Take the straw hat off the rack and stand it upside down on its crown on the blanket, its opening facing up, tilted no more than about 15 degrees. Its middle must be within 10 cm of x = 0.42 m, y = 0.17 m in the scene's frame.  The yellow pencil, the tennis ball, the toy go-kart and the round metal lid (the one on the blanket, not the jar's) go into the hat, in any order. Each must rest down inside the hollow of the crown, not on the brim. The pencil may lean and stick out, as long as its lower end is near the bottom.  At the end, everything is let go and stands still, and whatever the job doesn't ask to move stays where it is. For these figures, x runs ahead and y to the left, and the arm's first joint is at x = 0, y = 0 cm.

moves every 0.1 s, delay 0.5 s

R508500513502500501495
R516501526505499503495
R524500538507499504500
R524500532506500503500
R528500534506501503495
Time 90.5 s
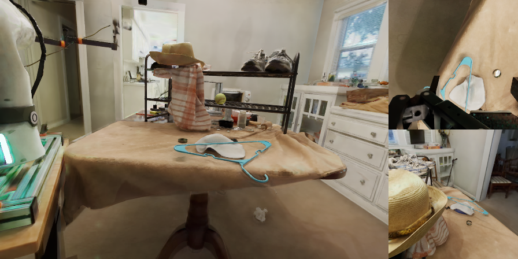C514 R467459381503600505459497591089e347402360

R529499536507501504495
R531498541508501504500
R526497533507501503500
R528498533507501503494
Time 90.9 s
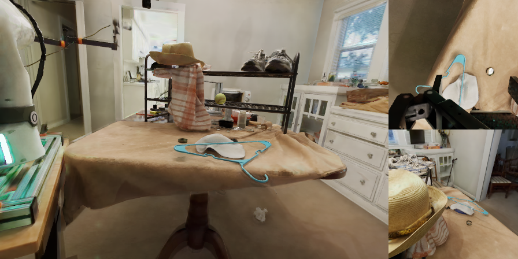C514 R470460389500600510457491590084e352400361

R529498536508501503494
R532497541509501504500
R527498532507501503500
R528498533506501503495
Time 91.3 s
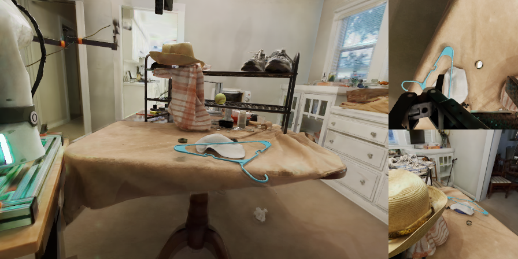C514 R477460399496599516457484589079e361397364

R529498535507501503495
R531497541508501504500
R527498532507501503500
R527499534507500503495
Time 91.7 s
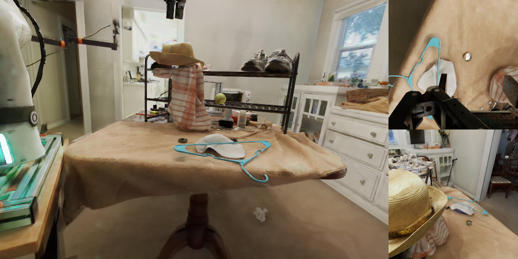C514 R483460409492597522458476587073e371395367

R528499536508500504495
R529498541509499504500
R524498532507499503500
R524499533507498504494
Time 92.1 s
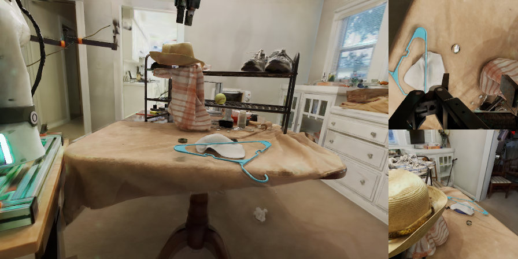C514 R489461418489595529459469586067e380394371

R523498536508498504494
R524497541509497505500
R518497532507497504500
R518499534507497505495
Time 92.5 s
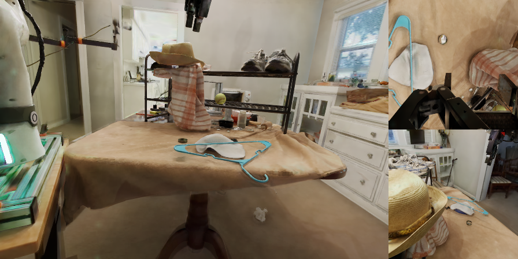C514 R496461429486592535461462584062e389394375

R518499537508497505495
R519498542510497506500
R516498533508497505500
R516499534508497505500
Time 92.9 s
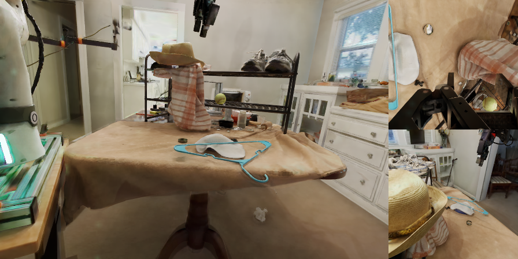C514 R502461439483589542462454581056e397396380

R515499538509497505500
R516498544510497506500
R512498535508497504500
R512500536509496505495
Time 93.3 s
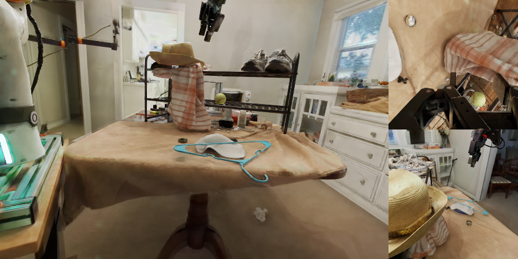C514 R507462450478584549464446576051e405399385

R512499539510497505495
R512499545512497506500
R511499534509497505500
R509500535509497505500
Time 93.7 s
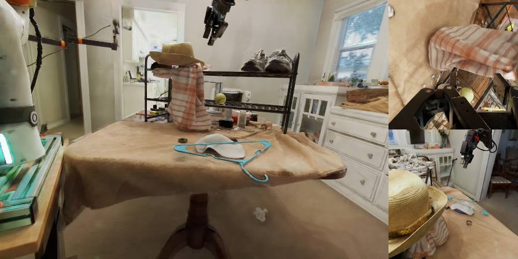C514 R511462461474579556466439571051e413402389

R509499538510497506500
R508498544512497507500
R507498534510497505500
R507499535510497506495
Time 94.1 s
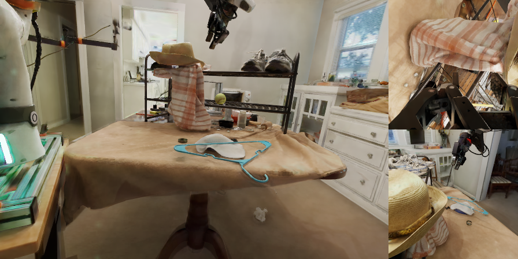C514 R513463473470572562468431565046e420407393

R506499538511497506495
R506498544513498507500
R505498534510498506500
R505499535510498506500
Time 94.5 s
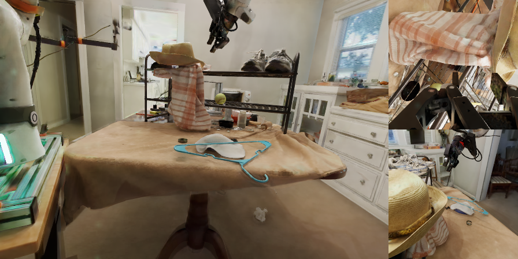C514 R515464485465564568471423557046e426412397

R506498538511498507500
R506497542512498507500
R506498534510499507500
R506499531509499506495
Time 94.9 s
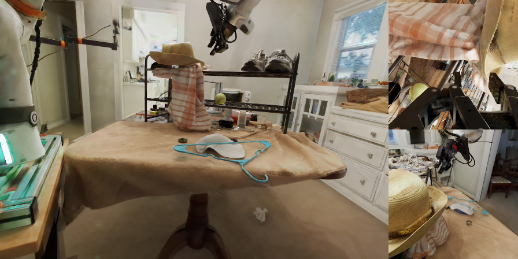C514 R516465496461555574474417549041e432418401

R507497526508499506495
R507495524507500505500
R506494521506500505500
R505495517505500505500
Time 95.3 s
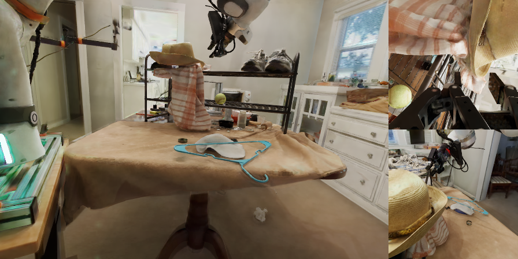C514 R517466507457545578478411539041e437425404

R505495514504500504500
R504495512504500504500
R504495511504500504500
R504495511504500504500
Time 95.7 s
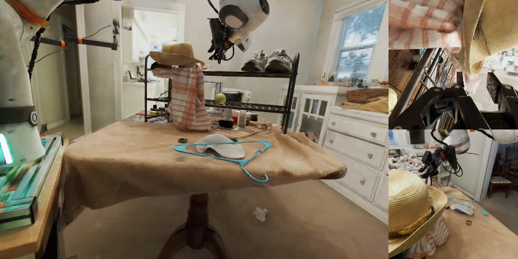C514 R518467515455538581480408533036e441431406

R503495510504500504500
R503495507503500503500
R503495504502500503500
R502494502
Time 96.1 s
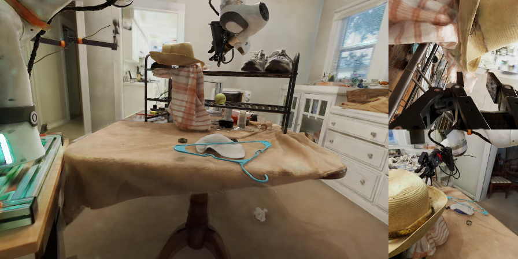C514 R518467519454535582482406530036e443436408

R502494501
R501494500
R501494500
R500496499
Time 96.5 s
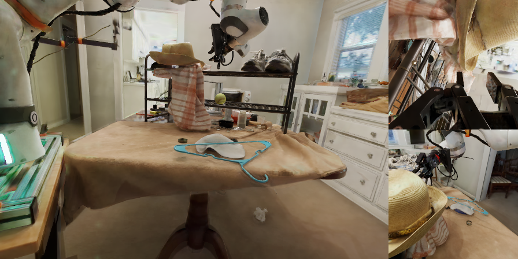C514 R518467521453533582483405528036e444438409

R500497499
hold
hold
hold
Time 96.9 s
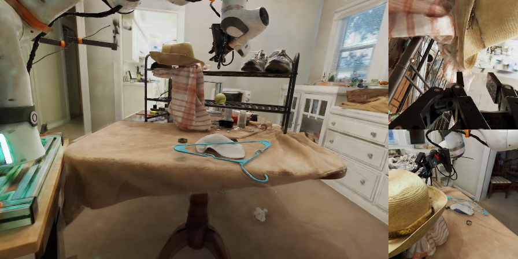C514 R519466522454532583484405527036e445440409

hold
hold
hold
R490510507500499497500
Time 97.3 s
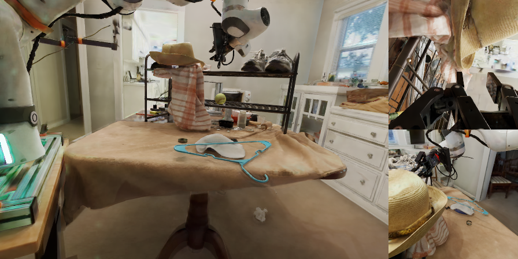C514 R519466521453531583485405527036e445440409

R481519515501498495500
R477524519501497494500
R476524523500498493500
R480520523500500493500
R483515520500501494500
R486512515500501494500
R490509509500501494500
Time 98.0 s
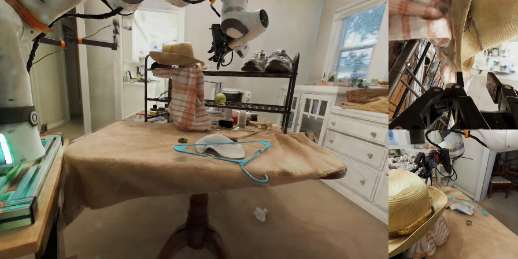C514 R516468524451530582484405526036e445440410

R493507506499502495500
R494505505499502495500
R494504506499502495500
R493504507499502495500
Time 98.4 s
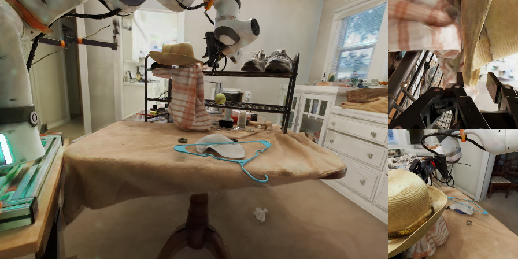C514 R510473532450530581482405524036e443440413

R493505507499502495500
R494505506499502495500
R495504503499502496500
R497504501499502496500
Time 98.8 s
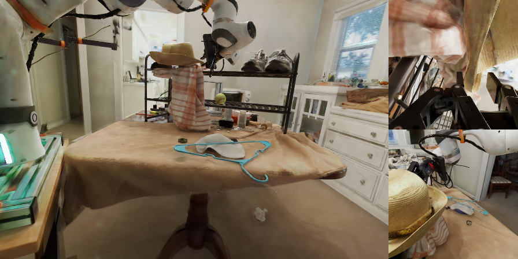C514 R509474534450530581481405524036e442440414

R498504499499502496500
R499503499499502496500
R498503500499502496464
R498503500499502496464
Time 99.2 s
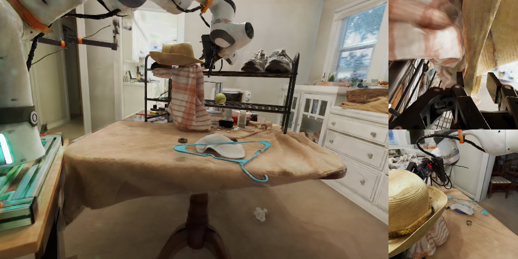C514 R507474536450531581481405524036e442440415

R496504500499501496467
R496507499499501497477
R497508499499501497486
R497508498498501498488
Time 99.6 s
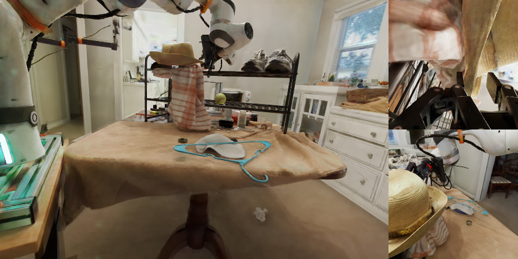C514 R507474537450531581481405524033e441440415

R496507498498501498489
R496506498498500498489
R496505498
R497505499
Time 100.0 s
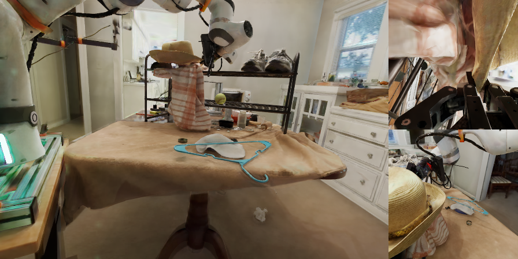C514 R507473537451531581480405524012e441439415

R497504500
R497503500
R498503500
R498502500
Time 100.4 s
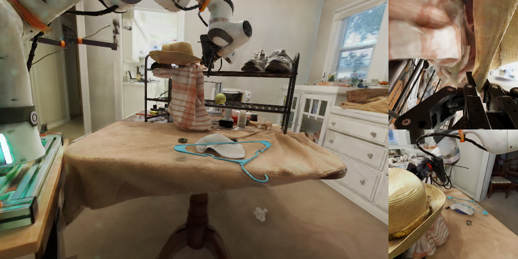C514 R507474537452533582478406525012e440438415

R498502500
hold
hold
hold
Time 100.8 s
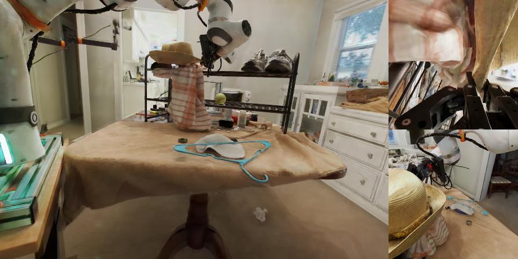C514 R507474536453533582478406525012e440437415

hold
hold
R499479491500502508490
R498458482499504515490
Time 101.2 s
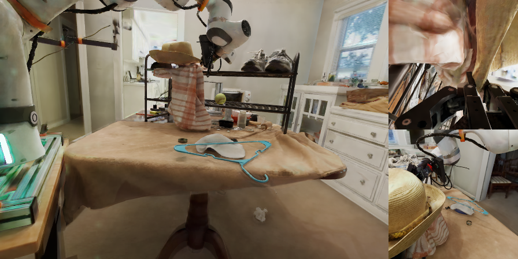C514 R506475537452534581478406526011e439436415

R495451470498506520490
R494448460498507522490
R492453456498507522490
R489460454498507523490
R486465454498507523490
R485468455498508523490
R483470455497508523490
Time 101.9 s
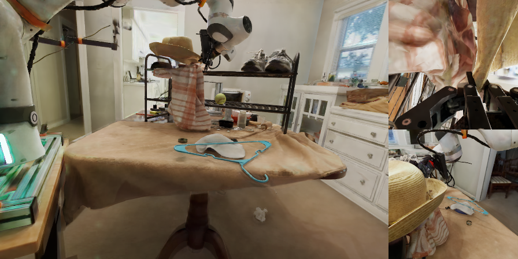C514 R505467531451531581489405530011e438432412

R482471454496508524490
R484473460497507522490
R483477459496507523490
R483480459495507524490
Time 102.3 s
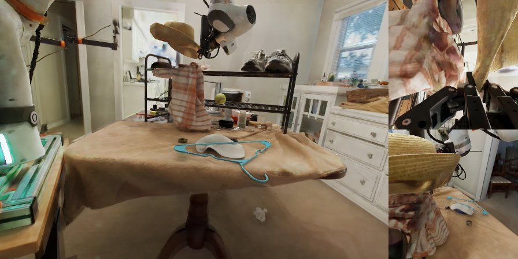C514 R502460518449525582508406534011e434422404

R487482468496507521490
R485485467496507522490
R483487466495506524490
R487487475497505520490
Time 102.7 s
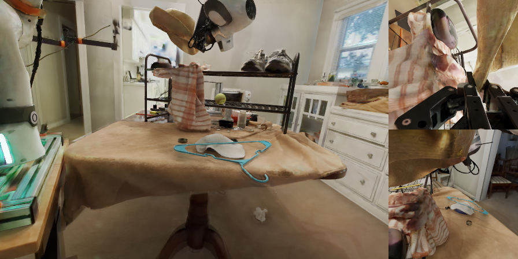C514 R496457505448521583527412539011e428413397

R487490473496506521490
R485492472495506523490
R481495468493506527490
R480496465492506528490
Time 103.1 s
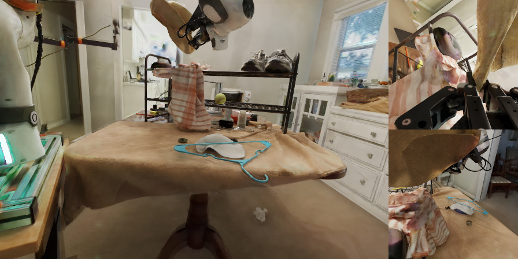C514 R490457495447517583545422544011e422408392

R480497463492506529490
R480497463492506529490
R480498463491505528490
R480498463491505528490
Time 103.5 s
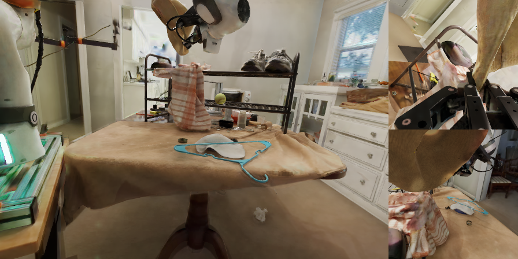C514 R484460486446513583560436549011e418405389

R479499463490505528490
R479500463489504528490
R479501464489504527490
R480502465489504527490
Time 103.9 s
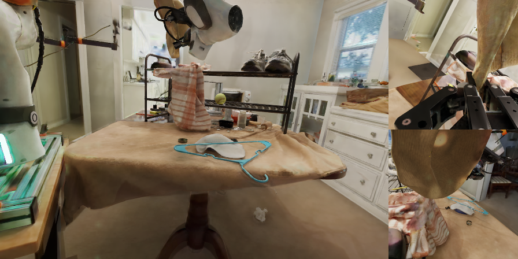C514 R475464475446506584576460552011e414402385

R481505468489503527490
R482508470489503527490
R482512473488502527490
R483515476488502526490
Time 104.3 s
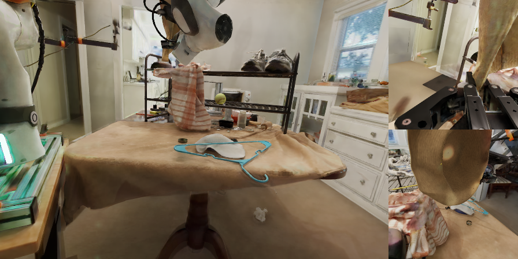C514 R467468464447500585584487553011e410400382

R484518479488501526490
R485520481488501526490
R486523483488500526490
R488526485488500526490
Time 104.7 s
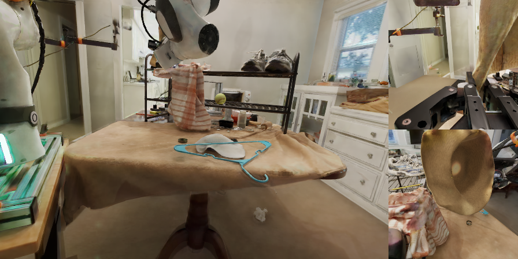C514 R458475454448496586584516552011e407399380

R490530486487500526490
R492533486487500527490
R493535486487500526490
R494537486486500526490
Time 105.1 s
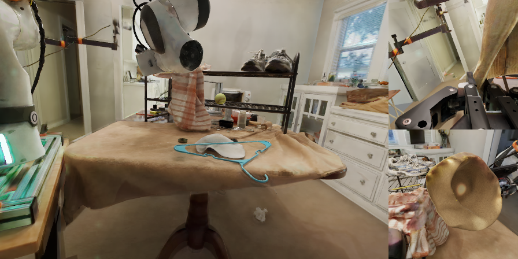C514 R448483449449493586576543549010e407399378

R495539486486500526490
R495541487486500526490
R495542487486500525490
R495543486485500525490
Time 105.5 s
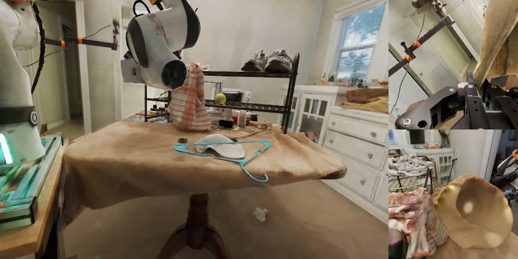C514 R439493444449489585560567544010e411401378

R497544486485500525490
R499544485485499525490
R510546484485499525490
R519546483486499524490
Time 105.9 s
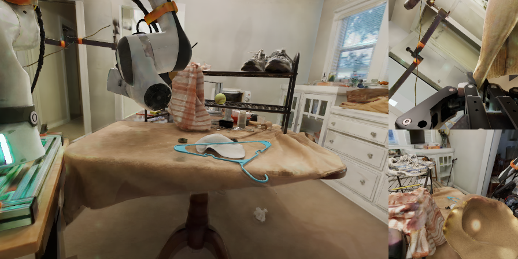C514 R431503441450486585539585536010e419404379

R525537486489499517490
R529535487490499514490
R530532489491498512490
R529529490492498511490
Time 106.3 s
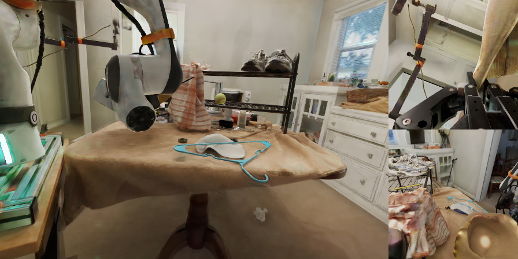C514 R424514437452485586515596525010e428410380

R527526492493498508490
R525527492493498508490
R523528493493499507490
R522529494493499506490
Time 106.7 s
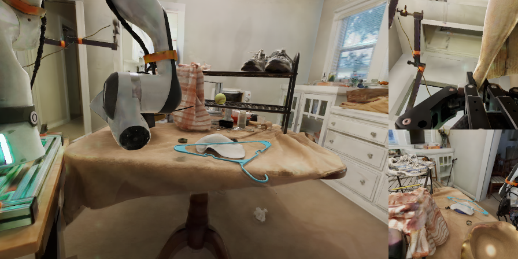C514 R425523433453485587498599516010e436417380

R521529495493499506490
R522529496493499505490
R522528496493499505490
R522528496493499504490
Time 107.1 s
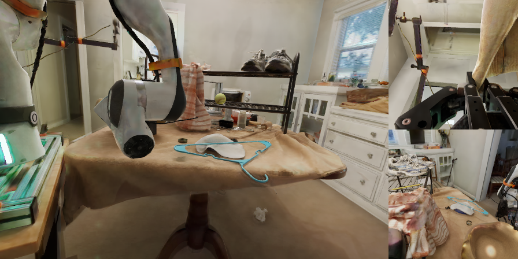C514 R428525432453483587490599514011e440421380

R521525496493500503490
R520524497494500502490
R520522498494500501490
R520521498494500501490
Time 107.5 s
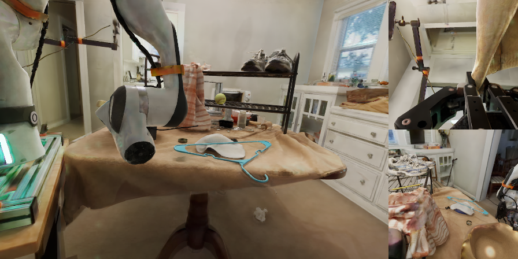C514 R428528431453482586485598512011e442424380

R519520498495500500490
R519520498495500500490
R518519499495500499490
R515516499496501499490
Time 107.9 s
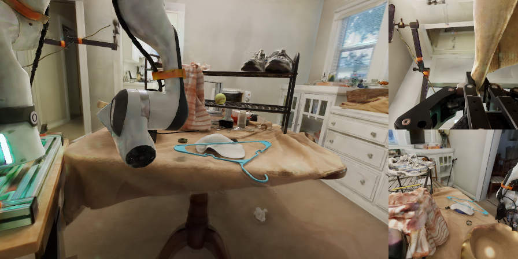C514 R429529430453482586483598511012e443425381

R511511500497501498490
R506506501
R503501503
R501499504
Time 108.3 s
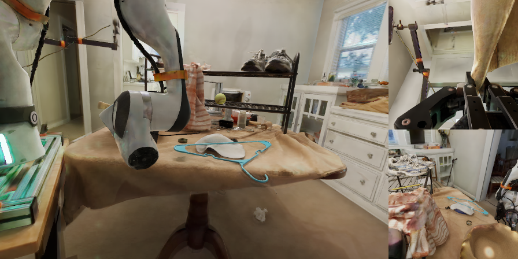C514 R431531430452483586481598508012e444427381

R501498504
R500498503
R499498502
R499498502
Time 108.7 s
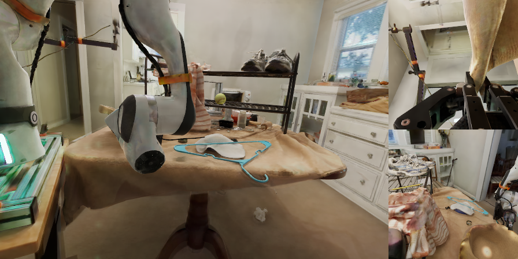C514 R433535429452486587482598506013e446429381

R499498501
R499498501
R498498500
R498498500
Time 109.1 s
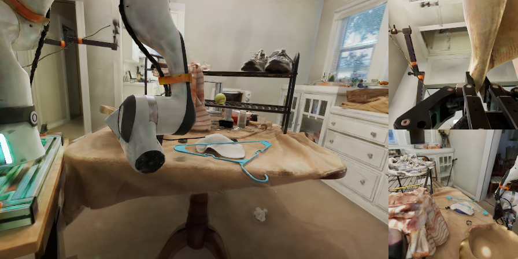C514 R434535429452486587482598506013e446429380

R499498500
R499498500
R499498499
hold
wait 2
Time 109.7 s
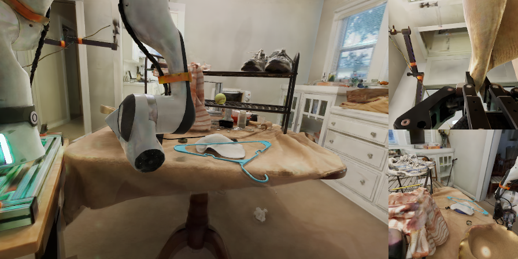C514 R434535430453487587483598505013e445428380

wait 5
R499499499501500501540
R499499499501500501540
R499499499501500501540
R499497500502500501540
R499497500502500501533
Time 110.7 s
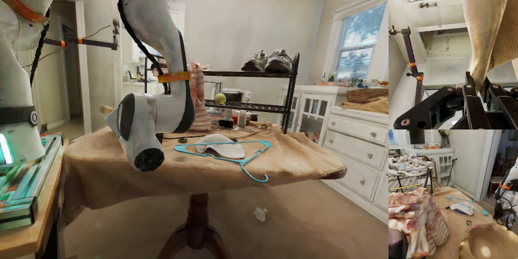C514 R434535430453487587483598505013e445428380

R499497500502500501524
R499497500501500501515
R499497500501500501506
R500497500
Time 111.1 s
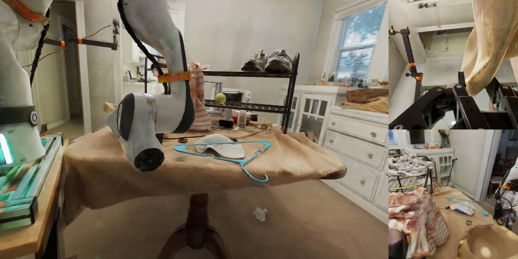C514 R434535430453488587483598505041e445428380

R500497500
hold
hold
hold
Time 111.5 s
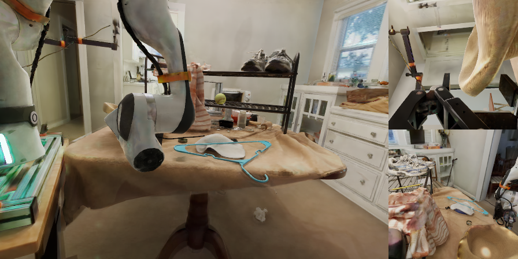C514 R433535430453488587483598505065e445428380

hold
hold
hold
hold
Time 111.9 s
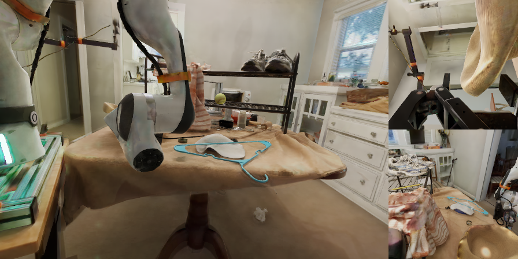C514 R433534430453486587483598506065e445428380

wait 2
R506501486
R512502473
R516503463
R520503455501498499500
R521501453501497499500
R519501456501496498500
R515487469500491492500
R510473480500486486500
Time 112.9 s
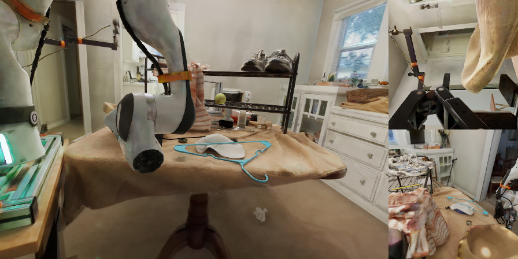C514 R436534425454487588483598506065e446428378

R507462491500482481500
R506453497500480478500
R506454502499479476500
R506458504499480475500
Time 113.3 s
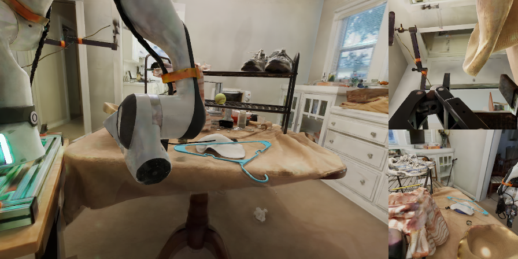C514 R442533412453487588485599506065e446428374

R507468506499480475500
R508478508499481475500
R510490510499481475500
R512499512498481474500
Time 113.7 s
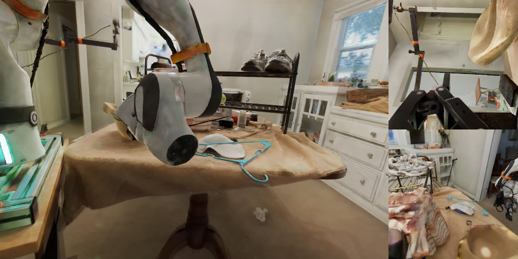C514 R445523409439495579501600507065e440422374

R513505514498481474500
R515506515498481474500
R516506515499481474500
R517505514499481474500
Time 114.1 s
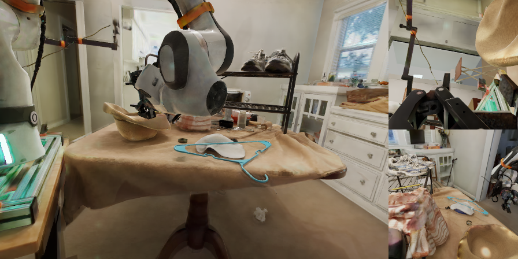C514 R448513411427510567522597510065e431413378

R518505513499481474500
R518505513499481474500
R519506514499481474500
R519506514499481474500
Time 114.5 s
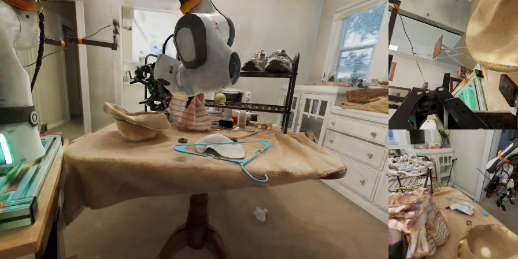C514 R451514416420527554541590515065e426409381

R519507514500482474500
R519507514500482474500
R518508514500482474500
R518508513500482474500
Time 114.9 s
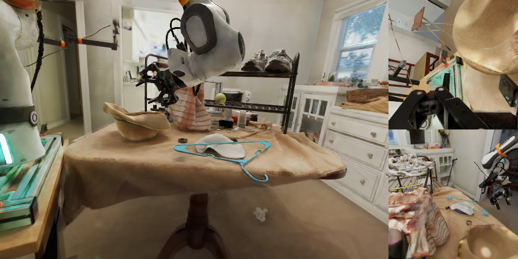C514 R456515420420545540557579524065e422406384

R516509514500481474500
R515510513501481474500
R514511513501481474500
R513511513501482474500
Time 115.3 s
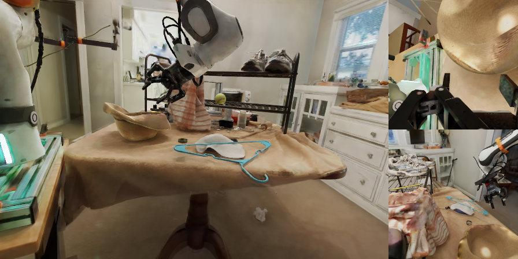C514 R462517424427563527568564535065e417404386

R513510513501482474500
R513509513501482475500
R514508514501481475500
R514508514501481475500
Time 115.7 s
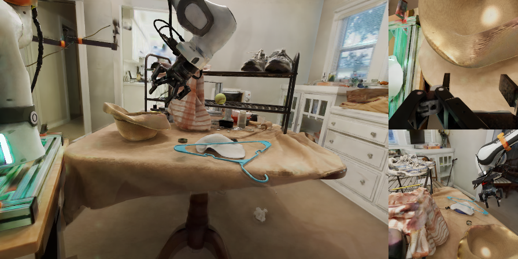C514 R467520428439578515574548548065e412401388

R517512517502481474500
R519516520502481474500
R521522523502483477500
R523526525501485480500
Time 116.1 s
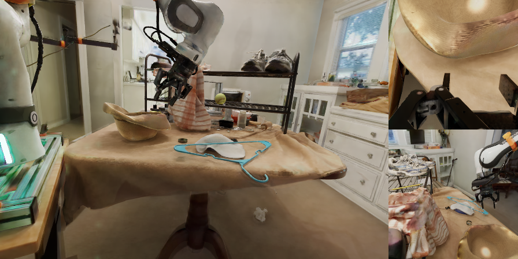C514 R472523432457590506573531560065e407399388

R523527525501487483500
R519522520501490488500
R518521519501492491500
R517519518501493492500
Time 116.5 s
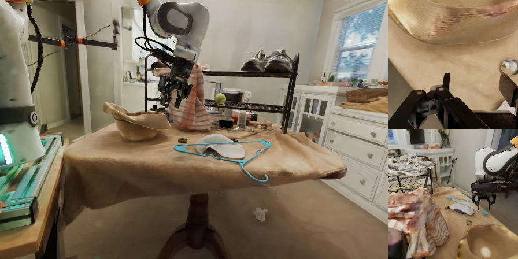C514 R478528436478597501568515572065e404399389

R517517519501493493500
R516515519501494493500
R515512519501494494500
R514510518501495495500
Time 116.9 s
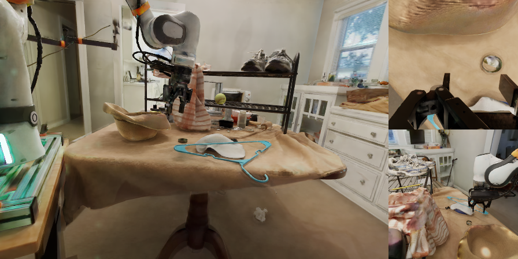C514 R483535441489599500562507578065e406400392

R513508517501496495500
R513507517501496495500
R512507516501496495500
R512507516501496495500
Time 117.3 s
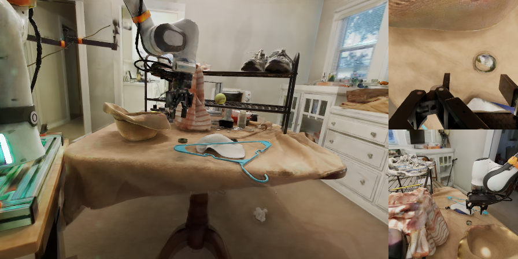C514 R486540443494600499559504580065e409402394

R510505515501496496500
R508503514501497496500
R507501513501497497500
R506500512501498497500
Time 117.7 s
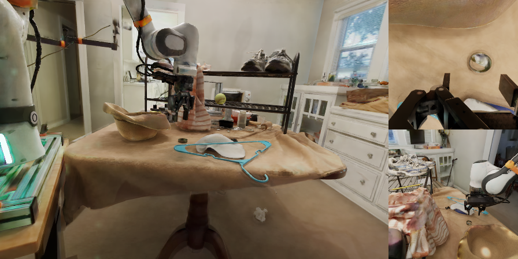C514 R488542445496600499558503582065e411403396

R506500511501498497500
R506500511501498497500
R504500509501498497500
R503501507
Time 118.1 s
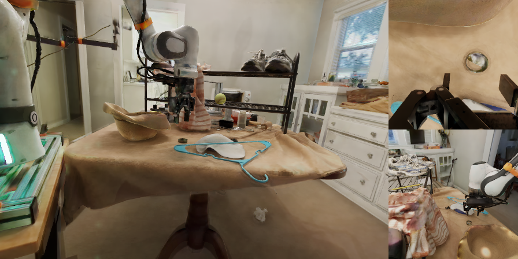C514 R489544446497600499557502582065e412404397

R501501503
hold
hold
hold
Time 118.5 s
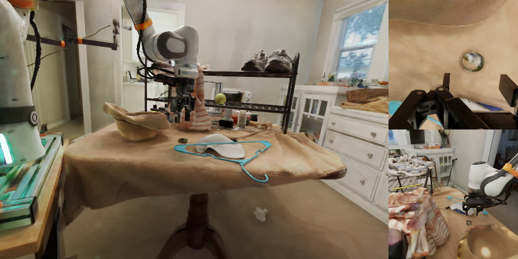C514 R490543448499600500555501583065e413404397

hold
R500514499
R500527500
R499529499
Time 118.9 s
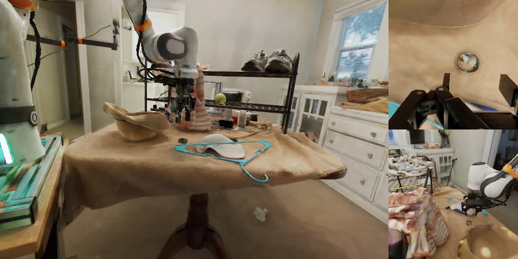C514 R490544449500600500555500584065e414405398

R498533499
R499531499
R500527499
R500518500
R501514500
R501511500
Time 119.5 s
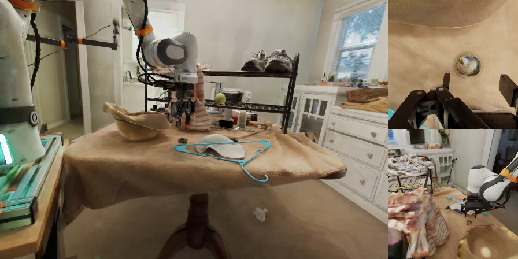C514 R490551449500600500555500584065e416407400

R501511500
R501511500
R501511500
R501511500
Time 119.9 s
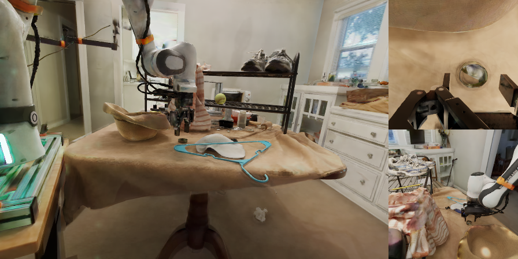C514 R490558449500600500555500584065e420410402

R501511500
R501509500
R501506500
R501503500
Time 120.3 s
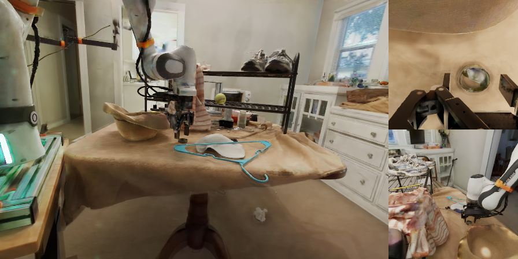C514 R490561449500600500555500584065e422411404

hold
hold
hold
hold
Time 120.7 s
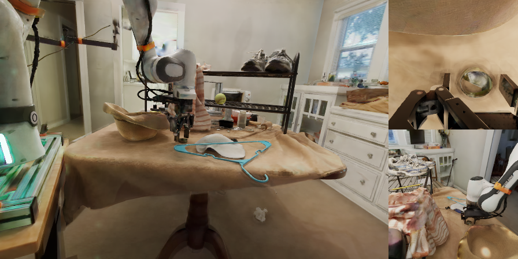C514 R490563449500600500555500584065e423413404

hold
R500501499500500500460
R500502499500500500460
R500502499500500500460
R500502499500500500460
R500501500500500500460
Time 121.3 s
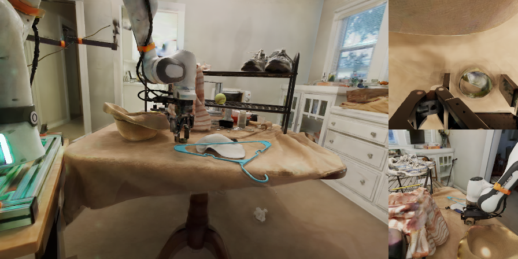C514 R490564449500600500555500583065e424413405

R500501499500500500460
R500486500500500500460
R500471500
R495449500500498500490
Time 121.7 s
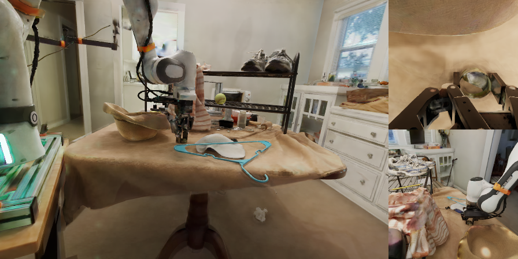C514 R490564449500600500555500583043e424413405

R489430500499496501490
R480418500499493502490
R473413499499491502490
R473435495499492502490
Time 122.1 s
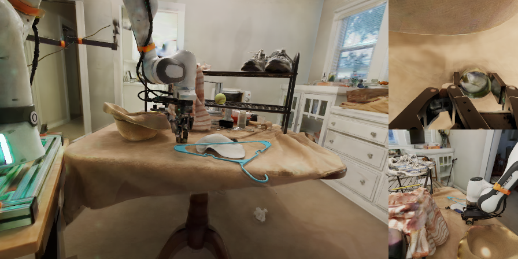C514 R491563449501600501555499583043e422412404

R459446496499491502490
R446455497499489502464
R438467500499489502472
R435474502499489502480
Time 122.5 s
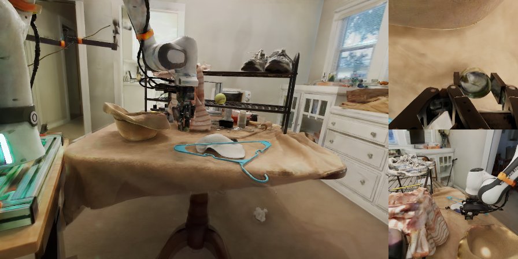C514 R491545452501600501553499585043e414406400

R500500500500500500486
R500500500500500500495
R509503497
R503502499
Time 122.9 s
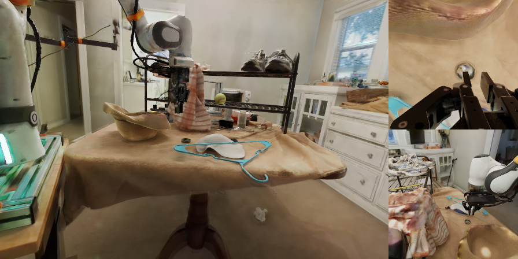C514 R481532454501600501547499588014e404400394

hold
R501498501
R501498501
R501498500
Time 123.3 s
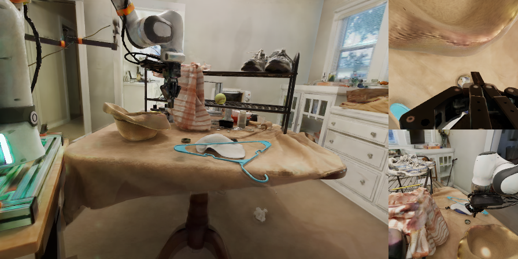C514 R477530455501600501545499589000e400398392

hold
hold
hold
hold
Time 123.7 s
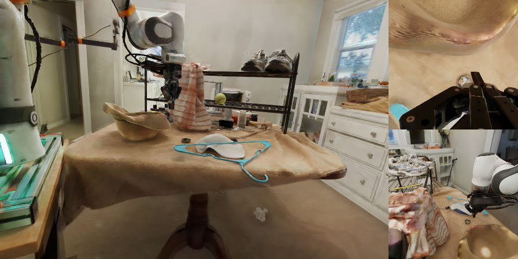C514 R477531456501600501545499589000e400398392

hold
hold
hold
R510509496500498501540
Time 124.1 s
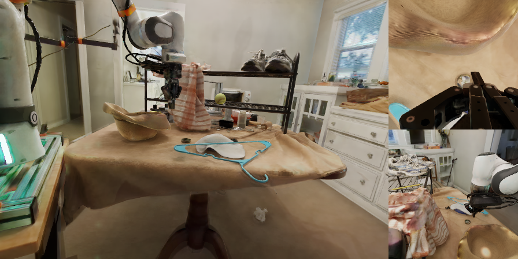C514 R477530456501600501545499589000e400398392

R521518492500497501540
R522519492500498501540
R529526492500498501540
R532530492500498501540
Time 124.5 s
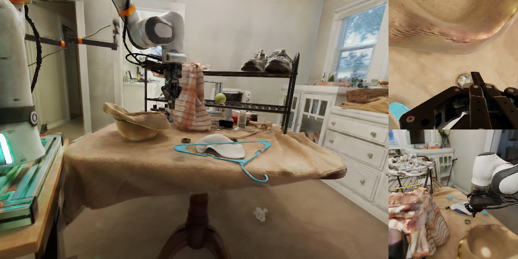C514 R477530456501600501545499589000e401398392

R527525496500498500532
R527531496500498500526
R526536496500498500517
R521531498500499500508
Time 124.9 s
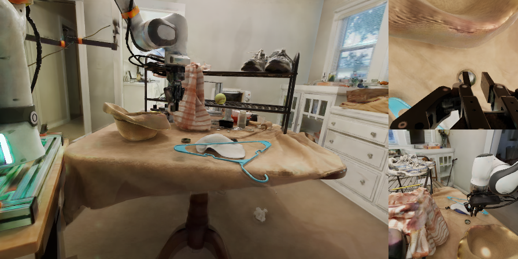C514 R482534452500600500542499591030e404400394

R517536498
R513537500
R509535501
R507533501
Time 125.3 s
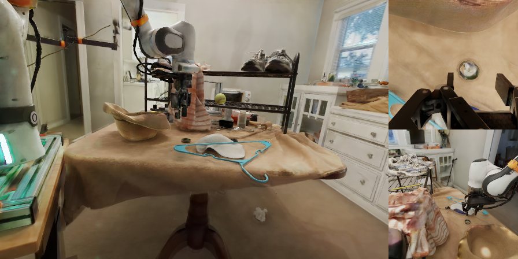C514 R489541450500600500540500592066e412403397

R506529501
R505524501
R505520501
R505516501
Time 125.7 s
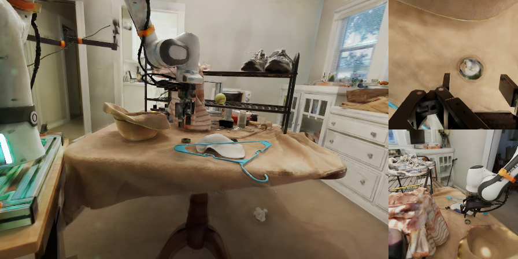C514 R492551449500600500540500592066e418408400

R504514500
R504512500
R504512500
R504512500
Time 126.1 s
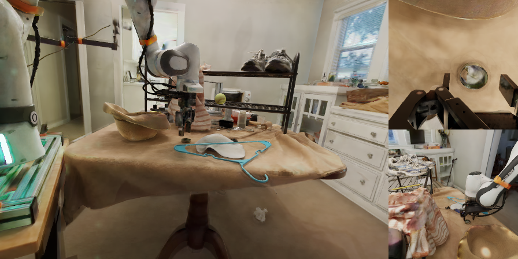C514 R493558449499600500539500592066e422411403

R504512499
R504509499
R503507499
R503505499
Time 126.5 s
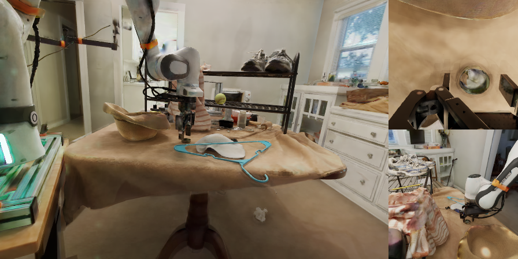C514 R493561449499600500539500592066e424413404

R503504500
R503503500
R503503499
R502503499
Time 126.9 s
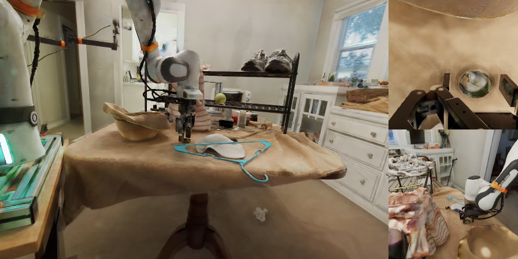C514 R493563449499600500539500592066e425414404

R501503500
R500502501
R499500502
R499499502
hold
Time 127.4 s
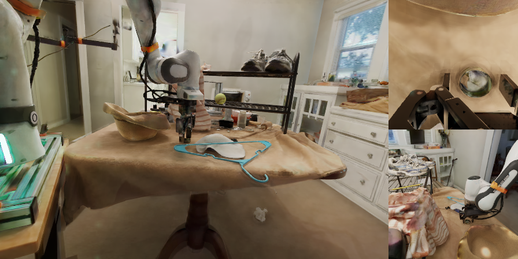C514 R494564449500600500540500592066e425414405

hold
hold
hold
hold
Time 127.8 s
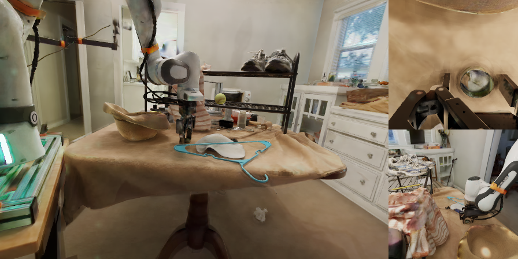C514 R494564449500600500539500592066e426415405

hold
R500500499500499501460
R501501499500499501460
R501501499500499501460
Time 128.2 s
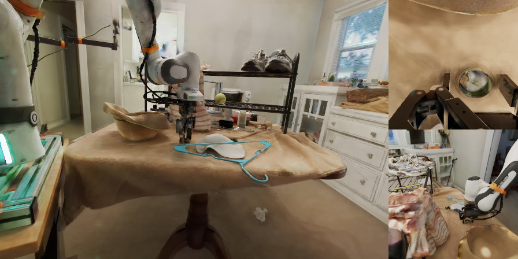C514 R494564449500600500540500592066e426415405

R501501499500500501460
R501501499500500501460
R500501498500500501460
R500486499499500500460
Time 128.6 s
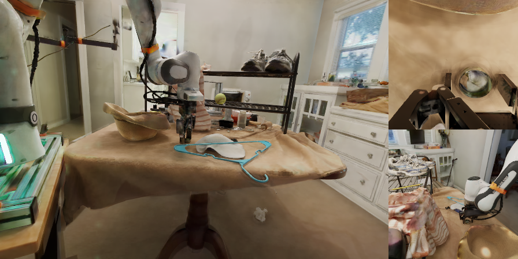C514 R494564449500600500539500592052e426415405

R498471499
R488452501499499501490
R477435501
R465425503
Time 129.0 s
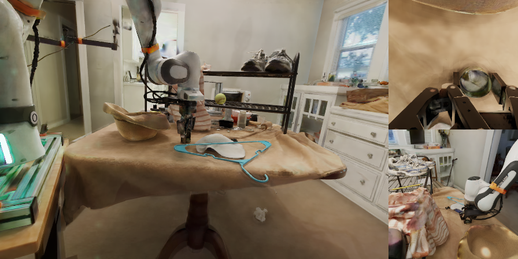C514 R494564450500600501539499592044e425415405

R455422502499498501490
R443429502
R435437502499500500490
R433454501
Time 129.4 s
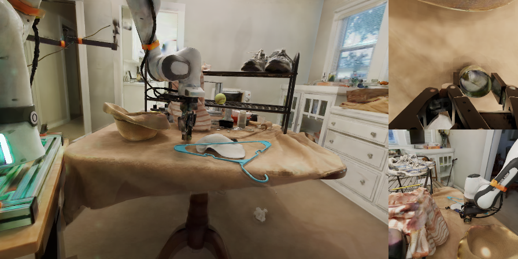C514 R495557451500600501539499592044e421411403

R434467500499501500490
R438478498
R441486498499501500490
R442491499
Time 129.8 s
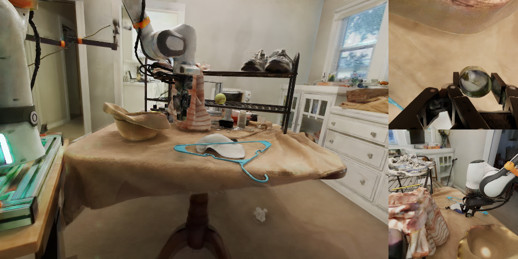C514 R484536455500600501535499594044e408402396

R442494500
R457495498
R458495499499502499490
R458495499
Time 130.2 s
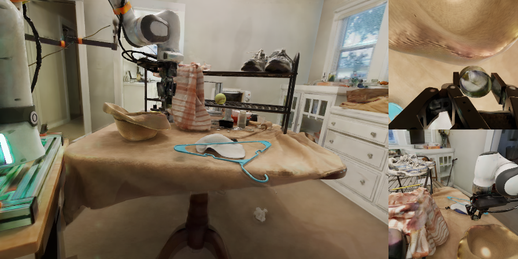C514 R468528458499600501533499595044e396397390

R452496502
R462496500
R462503500500502498490
R463510500
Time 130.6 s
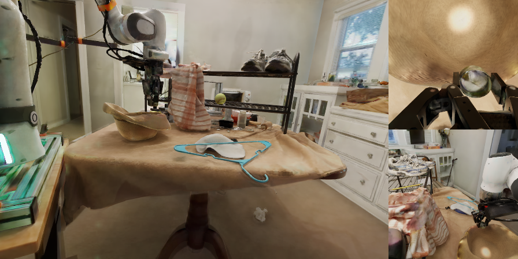C514 R455528460499600500531500595044e389395387

R461516501501502498490
R469528501
R480537499
R489545498501502498490
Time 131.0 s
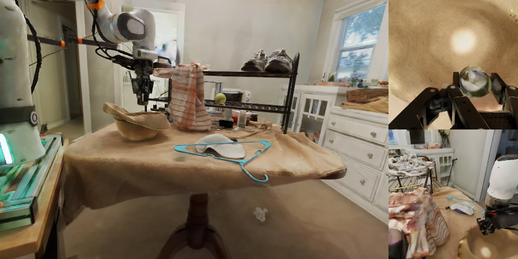C514 R443528462498600499530501595044e385394385

R495549499
R498548500
R500542501
R501532501
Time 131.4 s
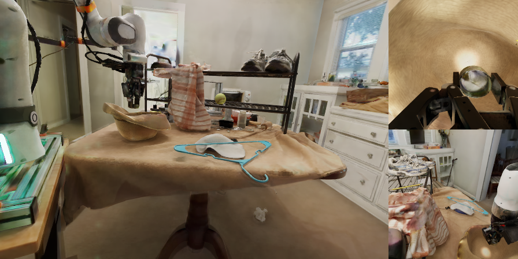C514 R434534463499600500529500596044e385395387

R502525501
R503520502
R504516502
R504514502
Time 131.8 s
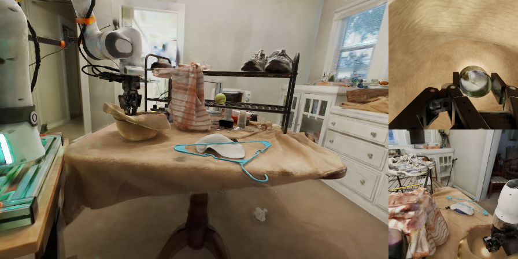C514 R432547462498600500529500596044e391397394

R503513502
R503512503
R502512503
R502512503
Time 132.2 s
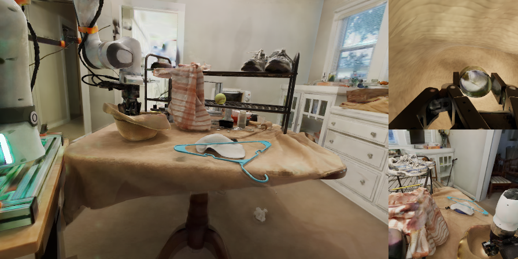C514 R432554462498600500529500596044e397399399

R502509503
R501506503
R501503504
R500501504
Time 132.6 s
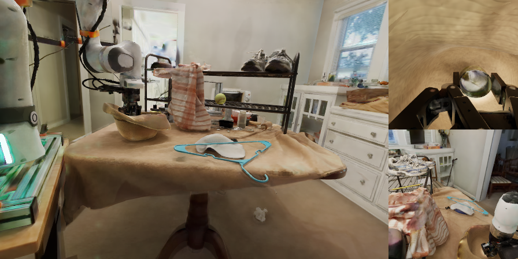C514 R432557462498600500530501596044e399400401

R500501503
R500501503
R500501502
R500501501500501499514
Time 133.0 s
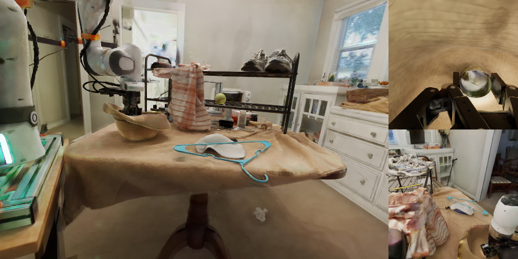C514 R433560462498600500530501595044e401401403

R500500500500501500510
R500500500500500500510
hold
hold
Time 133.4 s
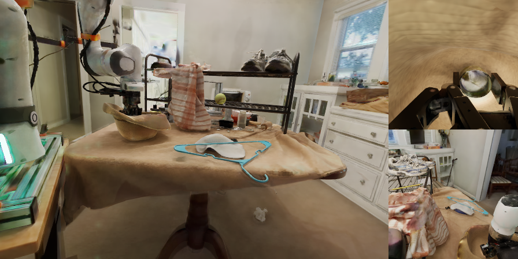C514 R433560462499600500530500595044e401401403

hold
hold
hold
hold
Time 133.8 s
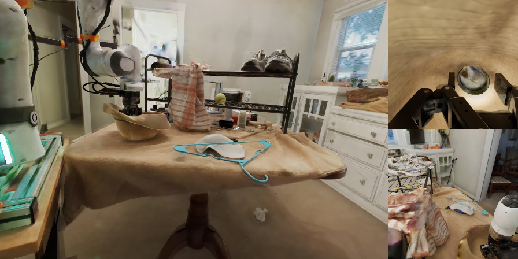C514 R433560462500600500531500595054e401401403

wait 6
R500477500500495500500
R500455500500490500500
R500433499499486500500
R499418495499484500500
R503414492499481500500
R507416490499478500500
R519437490499476500500
R529457490499475501500
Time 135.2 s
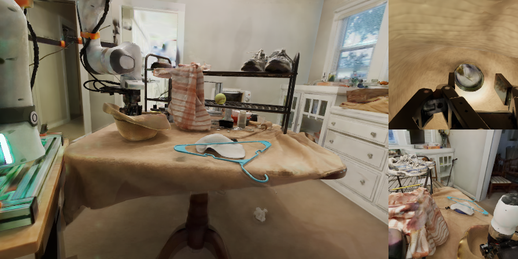C514 R433554464499600501524499597054e397399399

R525478491499481502500
R531493492498482503500
R535500495498481503500
R533503497498482502500
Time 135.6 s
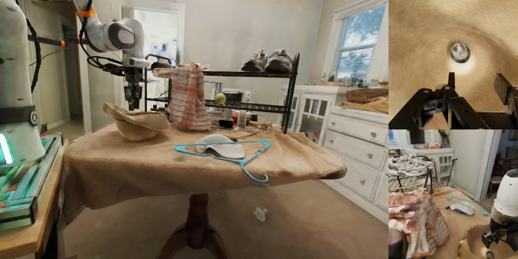C514 R437531465501600501504499600054e385395387

R539505498497481502500
R543505498497479502500
R539505499497481502500
R542505498497480502500
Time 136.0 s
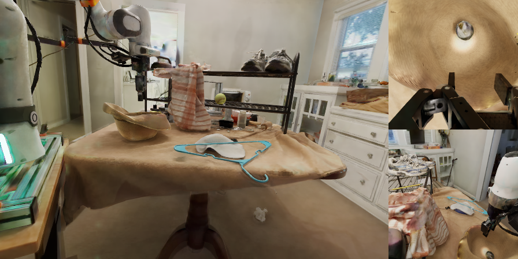C514 R446525463502600502485498599054e383394384

R543505499497479502500
R538504499497481502500
R541504499497480502500
R543504499497479501500
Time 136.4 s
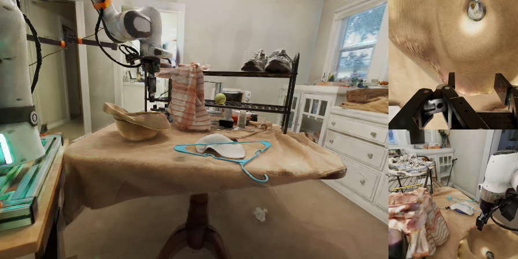C514 R458526463501600502468498595054e390395387

R538504499497481501500
R541504498497480502500
R543504498497478502500
R539504499498481502500
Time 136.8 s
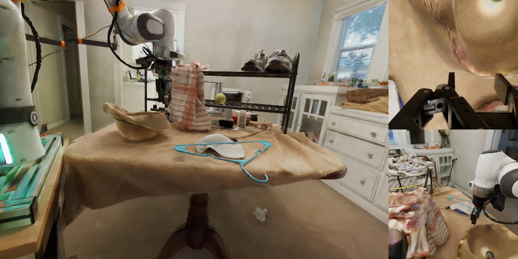C514 R470527463501600502451499587054e397397391

R542504499498480502495
R543505499498479502495
R538504500498481502500
R541505500498480502500
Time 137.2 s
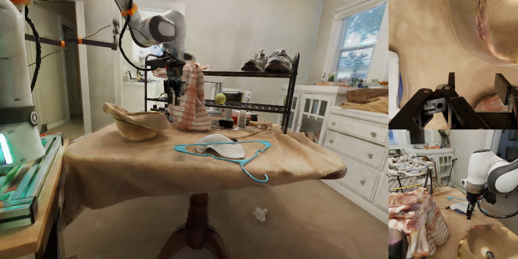C514 R481527463501600501435500576054e403400395

R543505500498479502500
R539504500498481502500
R541506500498481502500
R543508501498481502500
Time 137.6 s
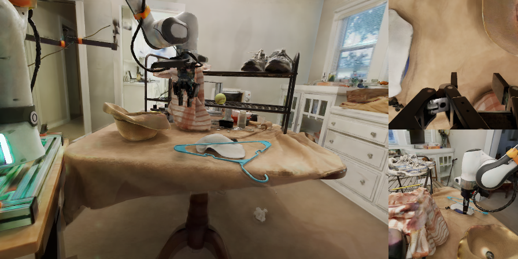C514 R494528462502600502422500563049e410403398

R544508502498481502500
R546511502498481502500
R547514502498482502500
R548516503498482502500
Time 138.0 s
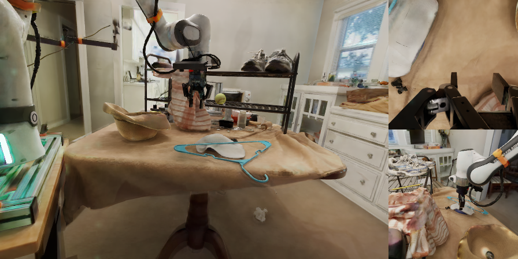C514 R506529462502600502412501548049e418408401

R548519504499484502500
R548520504499485502500
R545521504499487502500
R534516504499490503500
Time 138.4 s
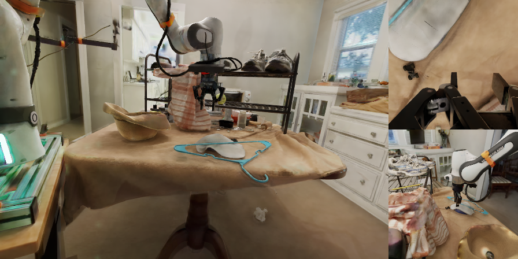C514 R519532461502600501405502532049e426414403

R529514504499492503500
R525511504499493502500
R523509504500493502500
R519508503500494502500
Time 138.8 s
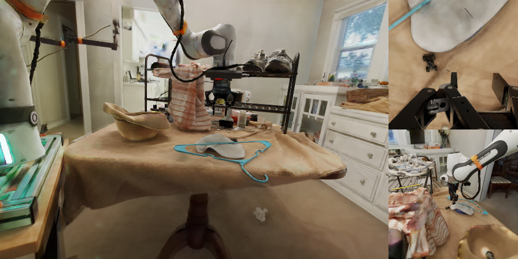C514 R532537461502600500402502518049e435423405

R516507502500495502500
R513506502500495502500
R511505502499495502500
R509505501499496502500
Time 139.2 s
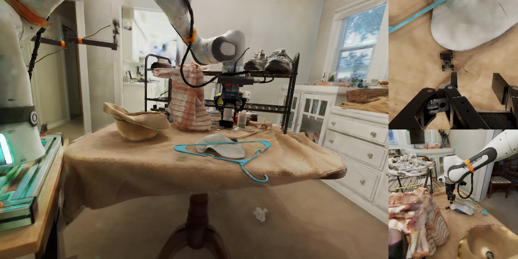C514 R540541461502600500401502512049e441432407

R508504501499496502500
R508504501500496502500
R505503500500497502500
R503502500500497502500
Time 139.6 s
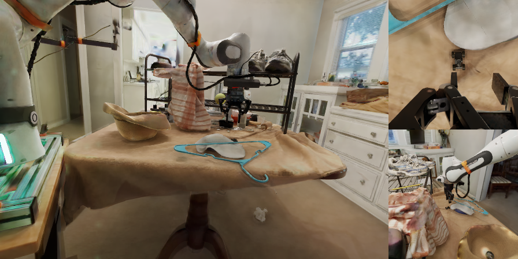C514 R545543462502600500400502509049e444437407

R500501500500498502500
R498500500500498503500
R497499500500498503500
R497499500500498502500
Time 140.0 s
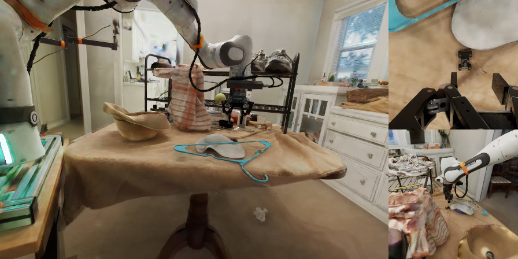C514 R548544462502600500400502507049e445440408

hold
hold
hold
hold
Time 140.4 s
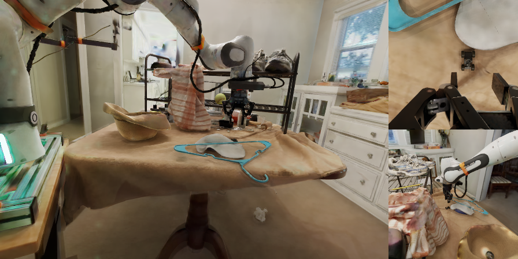C514 R548544462501600500400501506049e446441408

hold
hold
hold
R502515499500498500495
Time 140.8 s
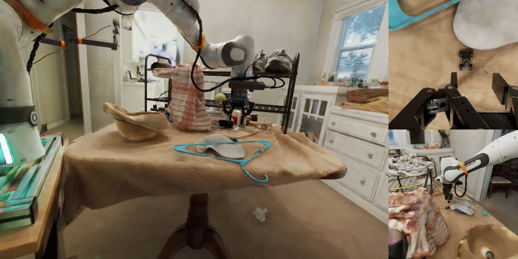C514 R548544462500600500400500505049e446441407

R504528499500497500495
R505536499500496500500
R507538501
R508533503
R508526504
R508520505501499497500
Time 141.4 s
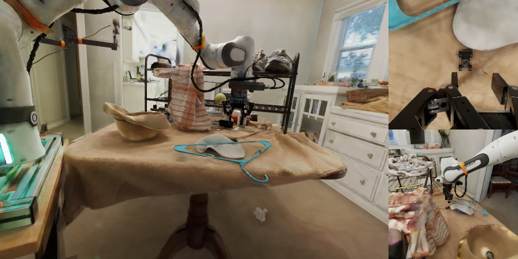C514 R547546461499600500400499504044e447443408

R508515504501500497500
R507510504502500497500
R507508504502500497500
R506508504502500497500
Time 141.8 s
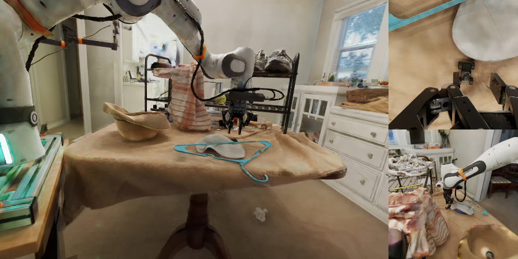C514 R547557460497600499400497501044e449448408

R506509504
R506510504
R506510503
R506507503
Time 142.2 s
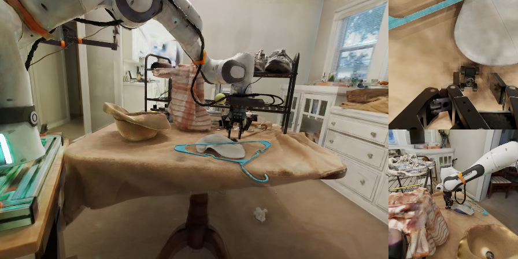C514 R547561461498600499400498501044e450451409

R506505503
R506502503
R506501503
R505501503
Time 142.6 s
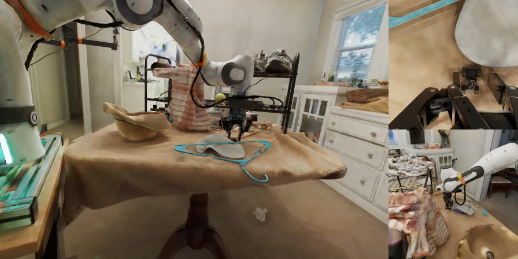C514 R547563461498600499400498501044e450452409

R505501503
R503502502
R502502501
hold
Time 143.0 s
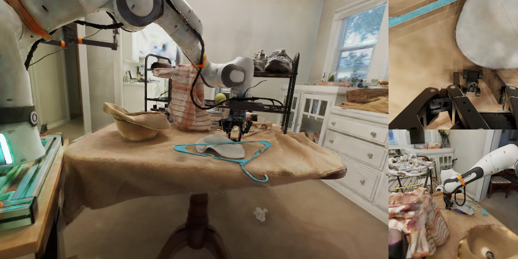C514 R548564461498600499400498501044e451453409

hold
hold
hold
hold
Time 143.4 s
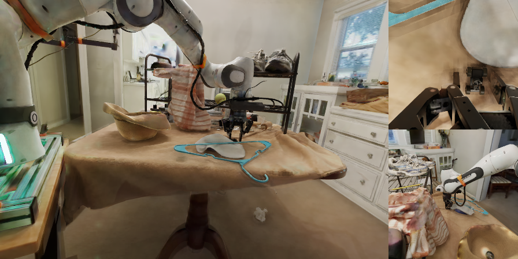C514 R549564462500600500400500501044e451454409

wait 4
R499499498499500501460
R499499497499500501460
R499499497499500501460
R498499497499500501469
R498499498499500501477
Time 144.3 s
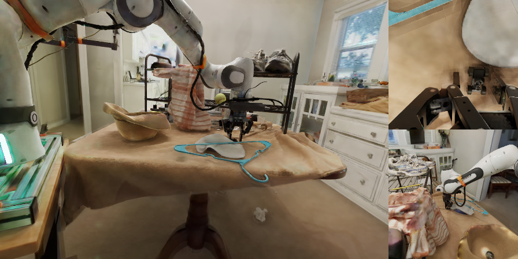C514 R549565462500600500400500501044e451454409

R498499498499500501477
R496485499499500501477
R494470499
R479454499499502501490
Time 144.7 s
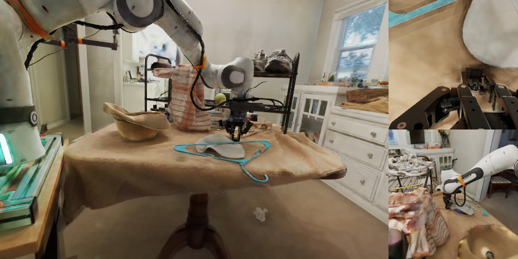C514 R550564461500600500400500501024e451454409

R463442500499503501490
R446437500499505502490
R435436501499507502490
R445454499499506502490
R441460498500507502490
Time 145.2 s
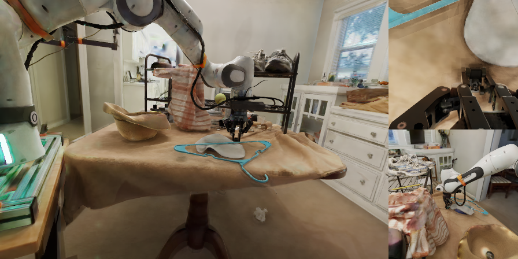C514 R550561462502600501400502501024e449449409

R438464498500508501490
R437469500501508501490
R437472502501508500490
R439475502501508500490
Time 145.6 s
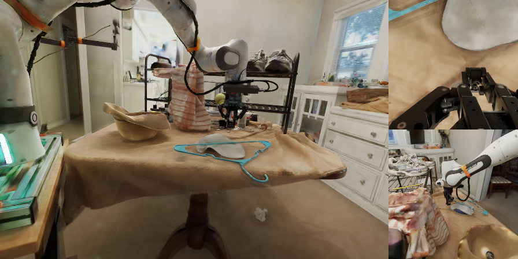C514 R539544463501600499400501502024e442434407

R441481502501508499490
R442486502502508499490
R442490503502507499490
R442492503502507500490
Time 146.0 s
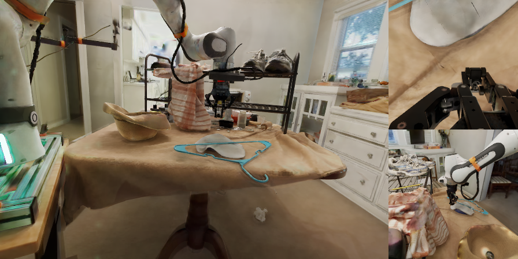C514 R524536463499600498400500506024e433421405

R443492503502507500490
R445492504502507499490
R446491504502507499490
R446491505502508499490
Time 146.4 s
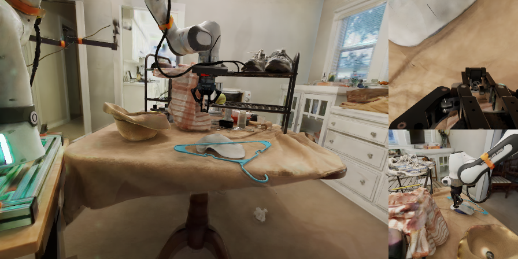C514 R508533464499600498401500510024e423412402

R446491505502508499490
R446491505502507498490
R447491506502507498490
R447491506502507499490
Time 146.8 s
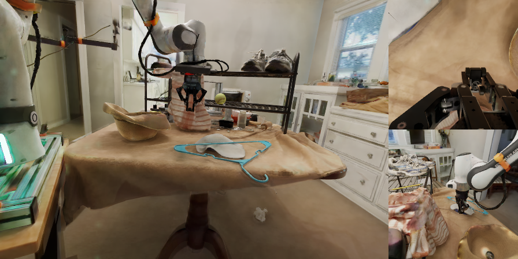C514 R493533465499600498401499513024e415406400

R448490506502507499490
R448490506503507499490
R449490506503507498490
R449493506502508498490
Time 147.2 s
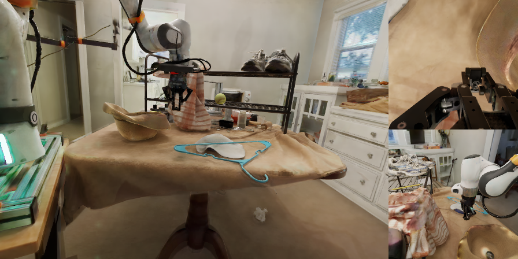C514 R477533466499600498401499517024e407402398

R449496506502508498490
R450498507502508499490
R461511506503508499490
R472523506503507499490
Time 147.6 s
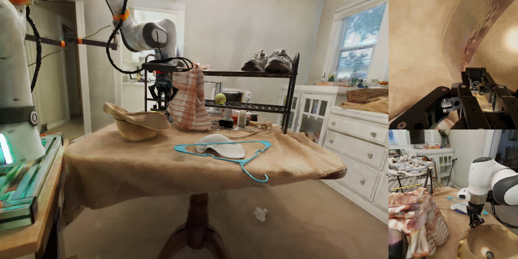C514 R462533467499600498402499520024e400399395

R482531506502507499490
R491537506502506499490
R497538509501505499490
R501535511501504499490
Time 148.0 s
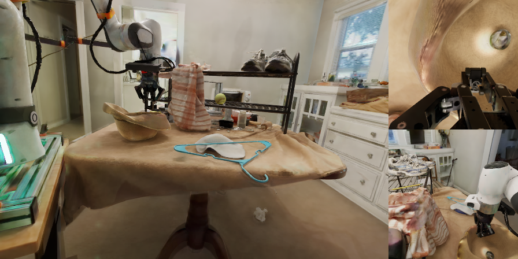C514 R447535468499600498403500524024e394397394

R503527511501504500490
R505522511501504499490
R506517511501503499490
R506514512501503499490
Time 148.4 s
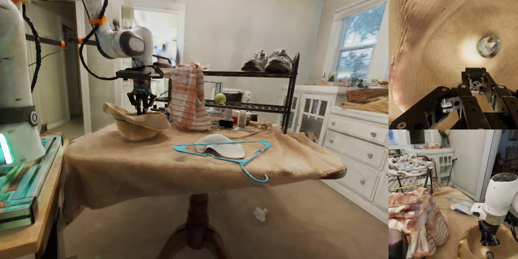C514 R442545466500600499404500528024e396398396

R506512513501503499490
R506511513501503499490
R507510513501503499490
R507510513
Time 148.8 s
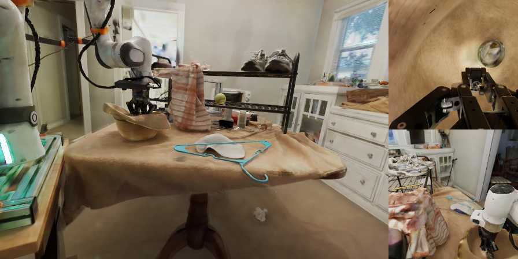C514 R441553466499600499404499529024e401401400

R507510513
R507507513
R506504513
R506502513
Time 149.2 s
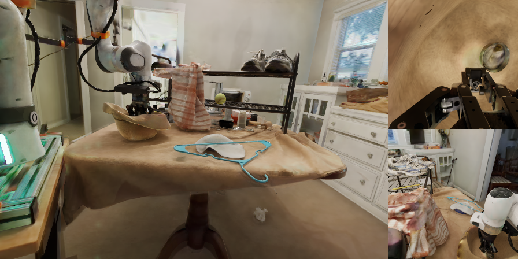C514 R441556466499600499404499529024e404402403

R507500513
R507500513
R507500513
R505500511
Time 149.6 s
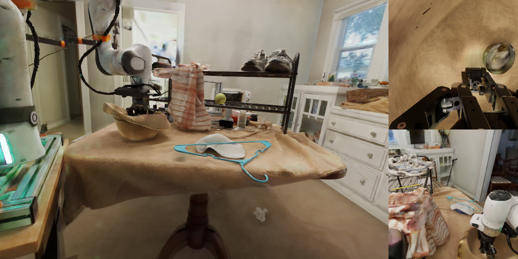C514 R441559466498600499404499529024e406403404

R503501507500501499517
R502501503500500499517
R501501500500500500517
R500500499500500500509
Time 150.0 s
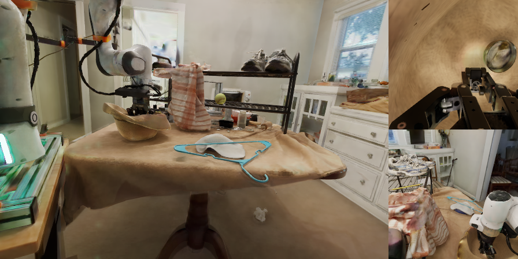C514 R442559467499600500405499530024e406404405

hold
hold
hold
hold
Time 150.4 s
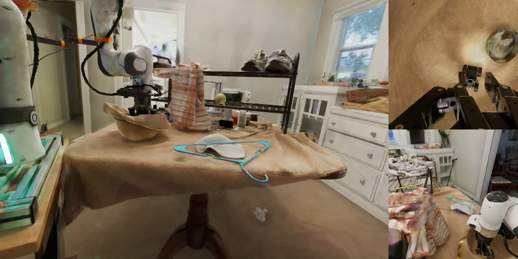C514 R443559469500600500405500531040e407404406

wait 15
R500475500
R500451500
R500430499
R499416496
R508416496505499500500
R516420498510499499500
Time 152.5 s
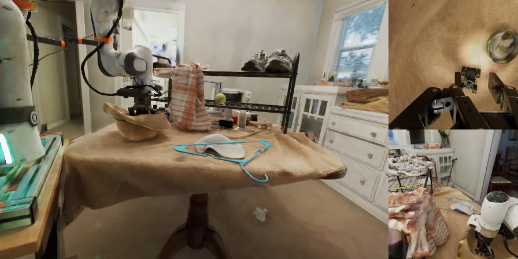C514 R443558470500600500405500531040e405403404

R527441500516500499500
R534460500520500499500
R527479499516500500500
R532488503517500499500
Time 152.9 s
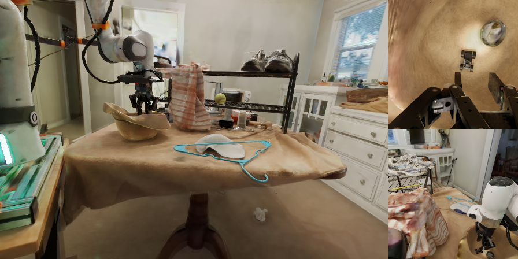C514 R445538471501600503405500532040e395398395

R535491508518500498500
R531492510517499498500
R535492512517499498500
R539493515517499498500
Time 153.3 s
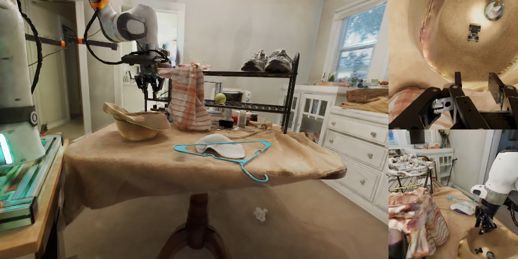C514 R454521472504598521406496534040e385395386

R543493519517499497500
R549494521517499497512
R552496523516499498512
R554497524516498498509
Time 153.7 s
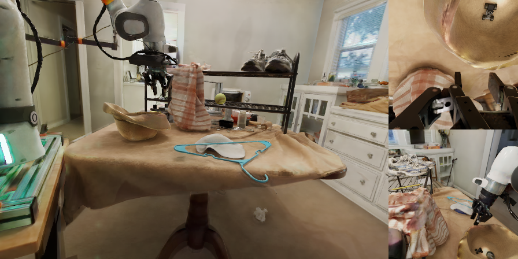C514 R464518472506592538407492535040e386394384

R543500523512497499500
R543500523512497499508
R545499524513497500508
R550497525514497500506
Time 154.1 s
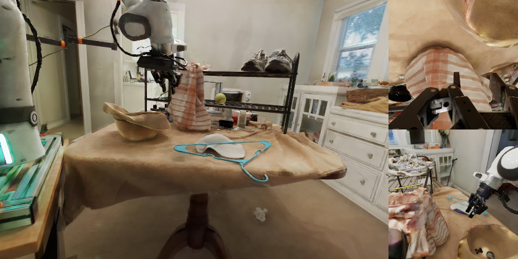C514 R476514473510584553407489535052e390395385

R543498521512497500500
R545499521512497499509
R546499523513497499509
R550498525515497499506
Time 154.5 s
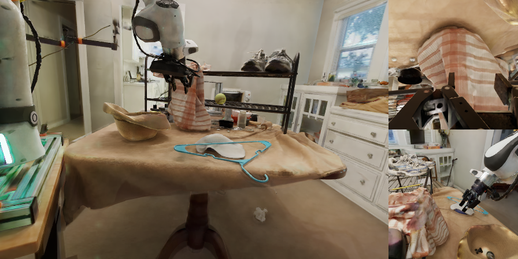C514 R487512476513577563407487535061e397397389

R543500523512497499500
R545502524512497499510
R546502527513497499510
R550501531515497498508
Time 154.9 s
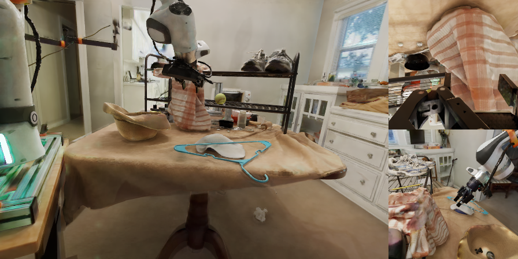C514 R499510478514569571407484533070e404399392

R543503527512498498500
R543505530512498498500
R542506536513498498500
R544505542514497498500
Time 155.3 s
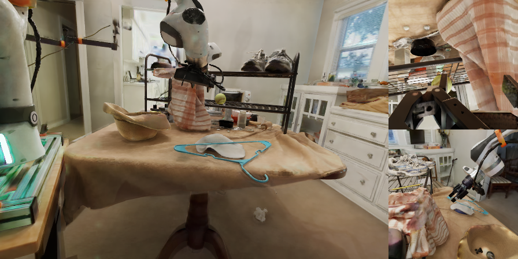C514 R510509481514561578407481532080e411403395

R536506536511497498500
R530510541510497498500
R525512548510497498500
R521513553510497498500
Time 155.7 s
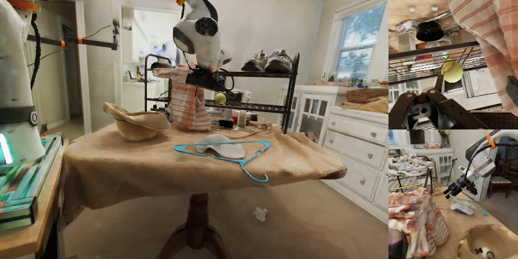C514 R521508486516552584407479531080e420408399

R518513547508497498500
R515513543507498498500
R513512539506498498500
R511511536505498498500
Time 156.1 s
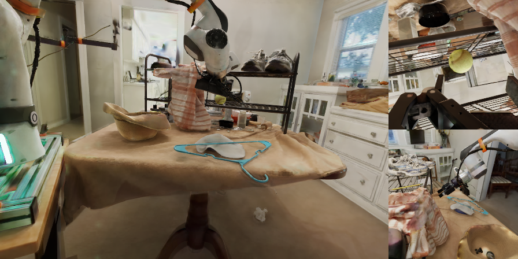C514 R529508494516545588407477529080e427415403

R509511533504498498500
R508511530504498498500
R507511526503499498500
R507511523503499498500
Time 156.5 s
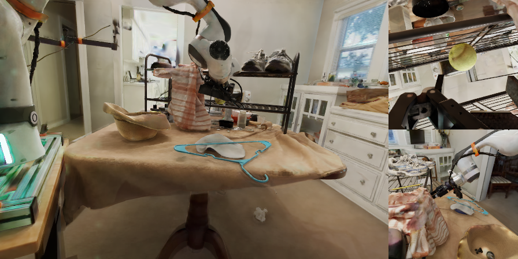C514 R533510504516540590407476527080e432421407

R506511522502499498500
R506510521502499498500
R505510521
R505510519
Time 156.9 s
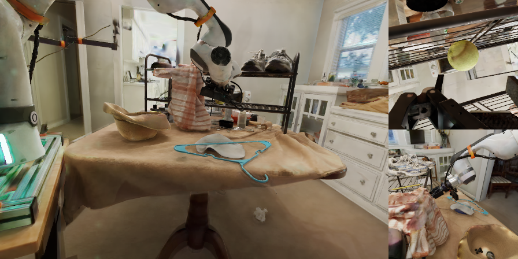C514 R534511510515537592407475526080e434424409

R504510516
R504510514
R504509512
R504509511
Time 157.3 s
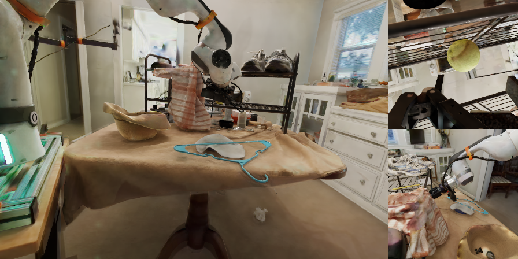C514 R535512513515536592406475525080e435426410

R503509511
R502509510
R502507507
R502503504
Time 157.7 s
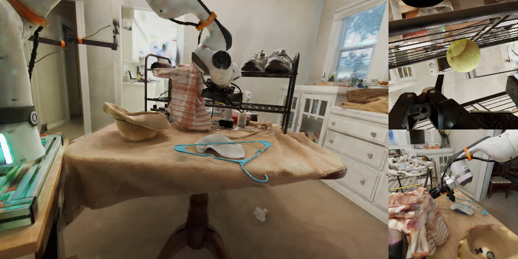C514 R535512515515536592406475525080e436428411

hold
R501497499
R500497498
R499498498
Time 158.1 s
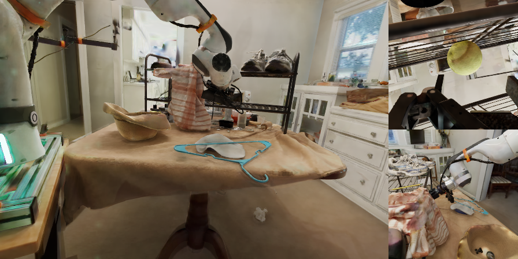C514 R535514517515535592406476524080e436429412

R498499498
R498499498
R498499498
R498499498
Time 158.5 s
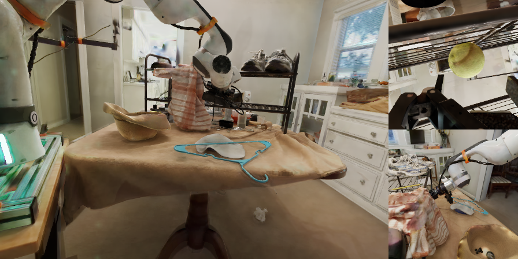C514 R536515518515535592406476524080e437431413

R498499498
R498499498
R501506511500500497507
R503513523500500494507
R504517531500500492505
R506520536500499493500
R509520536500499494500
R511517532500500495500
R512514526500500496500
R512511522
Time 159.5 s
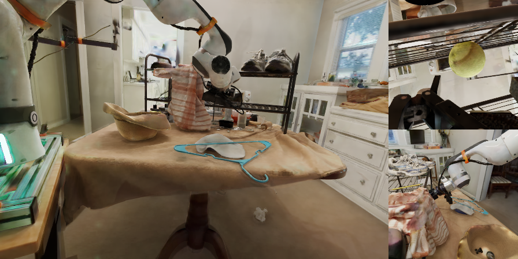C514 R536515520517534592405480525087e437432414

R510509519
R509508518
R508508517
R507508517
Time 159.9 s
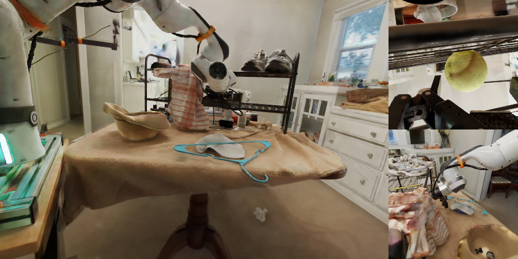C514 R536520528517534592404485524087e438438418

R506508517
R505508514
R505507511
R504506509
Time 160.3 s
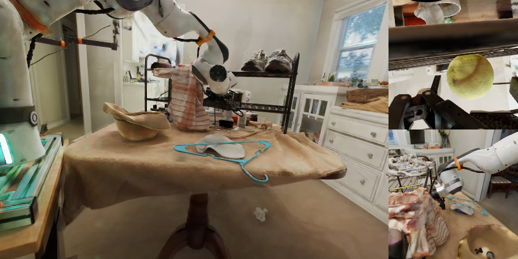C514 R538521532518533593404486524087e439442420

R504505507
R503505506
R503505506
R502505506
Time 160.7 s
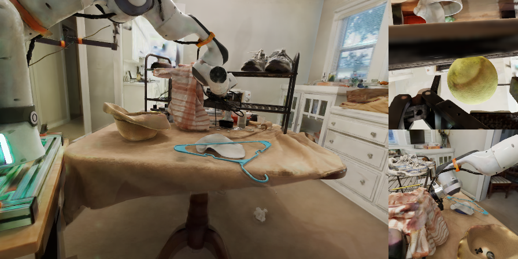C514 R539522534518533593404488523087e439444422

R501504504
R500503502
hold
hold
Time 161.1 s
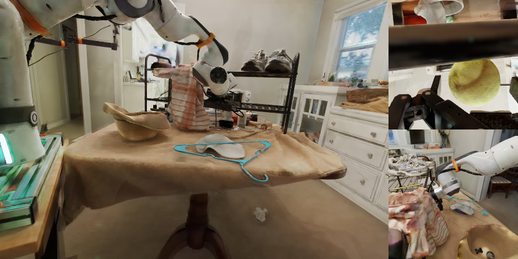C514 R539522535519533593404487524087e440446422

hold
hold
hold
hold
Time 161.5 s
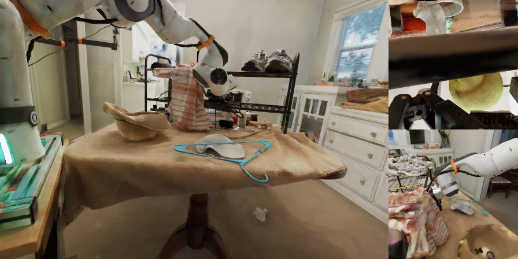C514 R540523536518533593404486524087e440447423

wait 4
R499498500500500500460
R499497500500500500460
R499497500500500500460
R499498500500500500460
R499498499500500500460
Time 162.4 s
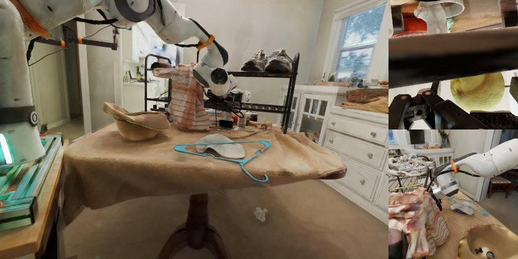C514 R540523536518534592404486524087e440448423

R499498499500500500460
R496492486500500500460
R494486472500500500460
R493486472
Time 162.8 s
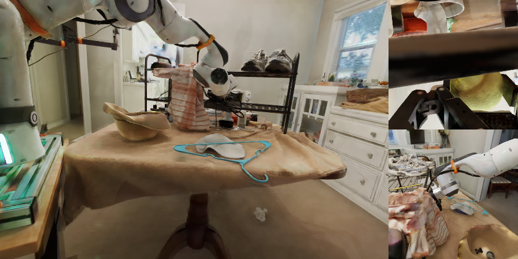C514 R540523536518533592404486524063e440447423

R490482462500499499490
R486480458500498498490
R482479453500496498490
R483482462500496498490
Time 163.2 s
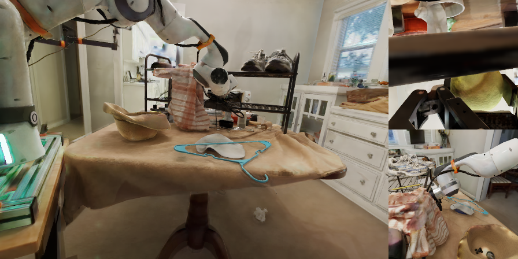C514 R540523535519534592404486524063e440446422

R481481460500496498490
R479481459500496498490
R477480456499495498490
R480482464500495498490
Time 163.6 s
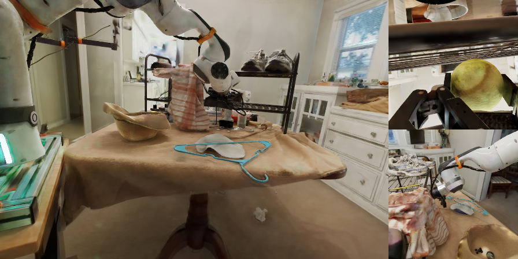C514 R540519525520536591404487526063e439438418

R477481463499495497490
R473482462497494496490
R469482458496493495490
R473484467497494496490
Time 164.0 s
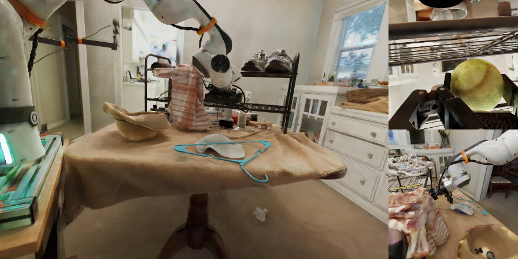C514 R538515513519538590404487526063e436429412

R468485468495493495490
R462488469493491493490
R456490467490490492490
R464491475493492494490
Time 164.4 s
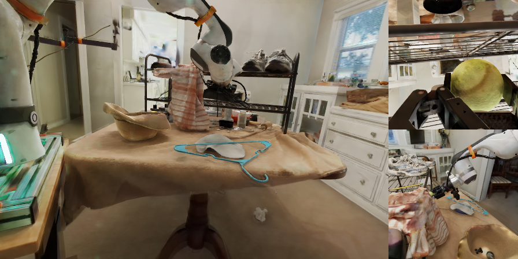C514 R534512502518542589403490524063e432421407

R462493477491492493490
R458496479487491491490
R459499481487491491490
R455499482485490490490
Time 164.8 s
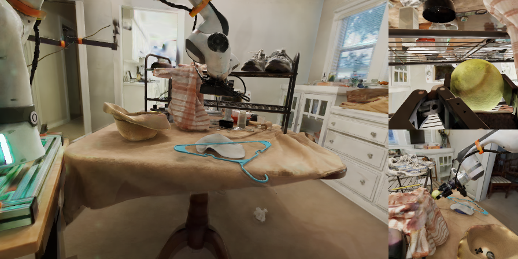C514 R527510493514549586402495519063e426414402

R453500482484490490490
R459500483486491491490
R457500483485491492490
R455500482484491492490
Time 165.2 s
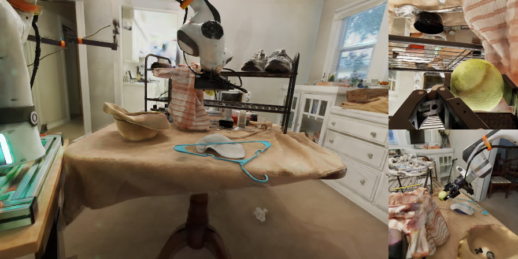C514 R517510486511558581401501512063e419408399

R460500484486493493490
R458500484486492493490
R455500483485491493490
R460500484487491494490
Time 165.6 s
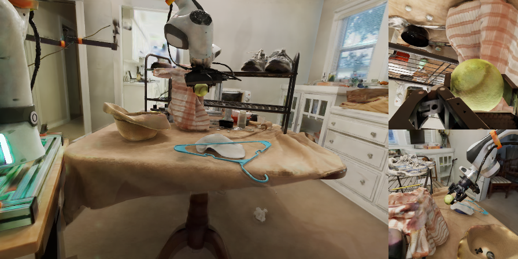C514 R505512482508569572401511501063e410403396

R458501484486490494490
R456501483486489494490
R461501485487491495490
R459502485487490495490
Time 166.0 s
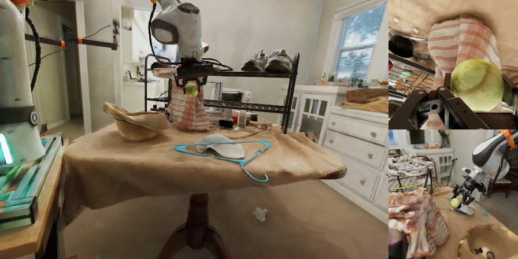C514 R494514477507580560402516490063e403399393

R457503484486489495490
R462502485488490496490
R460503485487489497490
R459504484486487497490
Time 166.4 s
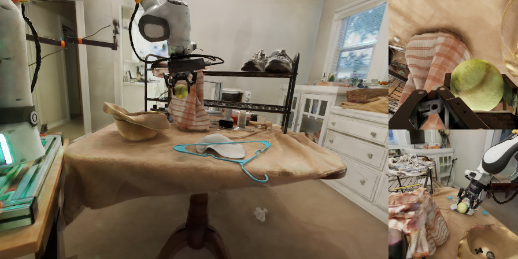C514 R482516472505588547405518476063e396397389

R463503485488489499490
R460504484487488500490
R458504482486487500490
R463503483487489500490
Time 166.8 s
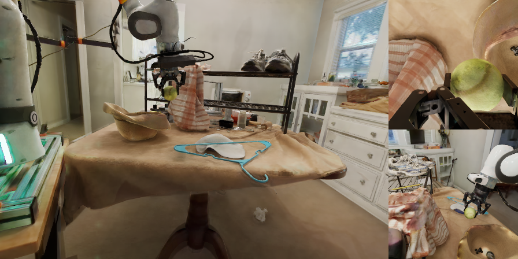C514 R471519468504594534409517463063e391395385

R462506483487488500490
R461509482486488500490
R464510483487489499490
R472521487490492499490
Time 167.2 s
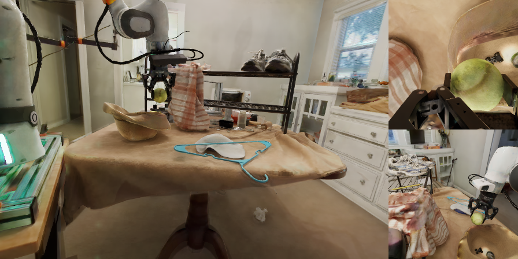C514 R460522463501598521415512449063e386394383

R480530491493494500490
R487539493494496500490
R494532499497497500490
R499536504
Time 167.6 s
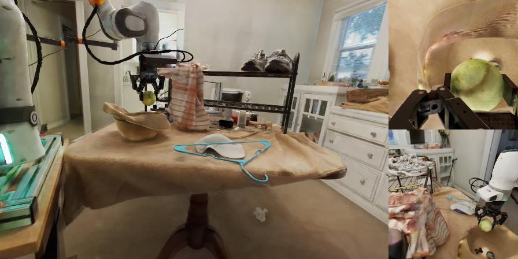C514 R449526459500600507422505438063e383394382

R502536507
R503536507
R503531506
R504527506
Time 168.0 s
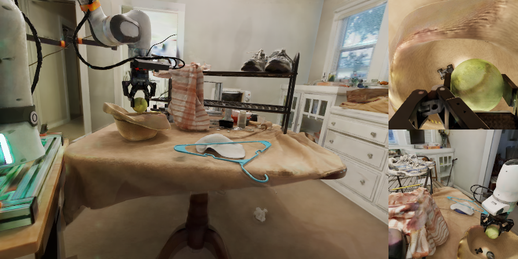C514 R443534455500600500425500434063e385394385

R505522506
R506519506
R506516505
R506514505
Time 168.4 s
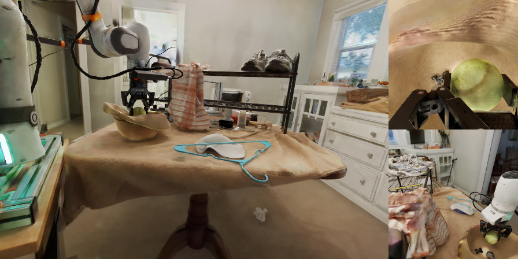C514 R442544455500600499426500433063e391396390

R506513505
R507512505
R507512505
R507510506
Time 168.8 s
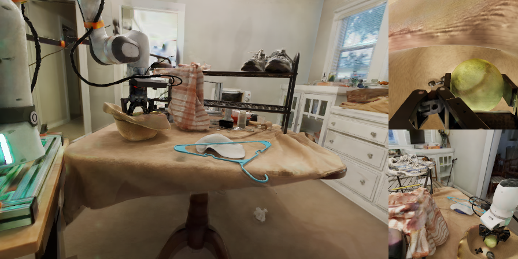C514 R442550455500600499426499433063e395397394

R507507506
R507505506
R507503506
R508502506
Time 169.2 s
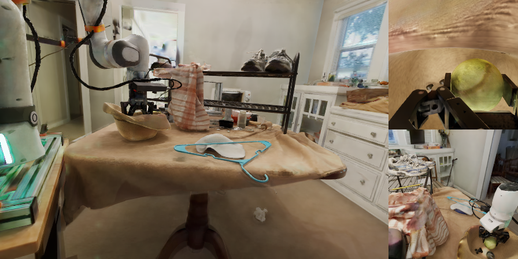C514 R441553455500600499426499433063e398398396

R508502506
R507502505
R504502504500500500514
R502502503500500500512
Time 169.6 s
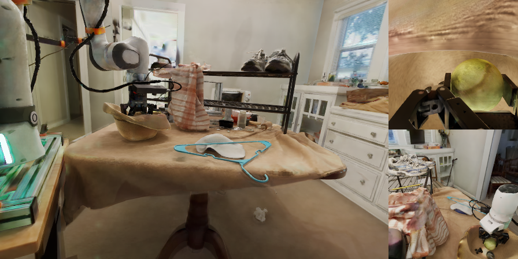C514 R441554455500600499426499433063e399399397

R500501502500500500512
R499500500500500500506
R498499499
R498499499
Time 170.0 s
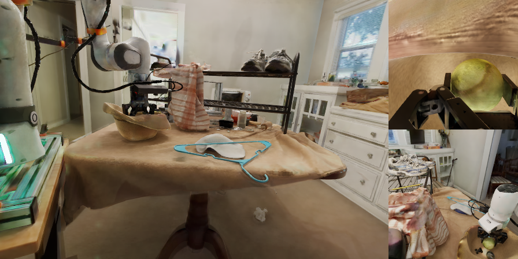C514 R443554456500600500426500433063e400399398

R498499499
R498499499
R498499499
R499499499
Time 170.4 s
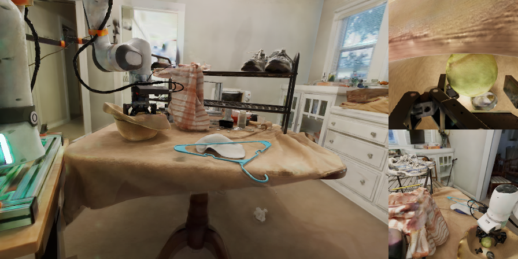C514 R444555457500600500426500433075e401400398

R499499499
R499499498
R499499498
R499499498
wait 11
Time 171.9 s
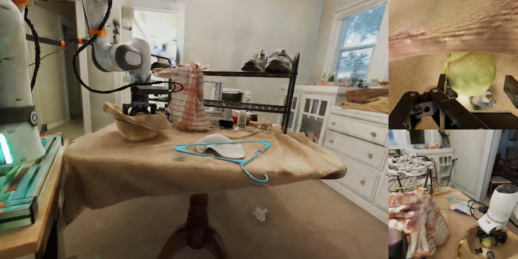C514 R443555456500600500426500433075e401400398

R500477500
R500454500
R502433501501501501500
R504419502502501501500
R514417508505504501500
R522422513508507501500
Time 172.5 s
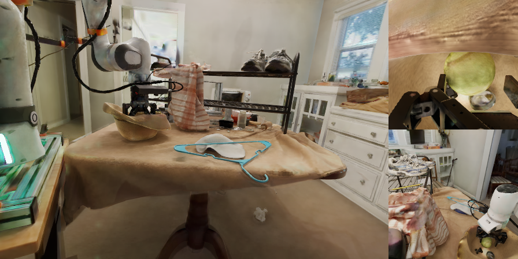C514 R443554456501600500426501433075e398399396

R534433520512510502500
R544444524515513503500
R551452528517514504500
R554457531517515504500
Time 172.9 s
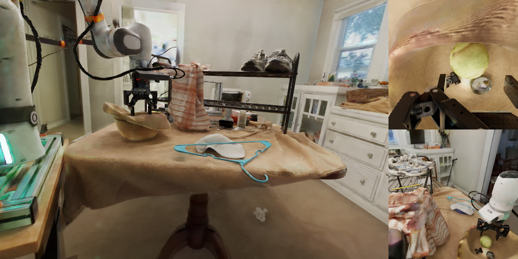C514 R446535457502600501423503436075e388395388

R555458534517514505500
R556460537517514505500
R558461539516513506500
R560463540515512507500
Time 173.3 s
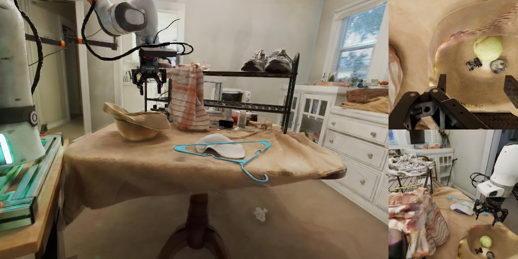C514 R458515463506599515415513449075e381394380

R561464541513511508494
R561464541512510509494
R561464542512509510493
R562464543511509511500
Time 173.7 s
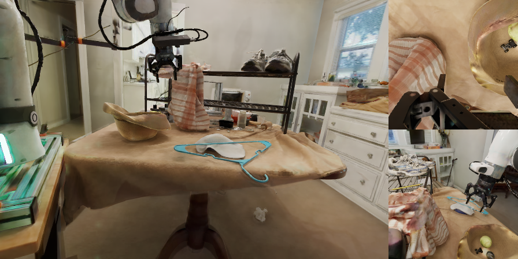C514 R474501470510595531407520469075e384394380

R562465544511509512495
R563465545511509512500
R557472544510507511495
R552479543509506510500
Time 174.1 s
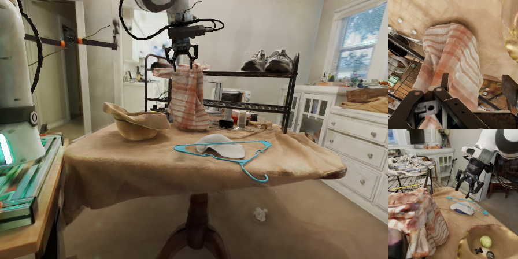C514 R490487478511590542403519483069e391395385

R546484542508505509500
R534492535506503508500
R531497538505502507500
R530499542505502507500
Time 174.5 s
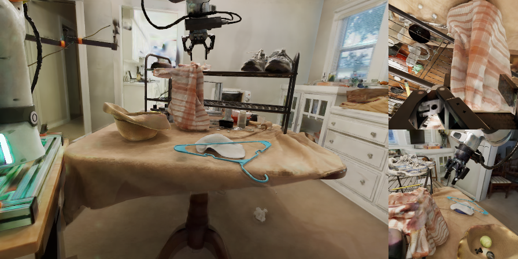C514 R507474487509586551401513496063e401398391

R531500546505502507500
R526503541505501506500
R522507540504500505500
R517510538503499505500
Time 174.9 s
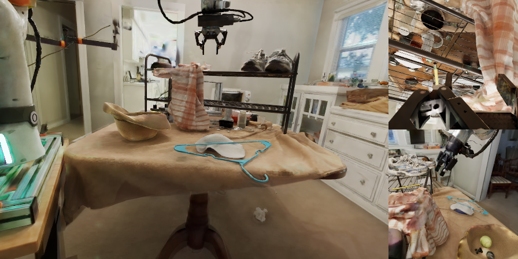C514 R518468494508583555400508503060e410403396

R513510536503499504500
R511510534503498504500
R509511530502498504500
R507510527502498504500
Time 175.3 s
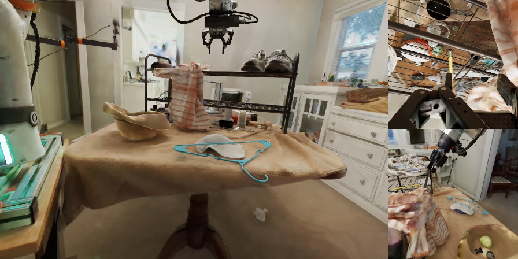C514 R525466502508581558400505507060e417408401

R505510525502498503500
R504510524502498503500
R503511523501498503500
R503511522501498503500
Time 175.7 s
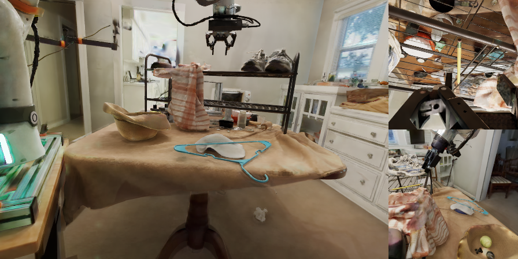C514 R529466508508580560400504508060e422412405

R501512520501498503500
R500512517501498503500
R498512514500498503500
R498511513500497503500
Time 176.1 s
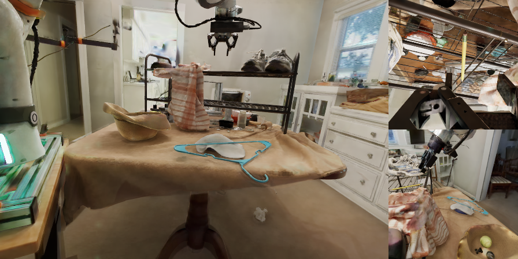C514 R531466511508579560400503509060e425415407

R497510512500497503500
R497511512500497503500
R498510511
R500508508
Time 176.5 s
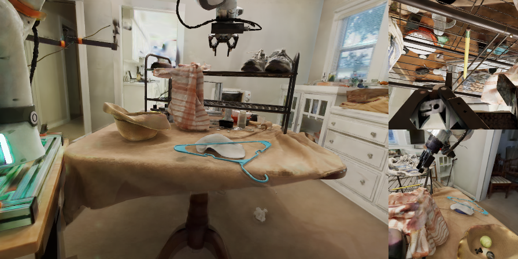C514 R532467513508579561401503510060e426417408

R501503504
hold
R500497498
R499497497
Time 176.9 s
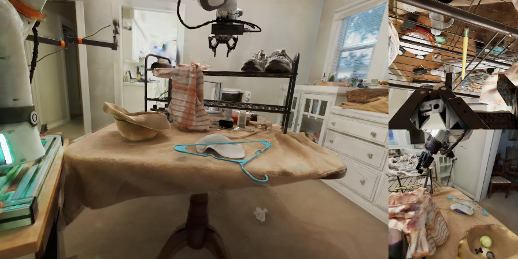C514 R531468515505579561400501508060e427418409

R498499497
R498500498
R497500498
R497500498
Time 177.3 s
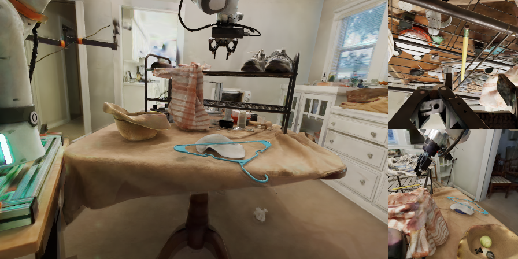C514 R532470517504579561400500507060e429420411

R498500498
R498500498
R498500498
R500512507500498500482
R502523516500497500482
R503524517500497499485
R506528522501497499477
R510525524501497499482
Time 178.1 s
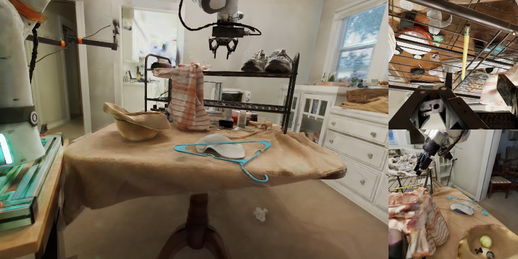C514 R532469517504579561400500507060e429421411

R513522525502498498482
R515519524502498498488
R514513519502499498500
R513510517502499498500
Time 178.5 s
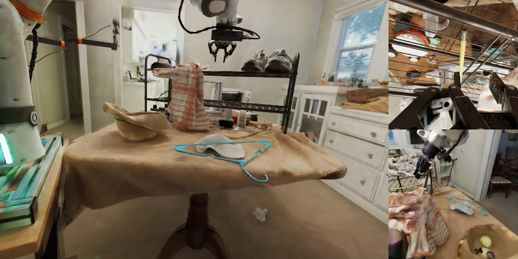C514 R530475519502580560400499505042e430422412

R512509514502499498500
R511509513502500498500
R510507511
R509508511
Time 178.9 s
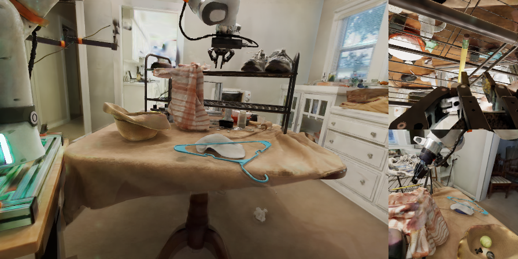C514 R531481523500580560400498502024e432427415

R509508512502500498500
R509509513502500497500
R510509512502500497500
R511507511502501497500
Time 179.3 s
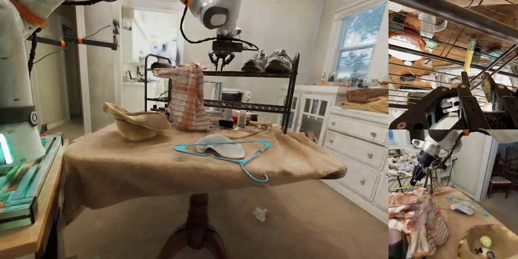C514 R532483525500580560400498502024e433429417

R511504510502501497500
R511503509502501497500
R511503509502501497500
R511503509502501497500
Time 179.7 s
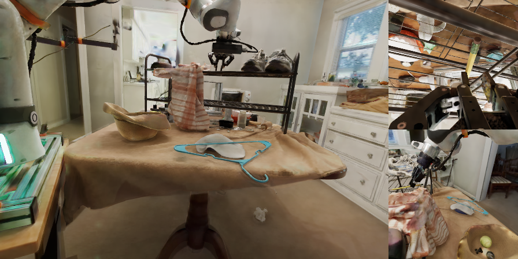C514 R531485526499580560400498501024e434430417

R510503507
R507503504
R505501501
R503501499
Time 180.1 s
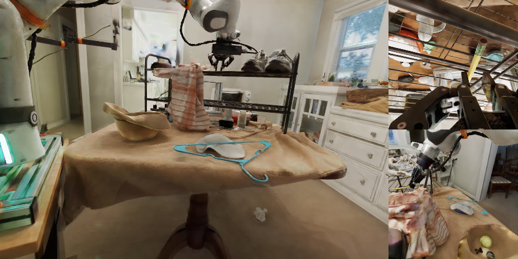C514 R532486527500580560400499501024e434431418

R501500498
R500499498
R499498498
R498499498
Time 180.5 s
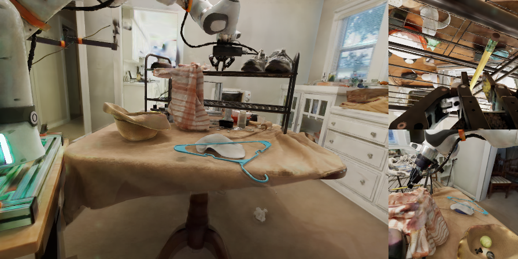C514 R534486529502579561400500502024e435433418

R498499499
R498500499
R498500499
R498500498
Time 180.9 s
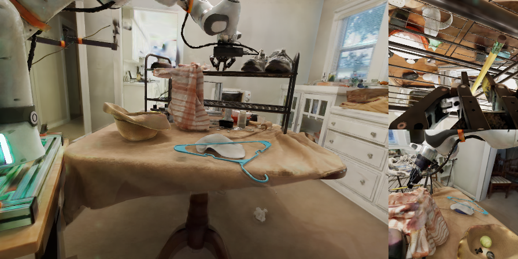C514 R535487529502579561400501502024e435434419

R498500498
R498499498500500501476
R498498498500500501476
R498498498500500501480
R498498499500500501489
R497498499500500501494
R497498499500500501494
R494483493500500501494
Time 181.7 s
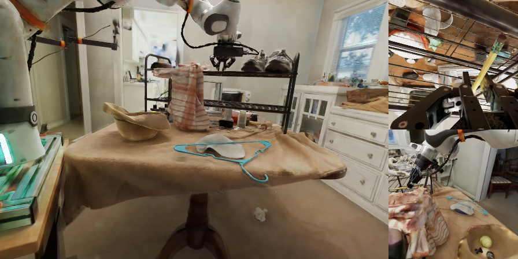C514 R535486529502579561400501502011e435434418

R490469487
R483468474498500501494
R476474463497501502494
R471483455495501502494
R473493460496501502494
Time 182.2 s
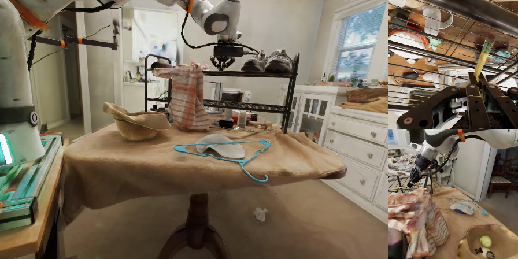C514 R535486529502579562400501502007e435433418

R472497458495500501494
R472498456496500501494
R472497452496501500494
R478497459497501499494
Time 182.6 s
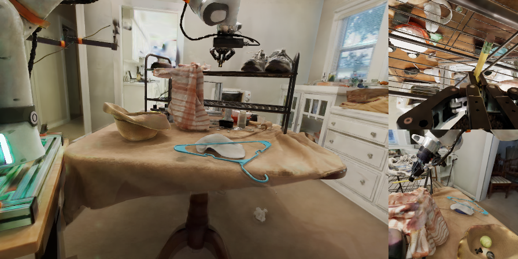C514 R532476523503579561400501503007e431425414

R478495458497501499494
R477495457497501498494
R476495454496501498494
R481496462497502498494
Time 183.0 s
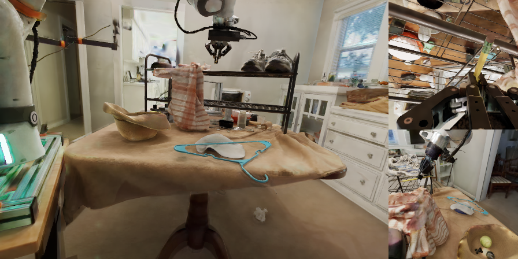C514 R524474512500581558400499503007e424415407

R479495461497502498494
R477495460497502498494
R475496456496502498494
R480496464497502498494
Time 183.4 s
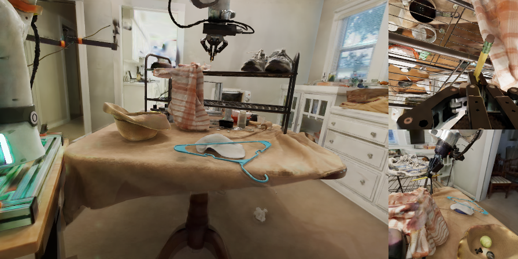C514 R518472502500583556400498503007e417408401

R477498464497502498494
R474500464496502499494
R470502462495502499494
R476501469496503499494
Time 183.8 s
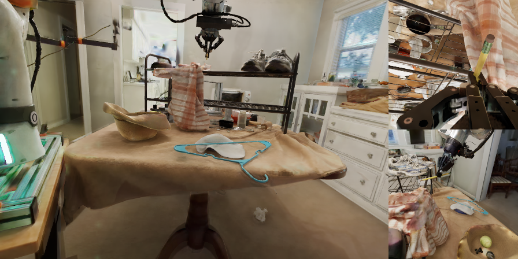C514 R511471492500585552400498504007e409402395

R473503471495504499494
R470506472494505500494
R465509471493505500494
R471506479495505500494
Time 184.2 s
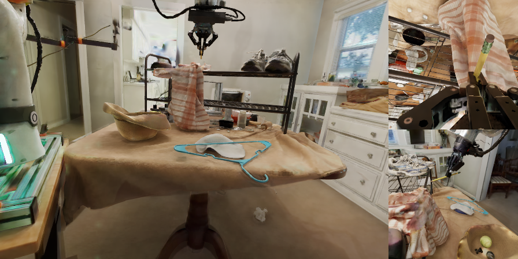C514 R503471482500588548400498504007e401398389

R469508482495505499494
R467511484494505499494
R464515485492505499494
R472511489494505498494
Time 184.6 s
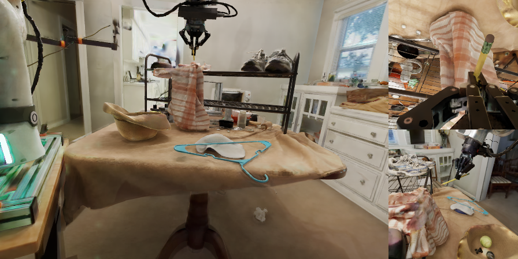C514 R494473474500591542400498505007e393395384

R472512492494506498494
R471514493494506498494
R467517494493506498494
R475513497495505498494
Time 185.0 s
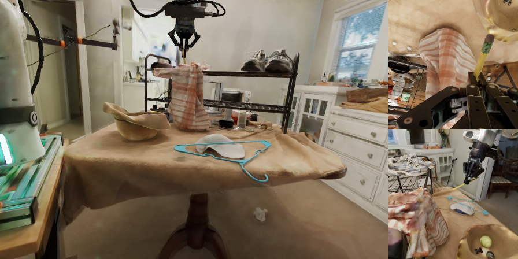C514 R483478468499594535400496506007e385394380

R474513497495506498494
R473514497495506498494
R469517496494506498494
R476513498495505497494
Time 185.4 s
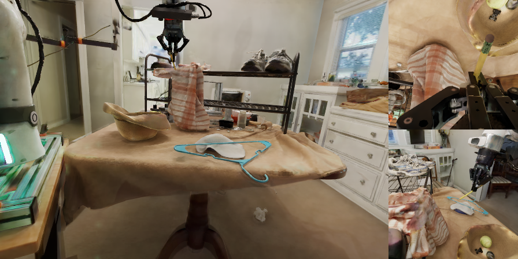C514 R472484465498596527400496509007e379394378

R475513498495505497494
R473514498495506497494
R469516498494506498494
R476512500496505498494
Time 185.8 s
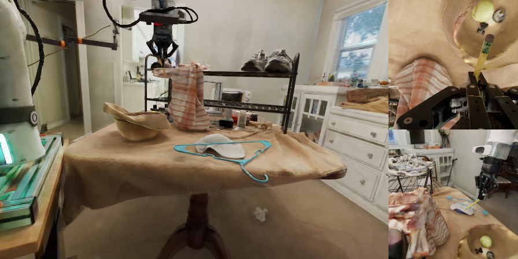C514 R462490463497598519401495511007e375394376

R475514500495505498494
R474516499495505498494
R470520499494505498494
R477515501496504498494
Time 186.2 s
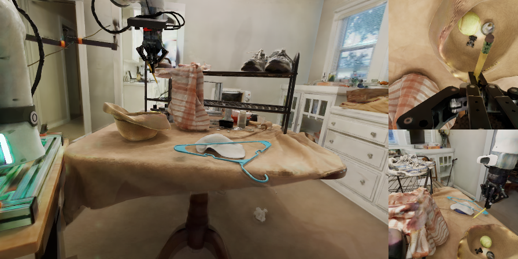C514 R452497461497599510401496514007e371394375

R480519502496504498494
R484524503496505497494
R484531503496505498494
R488526506498504498494
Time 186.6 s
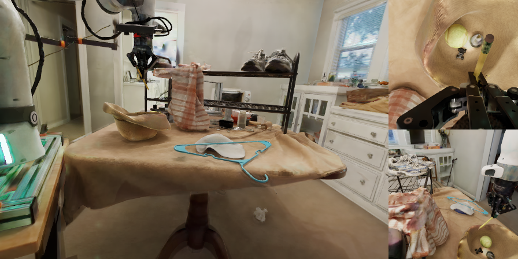C514 R442503459497600502401496516007e369394375

R494531509499503498494
R500535511499503498494
R502542512499504499494
R503535513500503500494
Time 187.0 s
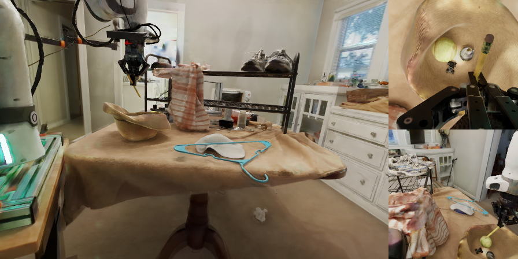C514 R435511457497600495402498519007e368394376

R505537514500503500494
R507536515501503499494
R508535515501504499494
R507532514501504499494
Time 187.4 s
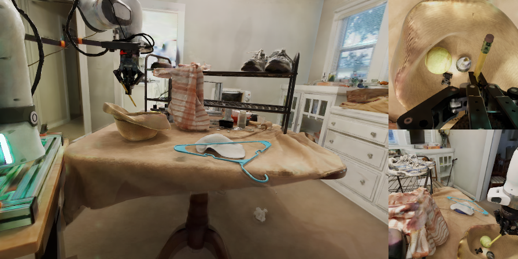C514 R431521455498600491402500519007e371394379

R507527514501503499494
R507522514502503499494
R507517514503503499494
R507514514503503499494
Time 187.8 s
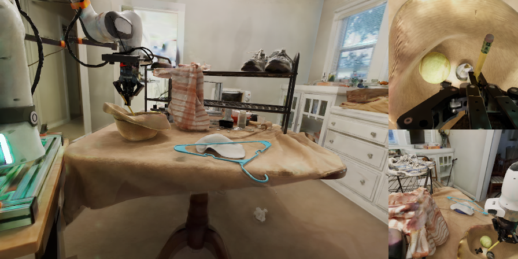C514 R431532455497599488402500520007e379394385

R507511513503503499494
R507511513503503499494
R507510513503503499494
R507510513503503499494
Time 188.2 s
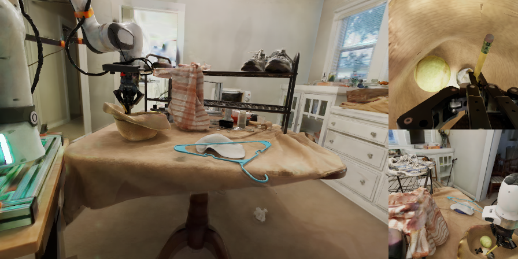C514 R431540455497599487402499520007e385395390

R507508512503503498494
R507505512503503498494
R507503512503503498494
R507501512503503499494
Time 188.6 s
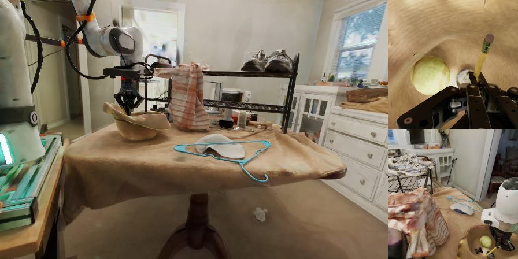C514 R431543456496599487402499520007e388396392

R507500512503503499494
R507500512503503499494
R506500510502503499494
R505500508
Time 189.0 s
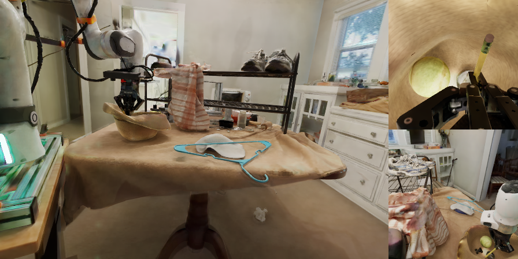C514 R431545456497599487402499520007e390396393

R503500506
R502500503
hold
hold
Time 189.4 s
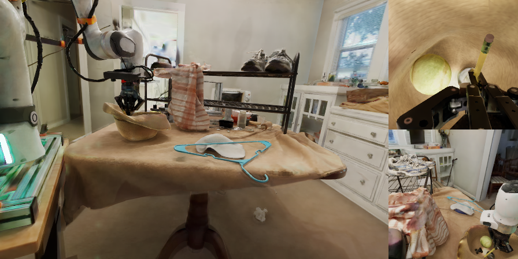C514 R432545457497599489402500522007e390396393

hold
hold
hold
R500500499500500500524
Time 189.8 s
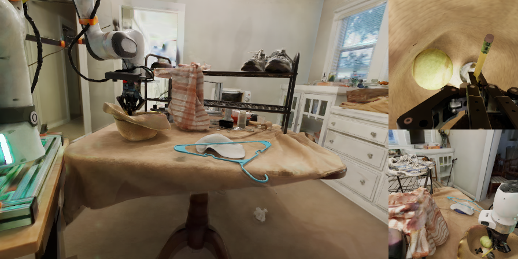C514 R433545459497599490403500523007e391397394

R500500499500500500524
R500500499500500500522
R500500499500500500513
hold
hold
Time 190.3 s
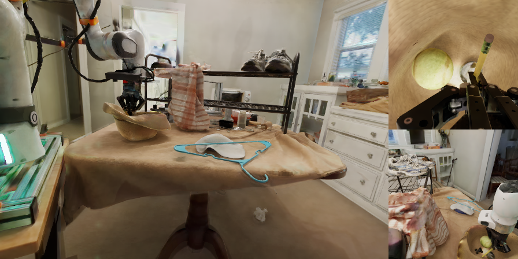C514 R433545459497599490403500523008e392397394

hold
hold
hold
hold
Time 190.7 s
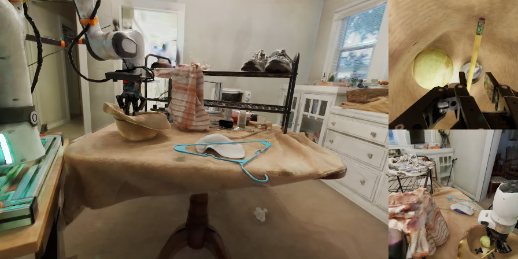C514 R433545459497599490403500523030e391396393

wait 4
R499483499
R499465499
R499447499500500500513
R498433500500499500513
R496424500500498500533
R494422500500498501524
R492422499501498502540
R492423500501498502537
R492445500501498503528
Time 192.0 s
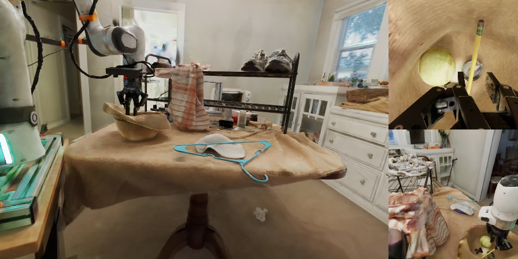C514 R434537459498599489403501524042e385395389

R491466501501498503519
R490485501501497504510
R490495501500497504500
R491497502500498505500
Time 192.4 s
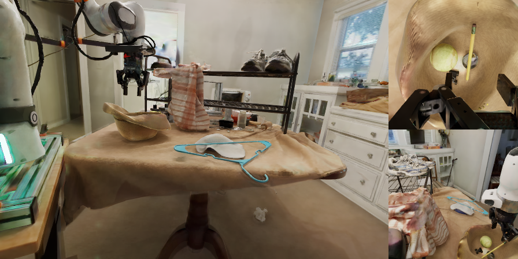C514 R435515459500599489403503525069e373394380

R491497502500498505500
R493497503500498504500
R496497503
R498498503
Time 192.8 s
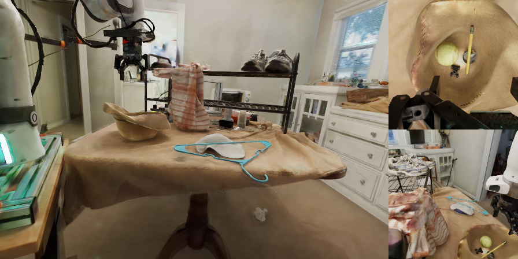C514 R435507458501599489403504524089e368395376

R500499502
hold
hold
hold
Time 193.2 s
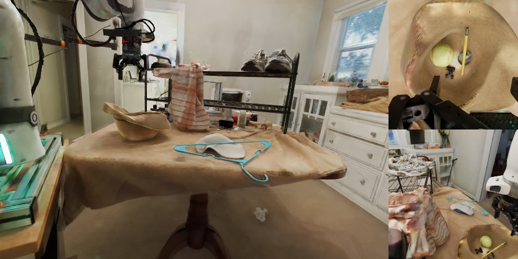C514 R433507458498599489403500523089e368394376

hold
hold
hold
hold
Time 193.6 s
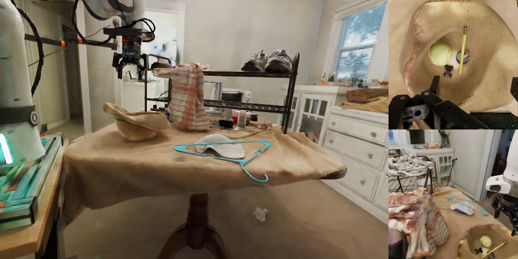C514 R433506459497599489402500522089e368394376

hold
hold
hold
hold
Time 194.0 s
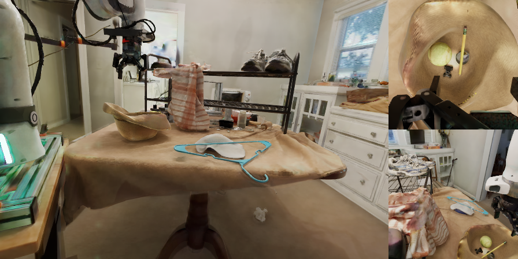C514 R433507459497599489402499522089e369394376

hold
hold
hold
hold
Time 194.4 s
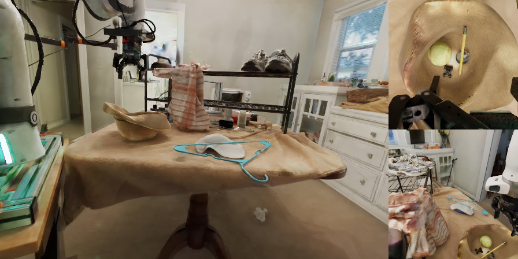C514 R433507459497599489402499522089e369394376

hold
hold
hold
hold
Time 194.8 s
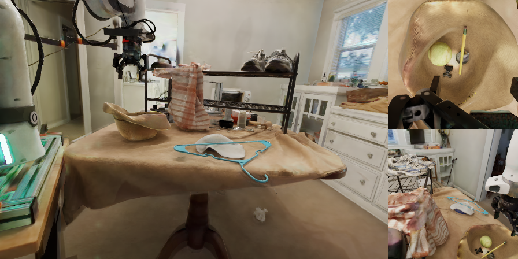C514 R433507459497599489402499522089e369394376

done
